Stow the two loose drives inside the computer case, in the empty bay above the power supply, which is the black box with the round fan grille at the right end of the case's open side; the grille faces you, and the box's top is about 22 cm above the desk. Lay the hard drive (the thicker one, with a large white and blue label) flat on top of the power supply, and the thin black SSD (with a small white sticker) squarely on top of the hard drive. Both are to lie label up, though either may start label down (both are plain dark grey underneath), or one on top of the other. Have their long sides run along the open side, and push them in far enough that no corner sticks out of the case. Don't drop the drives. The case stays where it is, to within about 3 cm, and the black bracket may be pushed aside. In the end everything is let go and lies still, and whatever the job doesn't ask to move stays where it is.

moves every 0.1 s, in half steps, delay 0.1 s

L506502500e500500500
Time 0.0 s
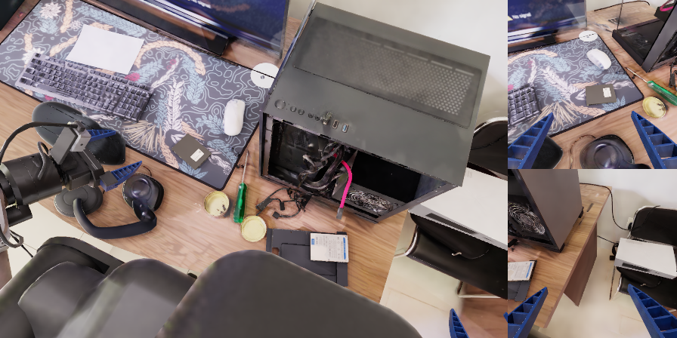C571 R609665229502558581600506493102e556619132 L426665317562556555568497426102e397643218

L522510502497502499500e501502504
L546522504497506497500e501504508
L572528504497510497500e501506513
L594532500494514496500e502508516
L611532494493516494500e503510520
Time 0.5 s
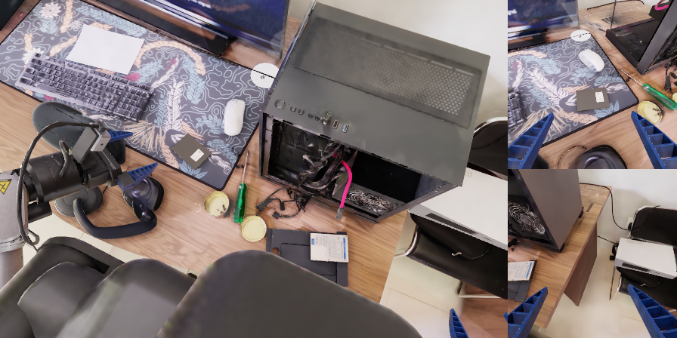C571 R609665229502558581600506493102e556619132 L437669318565556551565493424102e397644219

L625532484495518493500e505510518
L637528473495520491500e505510518
L645522459496522489500e505510519
L645514448498522488500e506510517
L641506437495522487500e508510514
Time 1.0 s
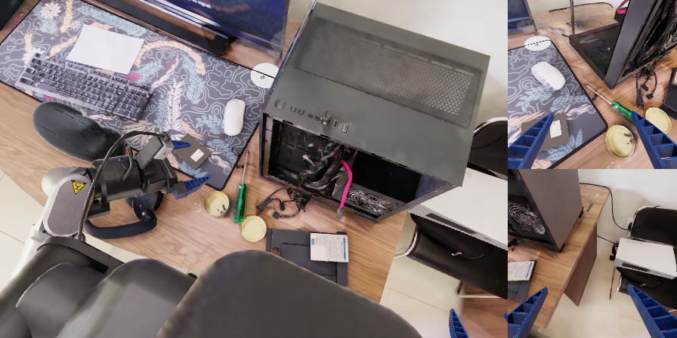C571 R609665229502558581600506493102e556619132 L470677312577553537551485415102e398646223

L635496427497522486500e508510514
L622488423499520485500e506506510
L607482422499518485500e504506509
L590478429497516486500e504506509
L572478436498514488500e503504507
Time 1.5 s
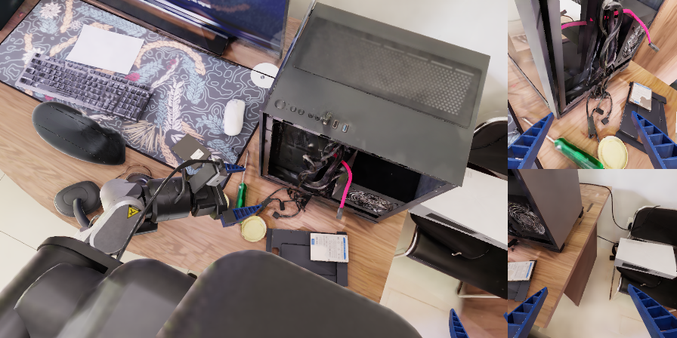C571 R609665229502558581600506493102e556619132 L501675294587543522534477409102e400648226

L552482450498510490500e501502504
L529488470500506494500e501502502
L511494489e501500502
L504498499
hold
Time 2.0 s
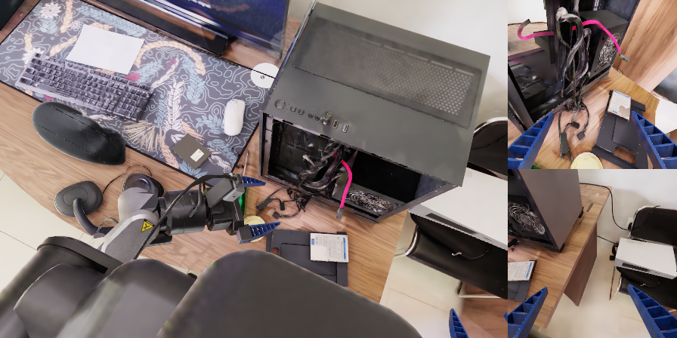C571 R609665229502558581600506493102e556619132 L510672286591538516527474407102e401649227

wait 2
L509504496498502501500e505504507
L532514483497508503500e514514525
L561528468496516506500e529526547
L584540451495522510500e543534567
L596550437500528517500e554534584
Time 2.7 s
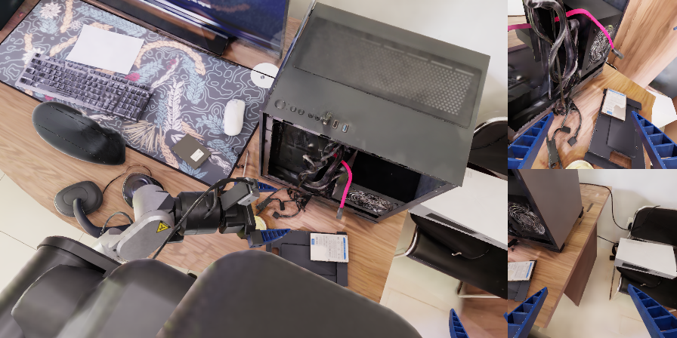C571 R609665229502558581600506493102e556619132 L516675282591541511523473406102e403651232

L596556431506532521500e565528595
L586560435512532525500e570520599
L570562443519528527500e572510597
L553558458525524527500e567500586
L535552474528520523500e560494573
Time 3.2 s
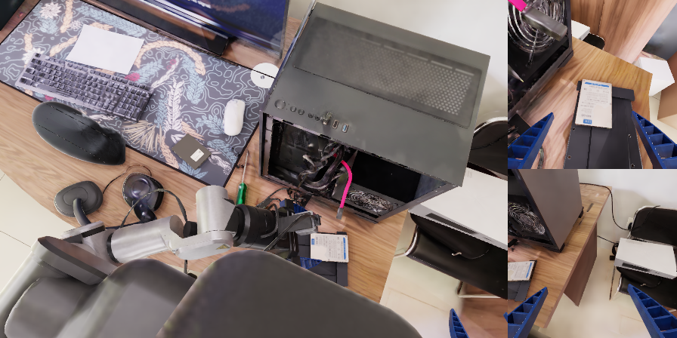C571 R609665229502558581600506493102e556619132 L539693267578562493503485401102e420657257

L524538489524516517500e547490555
L513524495514510509500e530492533
L506510500506502504500e513496512
hold
hold
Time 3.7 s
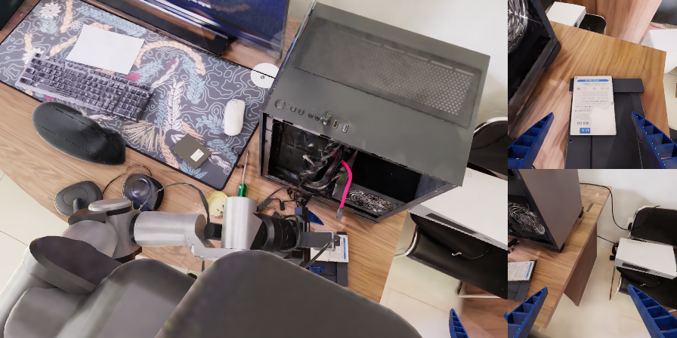C571 R609665229502558581600506493102e556619132 L543700264571571496496499400102e428656267

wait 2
L502512499500502500490
L502524499500502500490
L501526497500502500494
L500526496
L499526498
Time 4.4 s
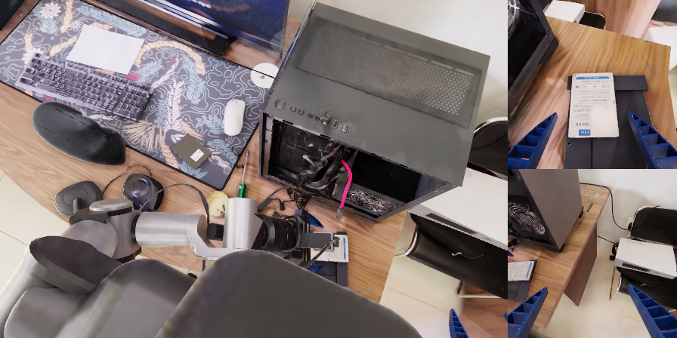C571 R609665229502558581600506493102e556619132 L543704264571571496494500400093e429656267

L499522498
L499516498
L499510498
L499508498
L499504498500500500460
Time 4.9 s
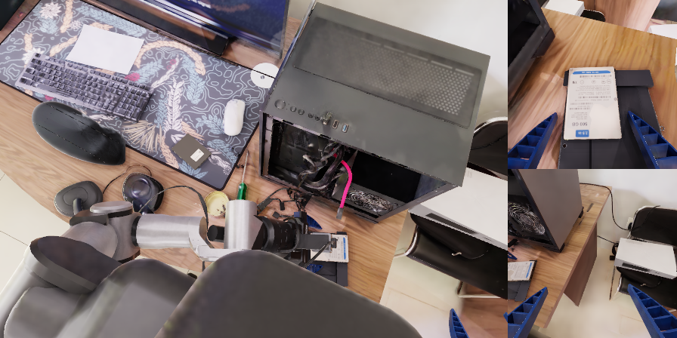C571 R609665229502558581600506493102e556619132 L543709264571571495494499400093e429656266

L499502498500500500460
L502500499500500500460
L502500499500500500460
L500500500500500500460
L500500500500500500460
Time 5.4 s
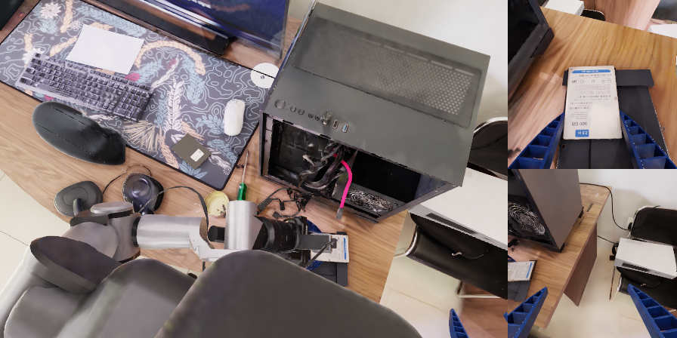C571 R609665229502558581600506493102e556619132 L543709264571571496494499400070e429657266

L500494500
L500486500
L500446500
L501410504
L506434504
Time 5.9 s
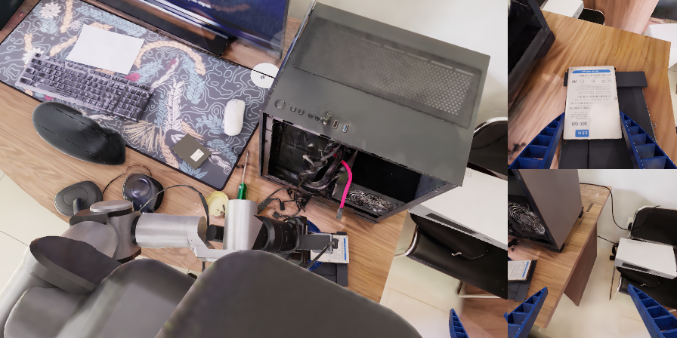C571 R609665229502558581600506493102e556619132 L543703264570572495494499400070e429656267

L504478505
hold
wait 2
L503496497499502498490e498498501
L508486482497510493490e496498500
L517472466495520482490e490498497
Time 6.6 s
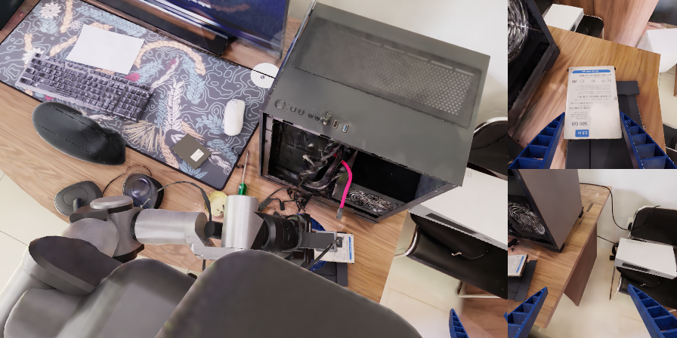C571 R609665229502558581600506493102e556619132 L544697263571570494492499400070e429655268

L521456455494524474490e483498496
L523442453494524468490e481498495
L524428456496522461490e480498493
L522416468497516458490e478498493
L517412483497510458490e478498493
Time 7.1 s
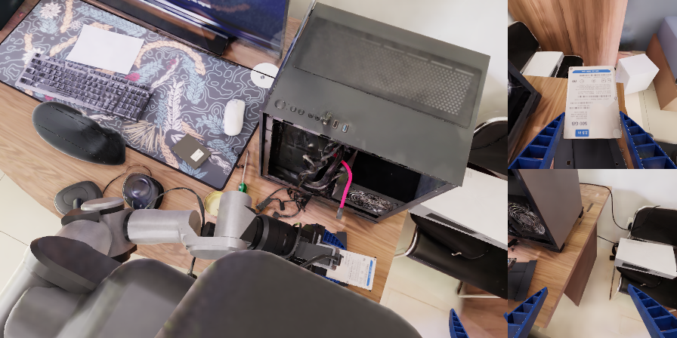C571 R609665229502558581600506493102e556619132 L550682251585547475470502405070e425655267

L514412497499506458490e480498493
L510420509501500463490e483498494
L506434517501494470490e485498495
L503450518500494477490e488498496
L501472513499496487490e492498497
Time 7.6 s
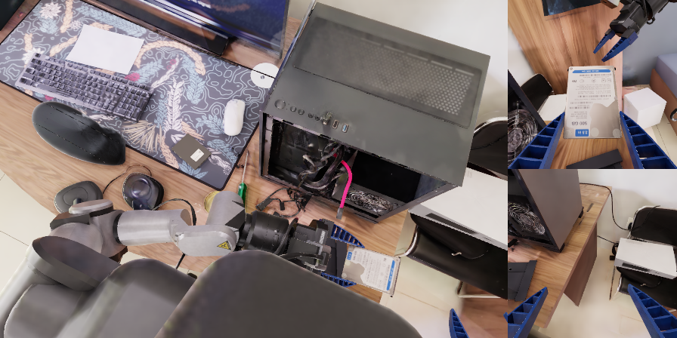C571 R609665229502558581600506493102e556619132 L553661252595517473470513405070e421654266

L501490508e497500499
L499496503
hold
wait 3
R488504502501498504500e497498499
R452510510507494512500e488494496
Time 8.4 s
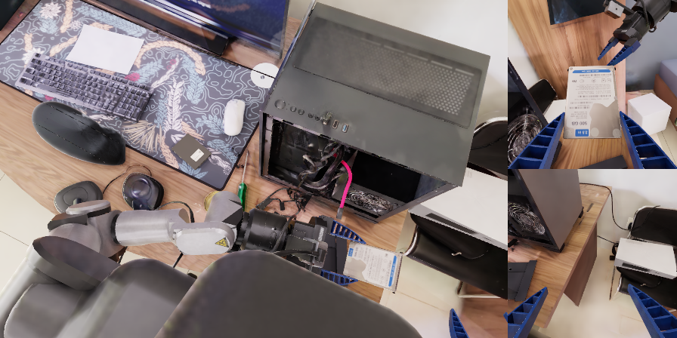C571 R609665229502558582600506494102e555619132 L553659253596513474472514405070e420654266

R410518516513492523500e475490490
R375518520518492536500e465484486
R355508519522494545500e457478484
R353494518526500550500e451472485
R363480516529510553500e447468484
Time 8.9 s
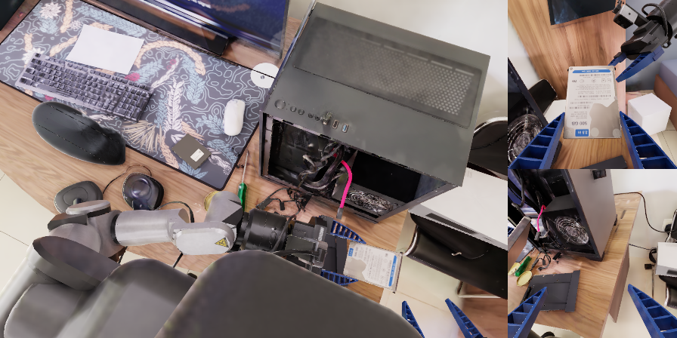C571 R581666235483540590594534503102e548615129 L553659253596513474472514405070e420654266

R385472512526518556500e444466487
R411468509521526554500e444464489
R438470507518530547500e450464492
R456478502513528540500e457470495
R472486500508522531500e467476498
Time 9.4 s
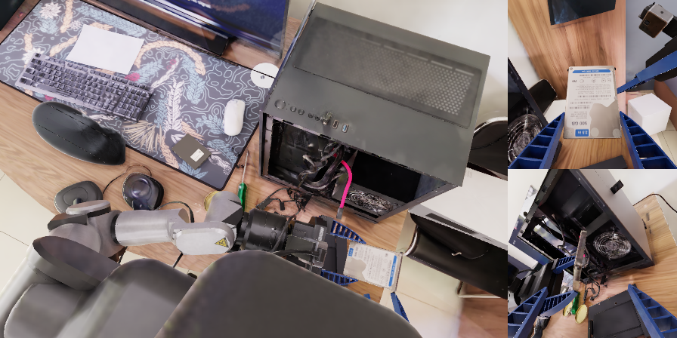C571 R558657238491512599570571498102e535607126 L553659253596513474472514405070e420654266

R487492499503514520500e480484499
R496498500501506508500e491494499
hold
hold
hold
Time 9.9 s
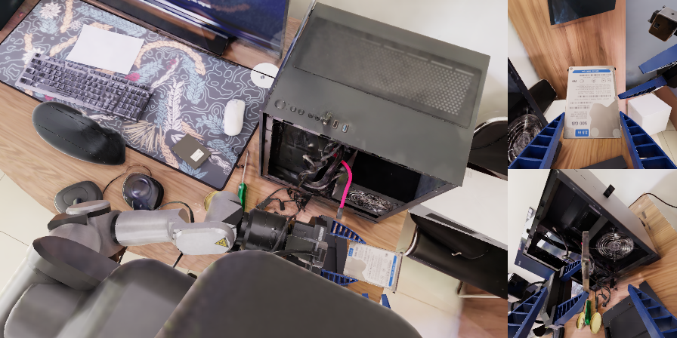C571 R556656238498509600561579494102e531604126 L553659253596513474472514405070e420654266

hold
R498500507500500500460
R498500511500500500460
R497500514500498500460
R499500513500498500460
R499500513500500500470
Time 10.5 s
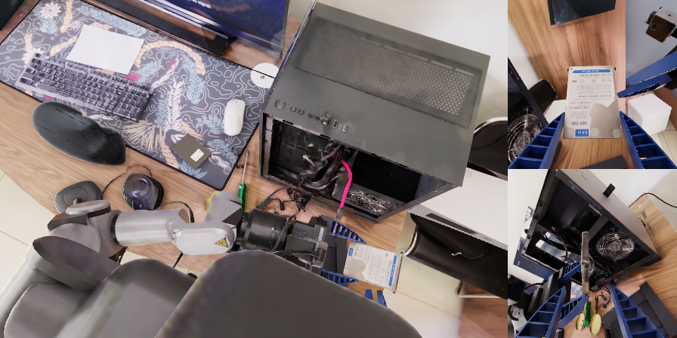C571 R556656240498509600561579494048e532605126 L553659253596513474472514405070e420654266

R498500511500500500487
R497498510
R497500510
R498500507
R498500507
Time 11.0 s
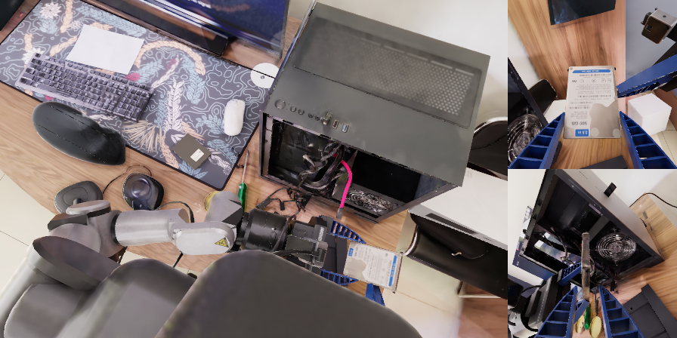C571 R555656242498509600561579494027e533607126 L553659253596513474472514405070e420654266

R498500507
R497500508
R498500507
R499500509
R499500509
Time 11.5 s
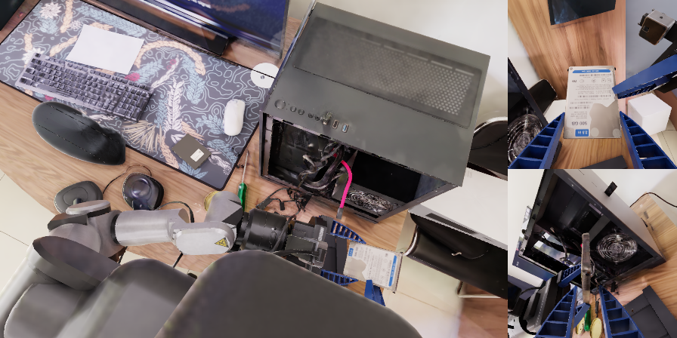C571 R555656244498509600561579494027e533608127 L553659253596513474472514405070e420654266

R497498508
R497500508
R498500507
R499500503500500500473
R498500501500500500473
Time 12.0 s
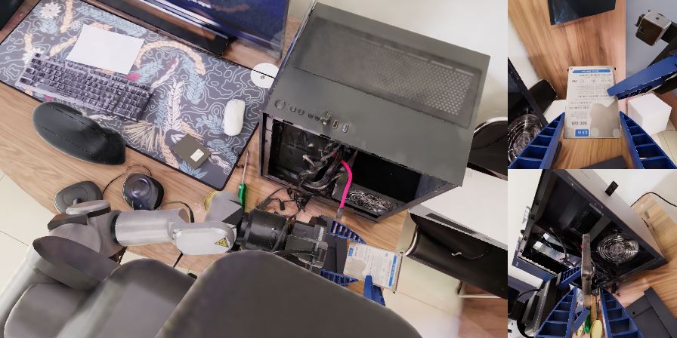C571 R555656246498509600561579494020e534609127 L553659253596513474472514405070e420654266

R500500500500500500488
R502502499500500500492
R500502500500500500492
R500502500500500500492
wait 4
L500500500500500500514
L500500500500500500513
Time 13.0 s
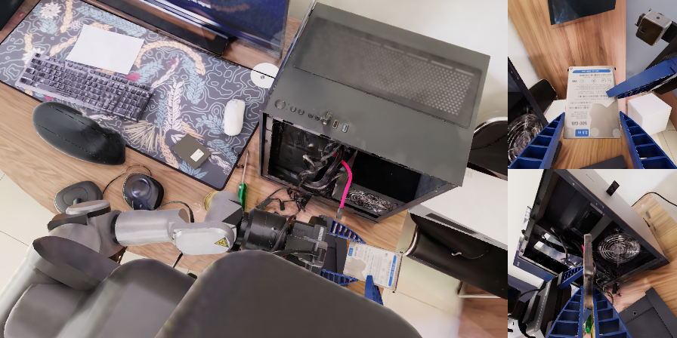C571 R555656246498509600561579494009e534609127 L553659253596513474472514405071e420654266

L500500500500500500511
R498494501
R498494501
R498496501
L468476506499506498500
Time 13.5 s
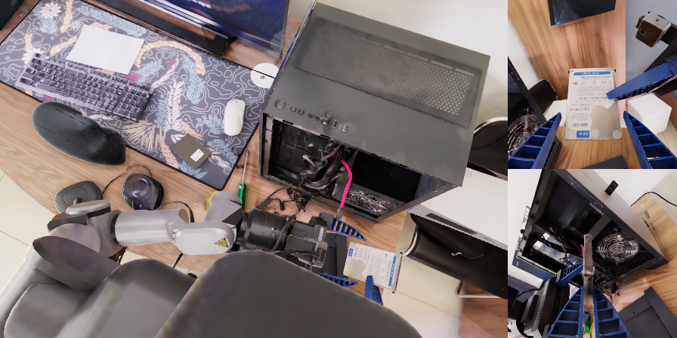C571 R555657246498509600561579494009e534609127 L553659253596513474472514405082e419653267

L437450514496514495500
L443454518498520494512
L466474513498516494512
L467474515495520493507e494500496
L453464518492530490509
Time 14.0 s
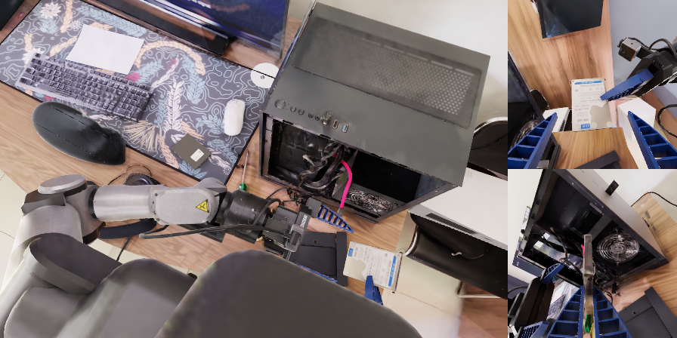C571 R555656246498509600561579494009e534609127 L541650255591507460459513410093e412645276

L450458526492532486509
L473476519495516491505
L495492510
hold
hold
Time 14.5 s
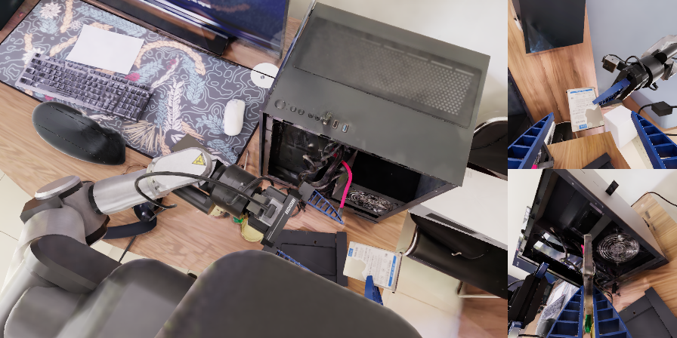C571 R555656246498509600561579494009e535611127 L534644258584499445446512417102e413646275

hold
R506494515504502509492e510512503
R512484549513508534492e527544513
R512476586520510563492e545578528
R499476603523504577492e554594541
R485480596518498568492e554586546
R482488565509494546492e537554535
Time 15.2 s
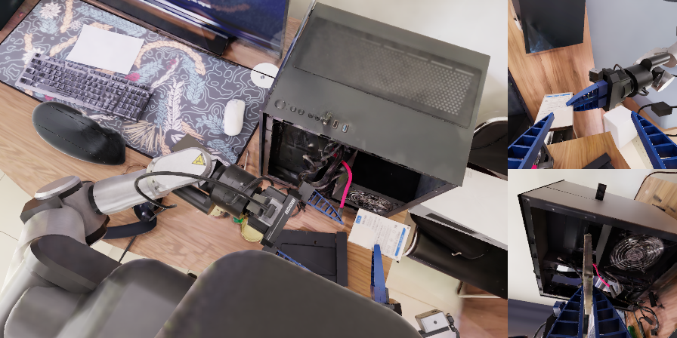C571 R557652263504496600519598503009e542623132 L534644258584499445446512417102e412646275

R487494528505494518492e517524517
R497502508
hold
hold
hold
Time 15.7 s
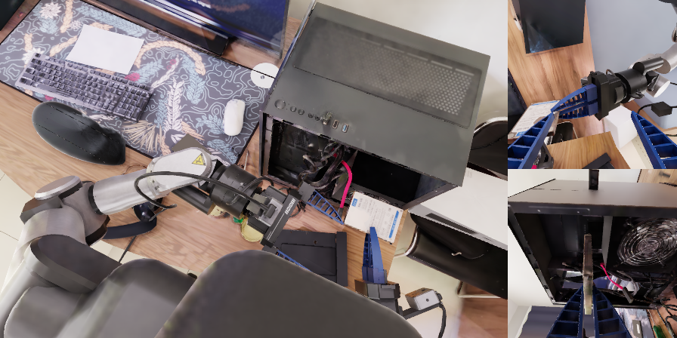C571 R556651269502493600505600507009e546630137 L534644258584499445446512417102e412646275

R502504510
R508506521
R510508526
R511508528
R512508525
R512506525
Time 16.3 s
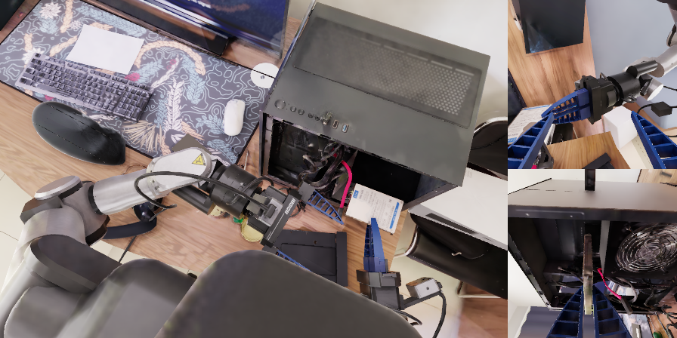C571 R558652274502493600505600507009e549634140 L534644258584499445446512417102e412646275

R511506528
R511506528
R511506528
R510506520
R508506521
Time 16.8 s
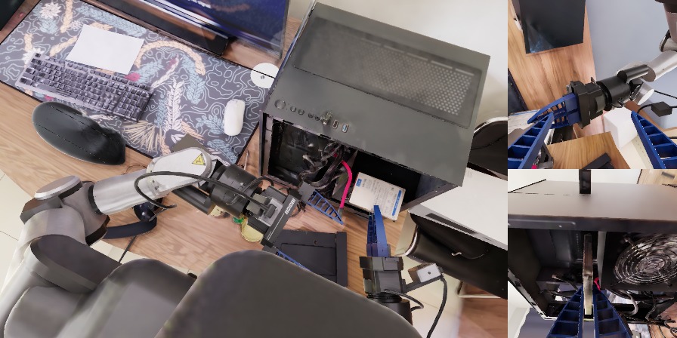C571 R560654280502493600505600507009e553639146 L534644258584499445446512417102e412646275

R511508524
R513506527
R509504522
R507506519
R506510517
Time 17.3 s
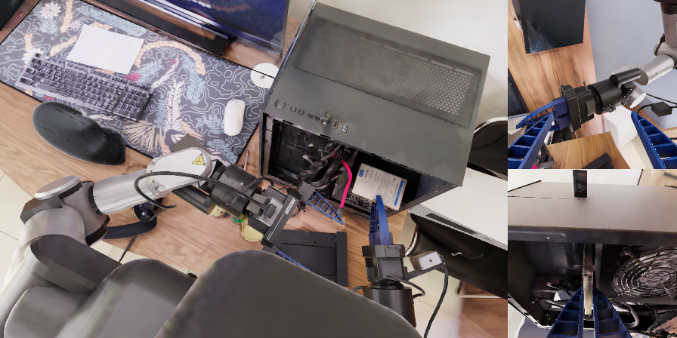C571 R563655286502493600505600507009e555642150 L534644258584499445446512417102e412646275

R506512510
R502508506
R501506502
hold
R501502502500498500519
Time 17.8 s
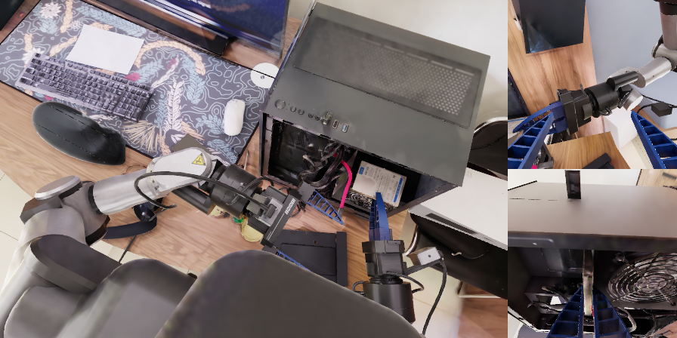C571 R564657288502493600505600507009e556644152 L534644258584499445446512417102e412646275

R501500502500498500519
R500500500500500500513
hold
hold
hold
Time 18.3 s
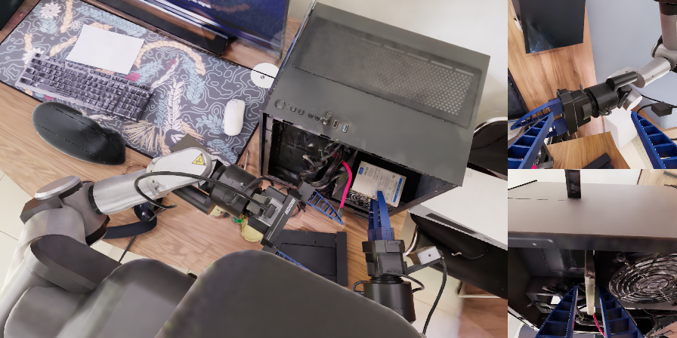C571 R564657288501493600505600507027e557643152 L534644258584499445446512417102e412646275

hold
R494500490493500503500
R490498480485500506500
R484496476484500508500
R484496476484500508500
R490496485490500506474
R496496495498498501474
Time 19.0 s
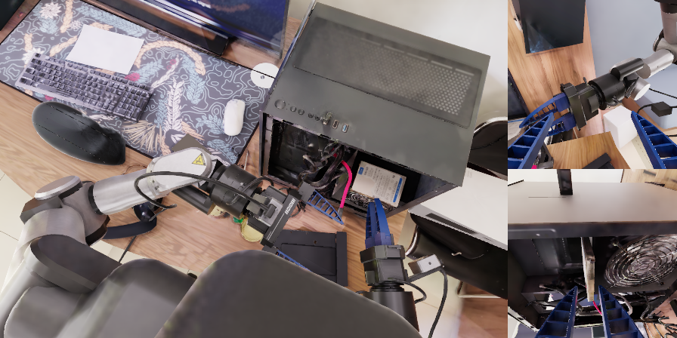C571 R561657283502505600499600495020e558638147 L534644258584499445446512417102e412646275

R500500500500500500488
hold
hold
hold
R503500507
R506500515
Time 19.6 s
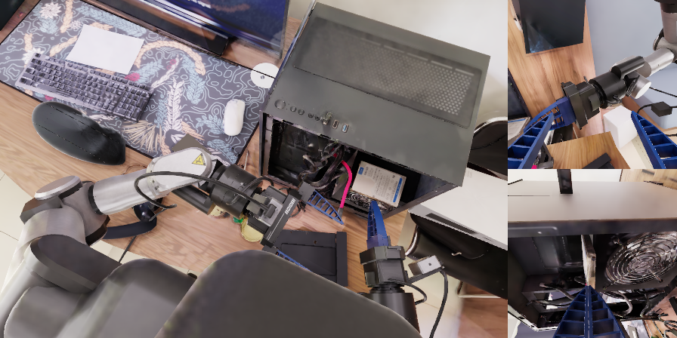C571 R561657283502506600499600494000e559638146 L534644258584499445446512417102e412646275

R507500519
R507500519
R507500519
R507500519
R504500511
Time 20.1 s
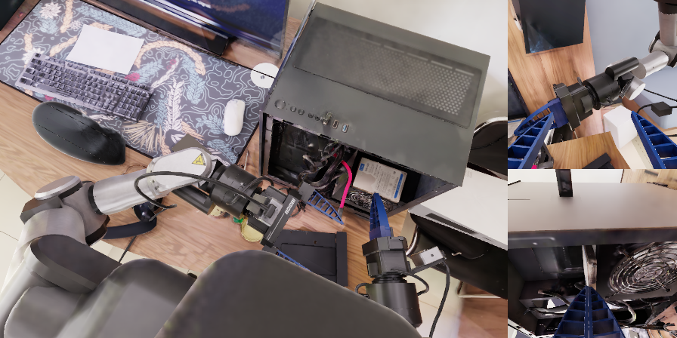C571 R563656288502506600499600494000e561640150 L534644258584499445446512417102e412646275

R503502507
R504502509
R503502507
hold
R497492486
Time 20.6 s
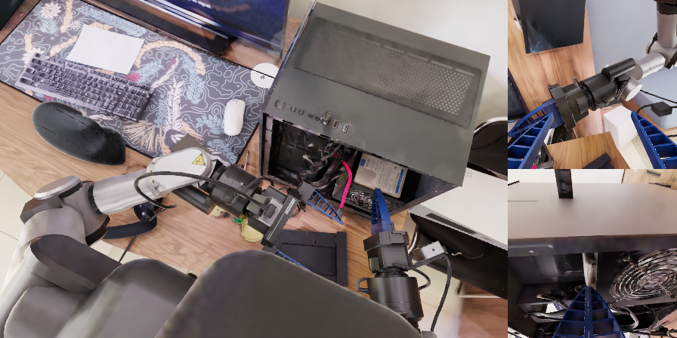C571 R564656290502506600499600494000e562641151 L534644258584499445446512417102e412646275

R493482475
R492478469
R492478469
R497488482
R500496494
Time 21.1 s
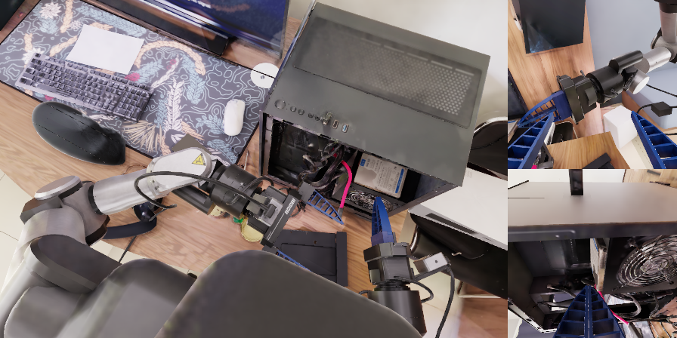C571 R562652284502506600499600494000e561637146 L534644258584499445446512417102e412646275

hold
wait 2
R500486483507500497522
R499474468514500492522
R500474461514500492537
R499474460515500494524
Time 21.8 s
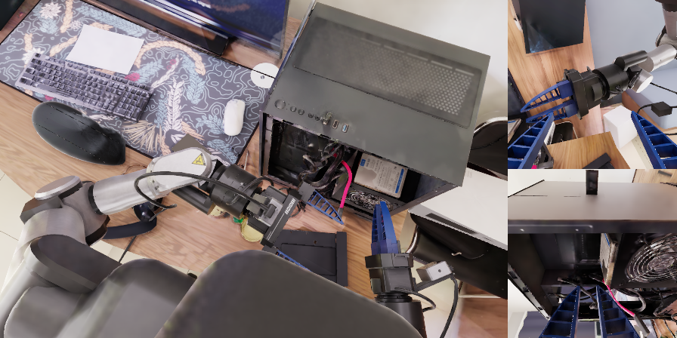C571 R561647279501498600502600502026e557635143 L534644258584499445446512417102e412646275

R501488476507502497512
R503502492
hold
hold
hold
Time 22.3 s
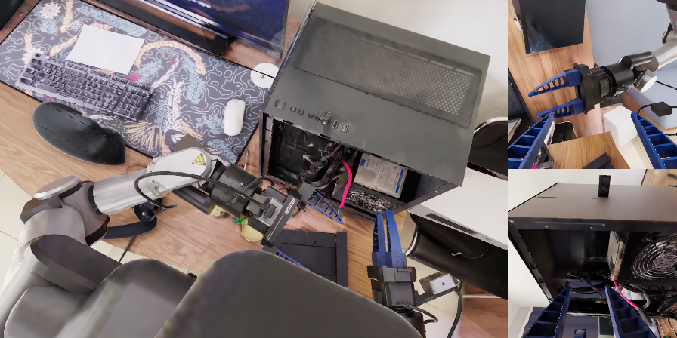C571 R561645275501494600504600506044e553631139 L534644258584499445446512417102e412646275

R487510488499498496500e495490491
R449532456492492495500e482462470
R407550420485488495500e470430449
R389546401483488496500e461408444
R398530408485490501500e465410453
R432514436491494504500e476436471
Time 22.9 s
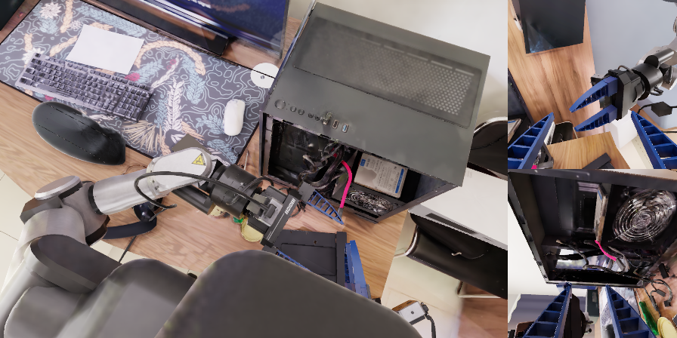C571 R543653259494502600511599499044e548619131 L534644258584499445446512417102e412646275

R472506472494498502500e489470489
R493502494
R497498499
hold
hold
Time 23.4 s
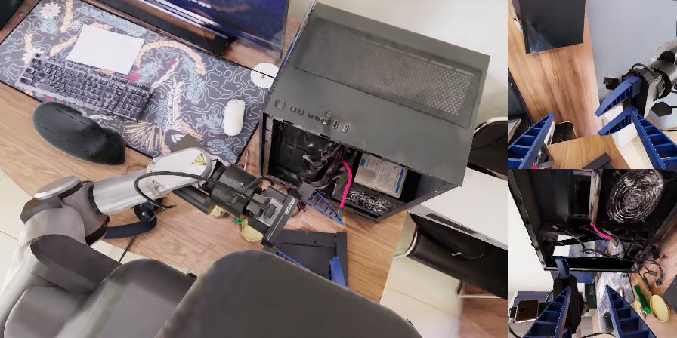C571 R537654254492505600510599496044e545612128 L534644258584499445446512417102e412646275

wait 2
L492512497502506506500e499490513
L469540493506518515500e492466540
L436572501509528529500e483432567
L406586528511530539500e477400580
L384574566510524543500e472378577
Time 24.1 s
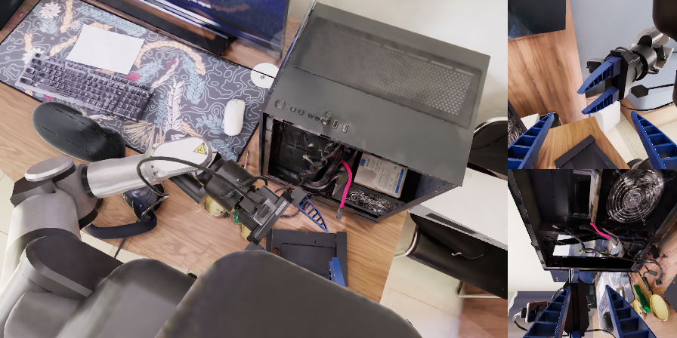C571 R537654254492505600510599495044e545612127 L524653257574512433432506426102e410636284

L378548601509512541500e470368561
L387514614511500534500e470374539
L409492604509494524500e473398519
L443486569507494512500e484438508
L477494530504496505500e494474502
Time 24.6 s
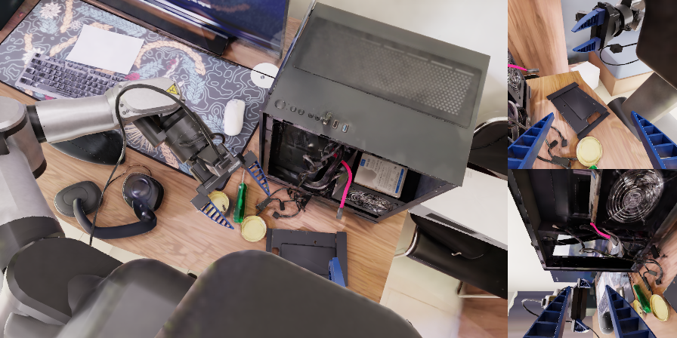C571 R537654254492505600510599495044e545612127 L497659280562536431429491431102e403608296

L496498506
hold
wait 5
L495514515503500501500e505502502
L482550548516498509500e508502505
L460594590531494518500e514502509
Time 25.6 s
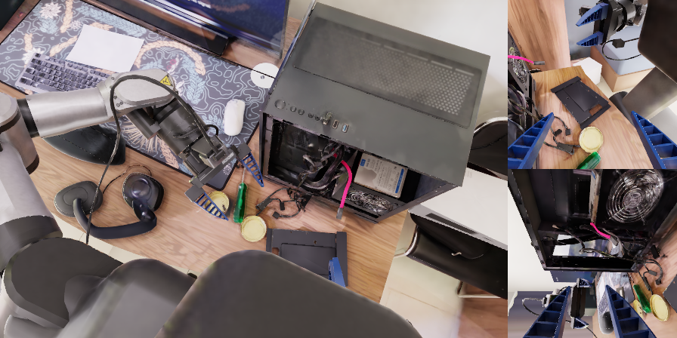C571 R537654254492505600510599495044e545612127 L495661285562541433430492429102e403605296

L433622627541494527500e520502512
L401634650548496535500e525500514
L374622656548500541500e525498516
L355600652545500545500e525496514
L356570633539502541500e522496513
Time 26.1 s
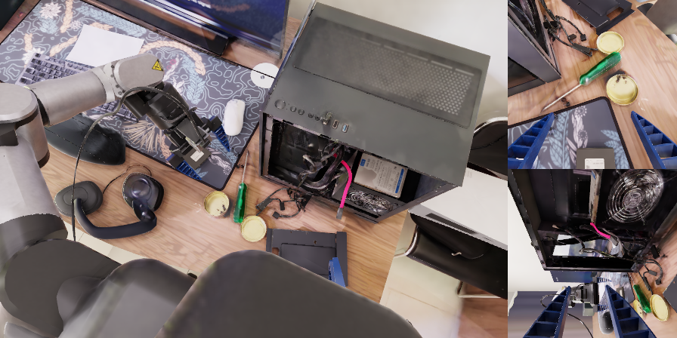C571 R537654254492505600510599495044e545612127 L470692320545579459432500426102e408605299

L376544601528502534500e519498510
L423522562517502521500e513500506
L472508522505502509500e506500504
L496502501
hold
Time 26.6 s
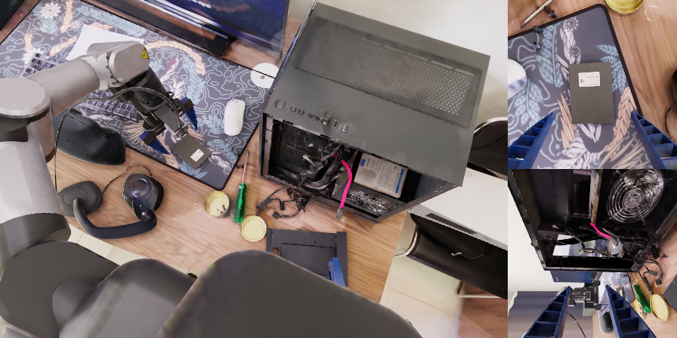C571 R537654254492505600510599495044e545612127 L449700338527593474431500427102e411604301

hold
hold
L502512499500498500490
L504524499500496500490
L501532497500494500494
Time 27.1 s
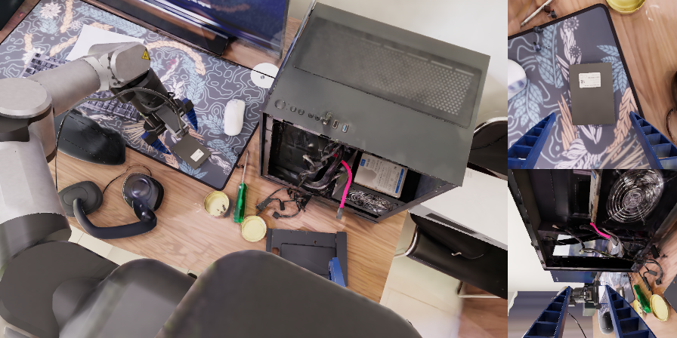C571 R537654254492505600510599495044e545612127 L449702338527593474432500427095e412605301

L499526498
L499524498
L500526500
L499522498
L497518499
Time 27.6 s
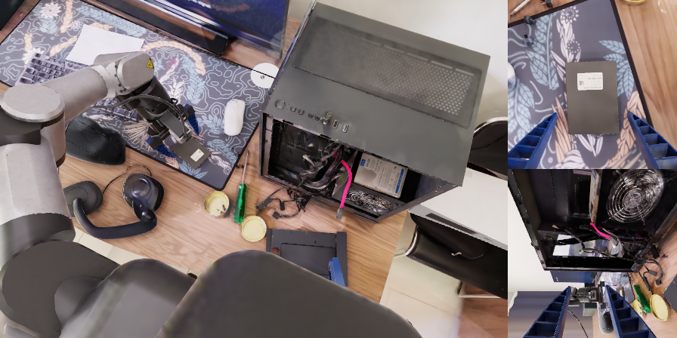C571 R537654254492505600510599495044e545612127 L449708338528593475433500426092e414609301

L498512501
L500510500
L500506500500498500460
L500504500500498500460
L500502500500500500460
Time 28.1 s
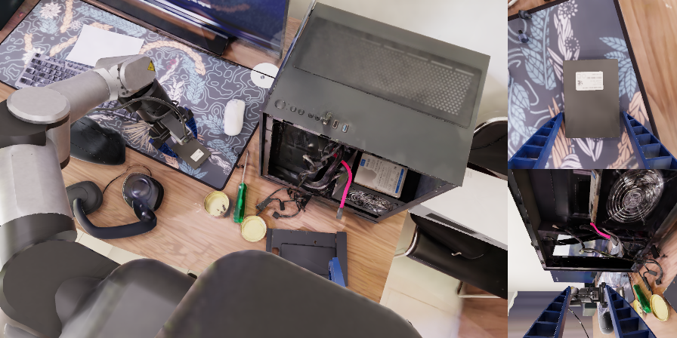C571 R537654254492505600510599495044e545612127 L449710338528593475434500425079e415611301

L499502498500500500460
L499502498500500500460
L499502498500500500460
L499496498
L499488498
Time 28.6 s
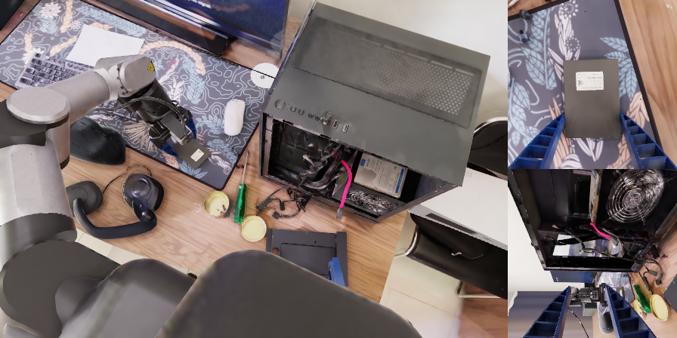C571 R537654254492505600510599495044e545612127 L449710338528593475434500425070e414610301

L507458491
L518430485503498501490
L539424468508496499490
L553430449511496500490
L559432437508498499490
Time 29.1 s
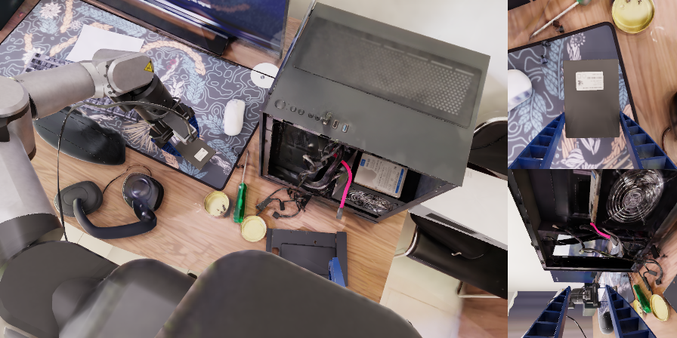C571 R537654254492505600510599495044e545612127 L455697332528593479437501422070e406599299

L561432440510496498490
L559432441511496500490
L561432440510496498490
L561432442510496498490
L559432443511496500490
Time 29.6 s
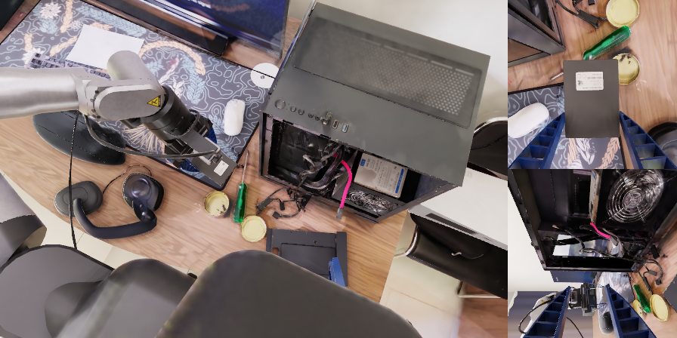C571 R537654254492505600510599495044e545612127 L471680316530595487443507418070e400585294

L562430444513496499490
L562432444512498498490
L562432444510498498490
L564432443510496498490
L564430443512496498490
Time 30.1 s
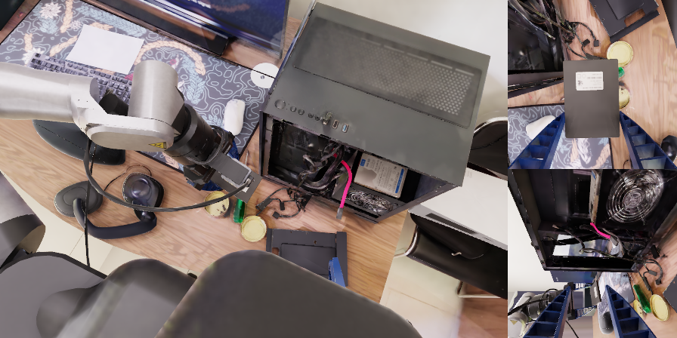C571 R537654254492505600510599495044e545612127 L486664300530595497449513415070e404579296

L563430441513498499490
L566430443513498499490
L566430443512498498490
L538458466508500499490
L513486491
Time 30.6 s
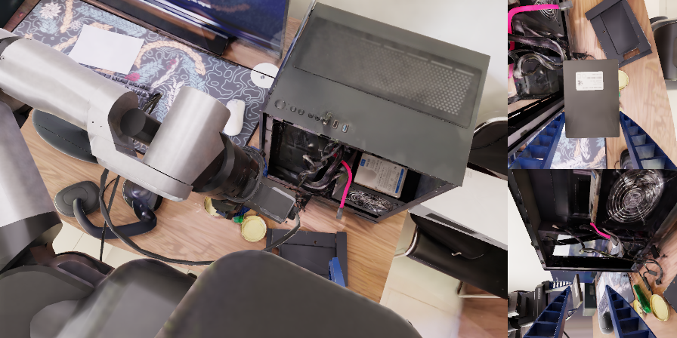C571 R537654254492505600510599495044e545612127 L502648286530595507453521414070e419573302

hold
hold
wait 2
L519502493494498496490e510502503
L568514470480490488490e544510515
L616528445467480481490e584518523
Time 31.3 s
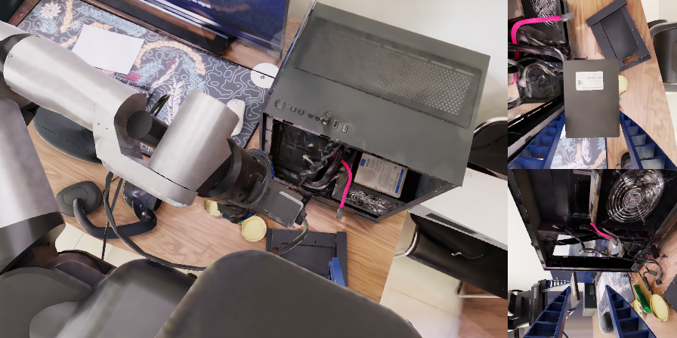C571 R537654254492505600510599495044e545612127 L506647283532595504455519413070e424573303

L634538429461478481490e602524521
L615540432463480487490e597524512
L572530453476488494490e566516505
L527514481493496498490e528506500
L507502497
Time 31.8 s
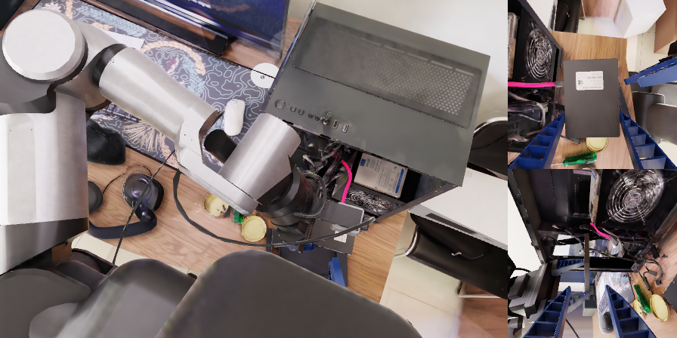C571 R537654254492505600510599495044e545612127 L532655269544588485471498404070e444577307

hold
hold
hold
R498502507501500502482
R499502513501500502483
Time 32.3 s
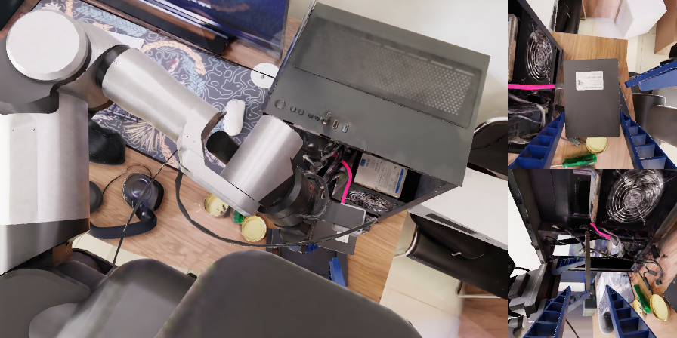C571 R537654254492505600510599495044e545612127 L532655269545588485472498404070e444577307

R499502515500500500491
R499500513
R499498513
R500498511
R500498511
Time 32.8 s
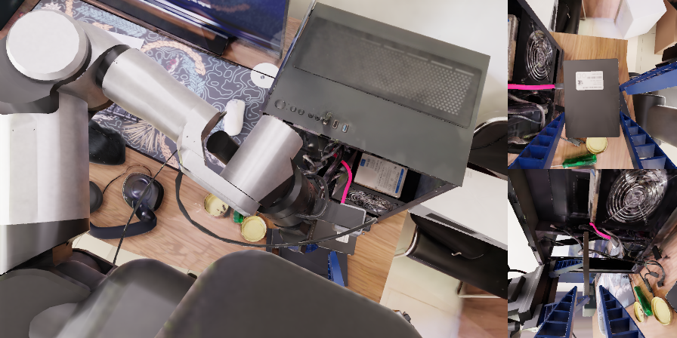C571 R536654257492506599510599495028e546615129 L532655269545588485472498404070e444577307

R499500509
R499500509
R499500509
R501500508501498502500
R501500508
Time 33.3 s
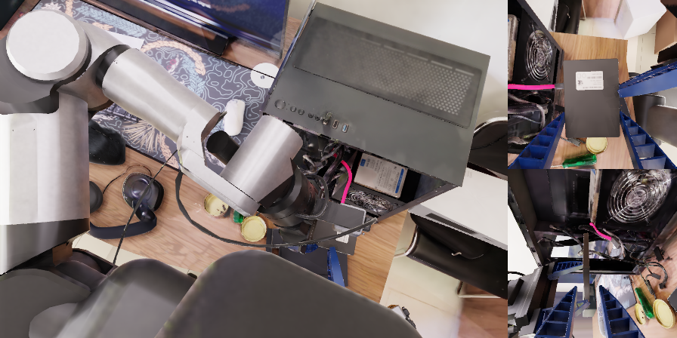C571 R536654259491505599509599496028e546617130 L532655269545588485472498404070e444577307

R501502508
R501502508
R498500507
R498500507
R499500509
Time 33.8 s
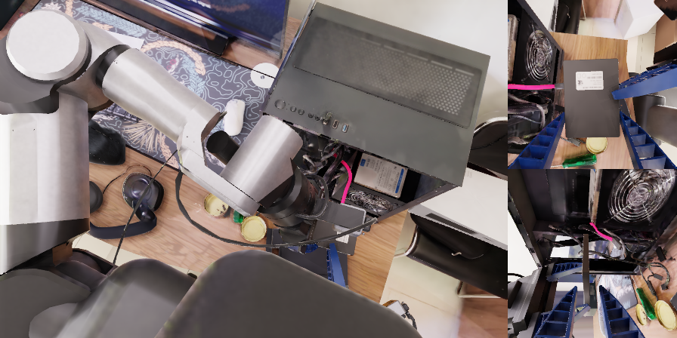C571 R536654261491505599509599496028e548619131 L532655269545588485472498404070e444577307

R501500508
R500498504501500502473
R501500502501500502473
R501500502500502500487
R500502500500502500495
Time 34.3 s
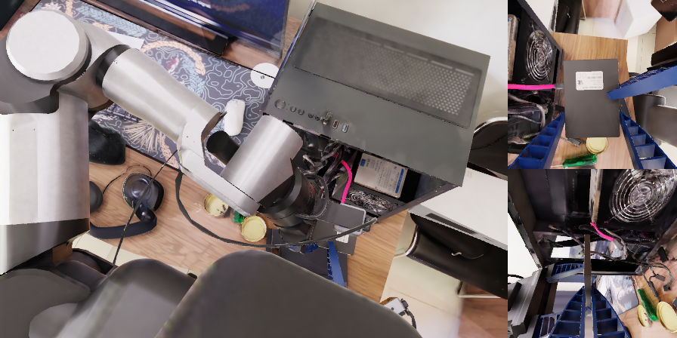C571 R536654262491505599509600496007e548620131 L532655269545588485472499404070e444577307

R500502500500500500495
R500502500500500500495
hold
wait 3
L500500500498500501514
L500500500498500501513
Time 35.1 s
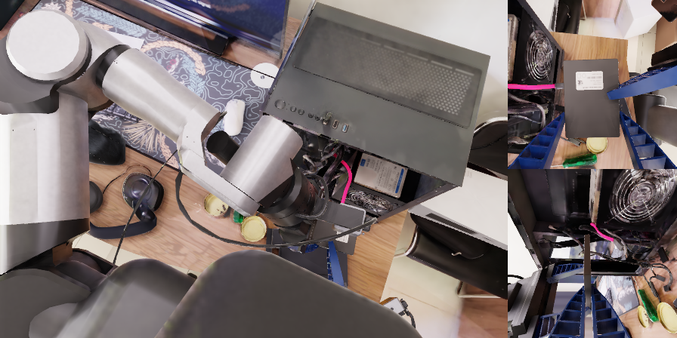C571 R536654262491504599509600496007e547620131 L532655269545588485471498404070e444577307

L500500500500500500511
hold
hold
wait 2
L485466506500500500510
L472430511500500500510
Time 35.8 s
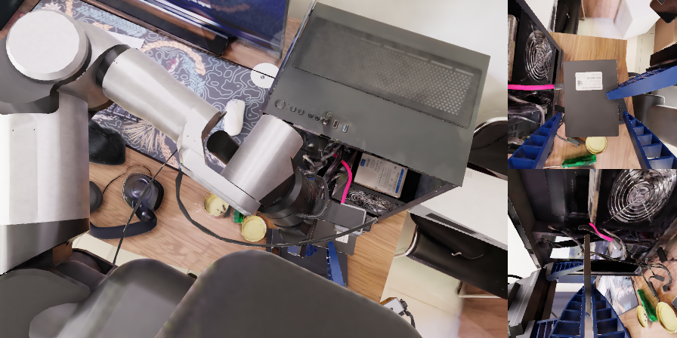C571 R536655262491505599509600496007e547620131 L532654269544588485471498404084e443577306

L471412513501498497516
L471414513501498497511
L484450508502500499506
L497482503
L500498500
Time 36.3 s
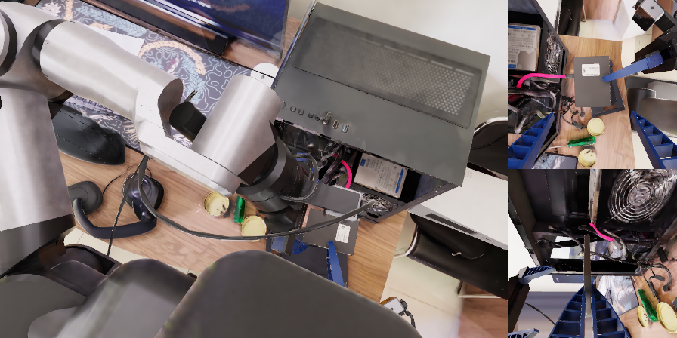C571 R536655262491505599509600496007e547621131 L525638271545588485472498404102e434569304

hold
hold
R539490517507506502495e499518509
R614470546519518505495e496552527
R633462550522522507495e494560534
R574476525511512502495e497532520
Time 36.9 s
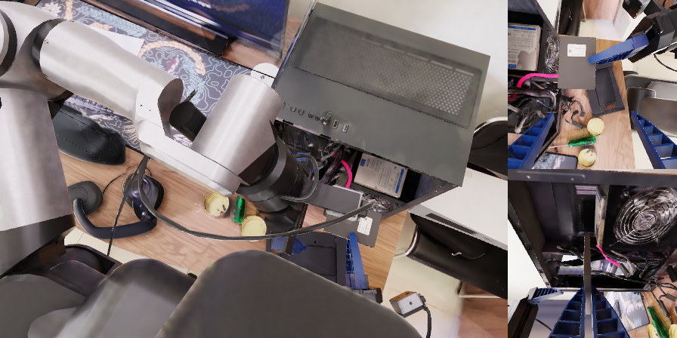C571 R550651267499497600505600503007e547626134 L525638271544588485472498404102e434569304

R517494506
hold
hold
hold
R506504510
R510508522
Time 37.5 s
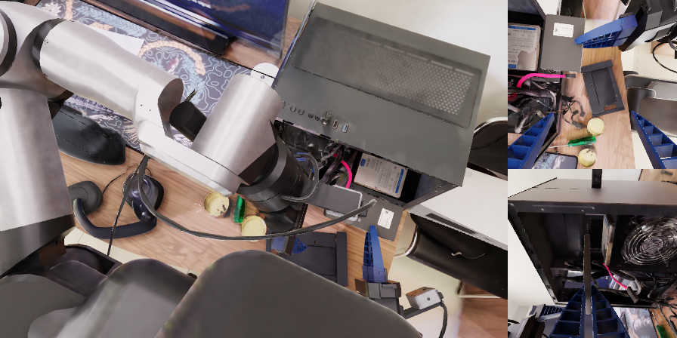C571 R555649269502493600504600506007e546630137 L525638271544588485472498404102e434569304

R513508527
R511506528
R510506526
R506504515
R506504517
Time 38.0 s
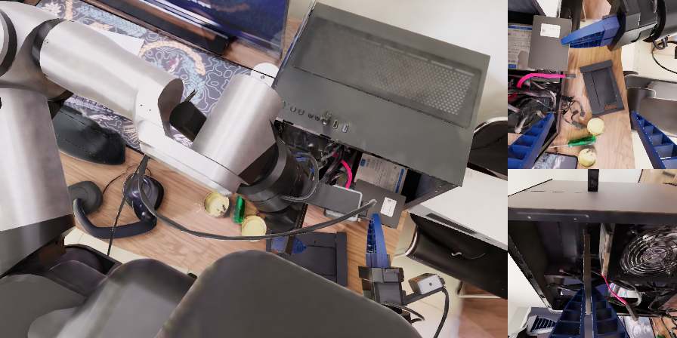C571 R558650275502493600505600506007e550635141 L525638271544588485472498404102e434569304

R509506522500500500495
R510506526
R510508526
R509506522
R509506522
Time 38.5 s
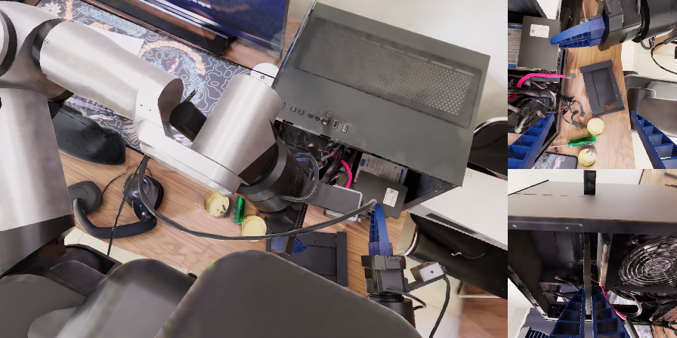C571 R561652281502493600505600507007e553639145 L525638271544588485472498404102e434569304

R509506524
R508506527
R507506523
R506508517
R506510515
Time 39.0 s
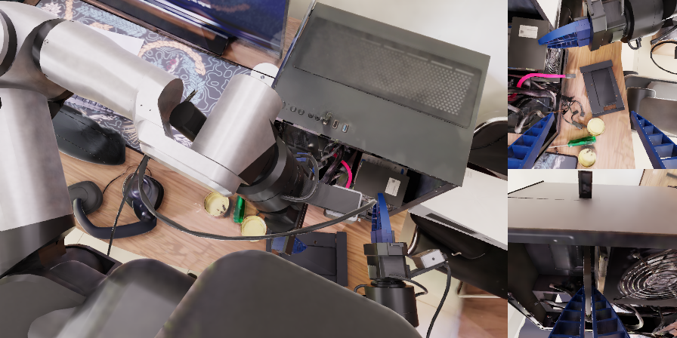C571 R563653287502493600505600507007e556642150 L525638271544588485472498404102e434569304

R502510512
R500508506
R499506503
R498504501
R498502501500500500518
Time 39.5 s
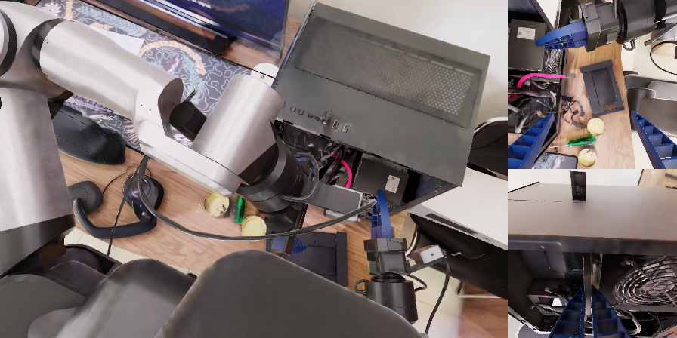C571 R564655288502493600505600506007e556644152 L525638271544588485472498404102e434569304

R498502501500500500518
R498500501500500500513
hold
hold
hold
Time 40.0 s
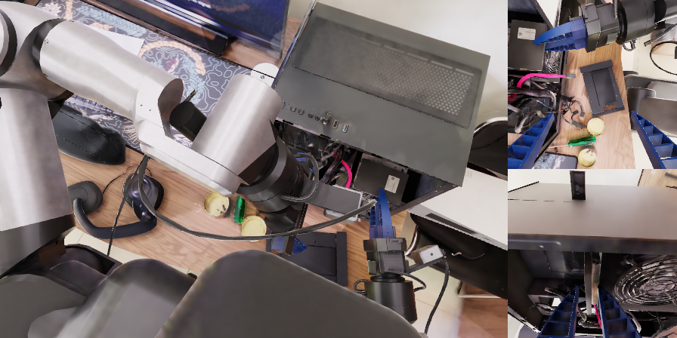C571 R564655288502493600505600507023e556644152 L525638271544588485472498404102e434569304

hold
R494502490493500503500
R490504480485500506500
R485504473483500506500
R484502474484500508500
R490502485491500505477
R496500495498498501477
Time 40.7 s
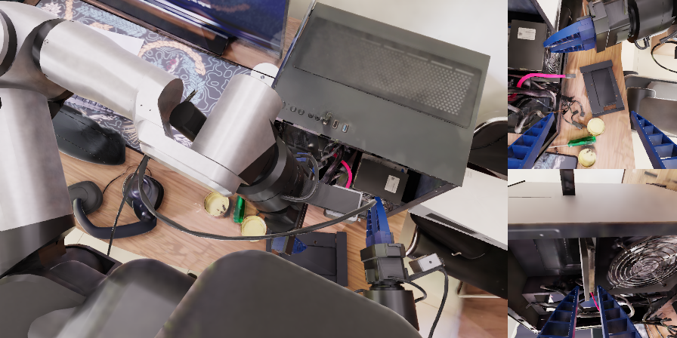C571 R561656284503505600500600495017e558639147 L525638271544588485472498404102e434569304

R499502498500500500490
hold
hold
hold
R505500509
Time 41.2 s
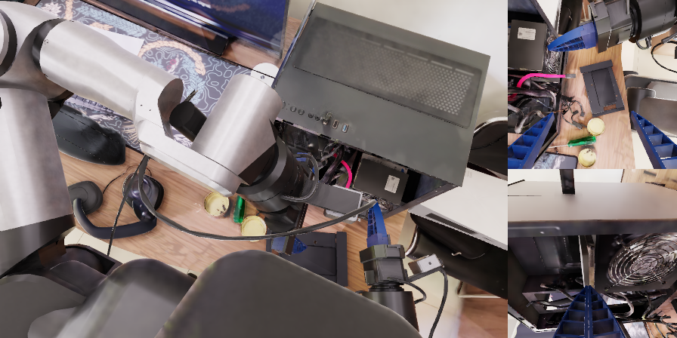C571 R561656284503505600500600495000e558638146 L525638271544588485472498404102e434569304

R509500518
R510498522
R510498522
R509498524
R509498524
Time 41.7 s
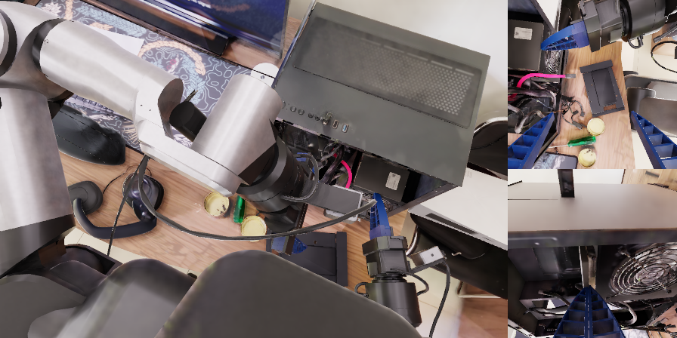C571 R563656288503505600500600495000e561641150 L525638271544588485472498404102e434569304

R509498522
R508498521
R506500515
R504500509
R505500509
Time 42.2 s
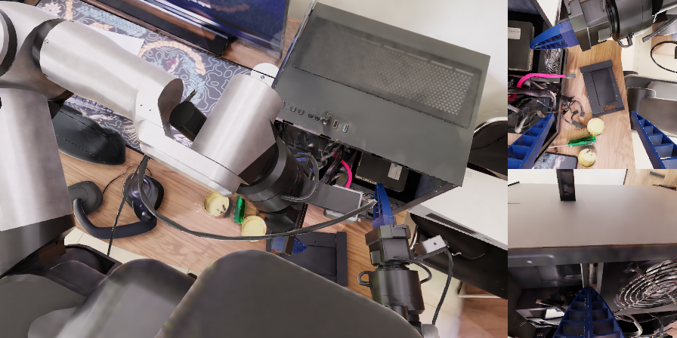C571 R565656293503505600500600495000e564643154 L525638271544588485472498404102e434569304

R502500506
hold
R498490488
R493482475
R492478469
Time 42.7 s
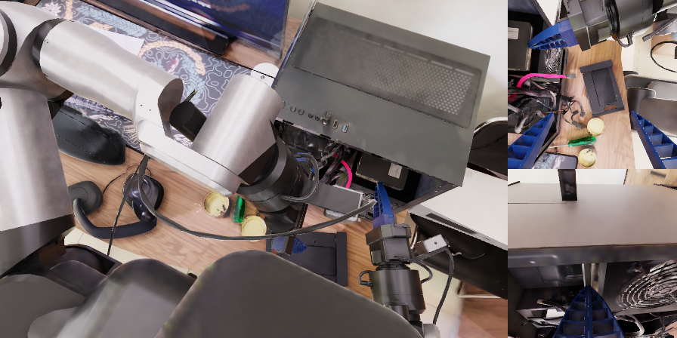C571 R564654292502505600500600495000e564642154 L525638271544588485472498404102e434569304

R494478468
R499486481
R502496495
hold
hold
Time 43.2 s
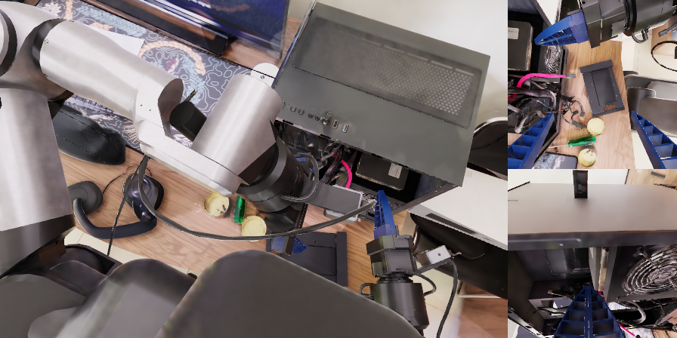C571 R563651287502505600500600495000e563639149 L525638271544588485472498404102e434569304

R500484483504500499520
R499470464509500496520
R497466454510500494534
R498468456509502495522
R498468456511502496531
R498466456511500496521
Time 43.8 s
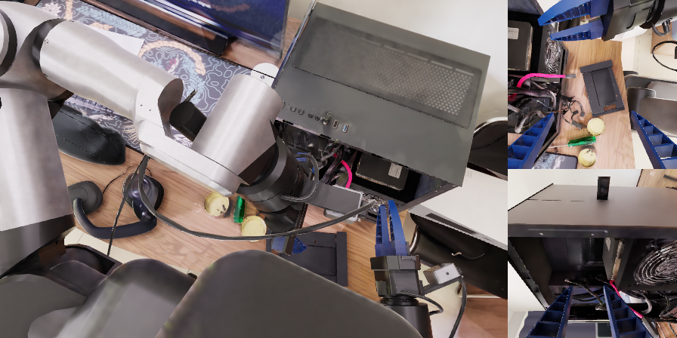C571 R562643278502497600503600503044e557633141 L525638271544588485472498404102e434569304

R501484474506500498511
R501496491
hold
hold
hold
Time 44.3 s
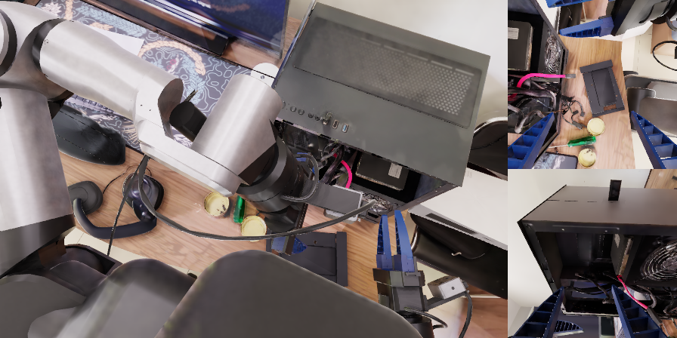C571 R562640274502493600505600507060e554630138 L525638271544588485472498404102e434569304

hold
hold
hold
hold
hold
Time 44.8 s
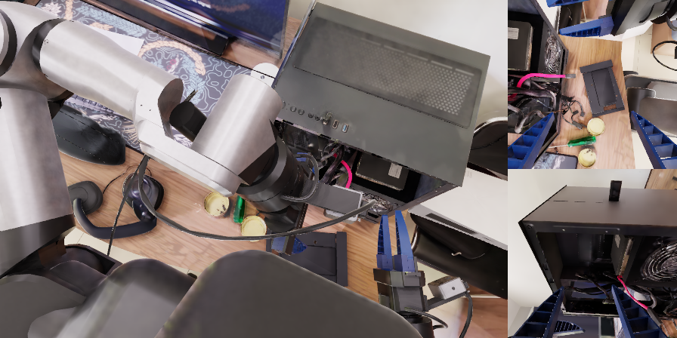C571 R562640274502493600505600507060e554630138 L525638271544588485472498404102e434569304

hold
hold
hold
hold
hold
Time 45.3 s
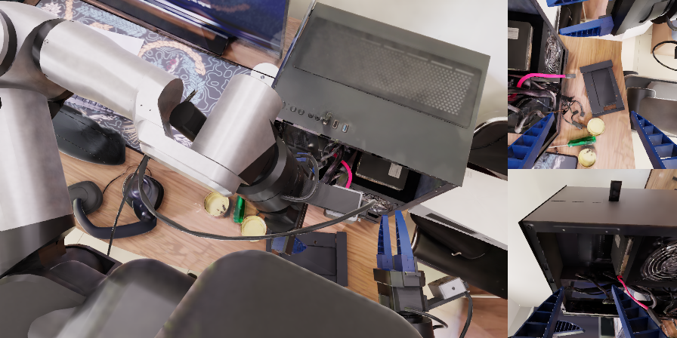C571 R562640274502493600505600507060e554630138 L525638271544588485472498404102e434569304

done
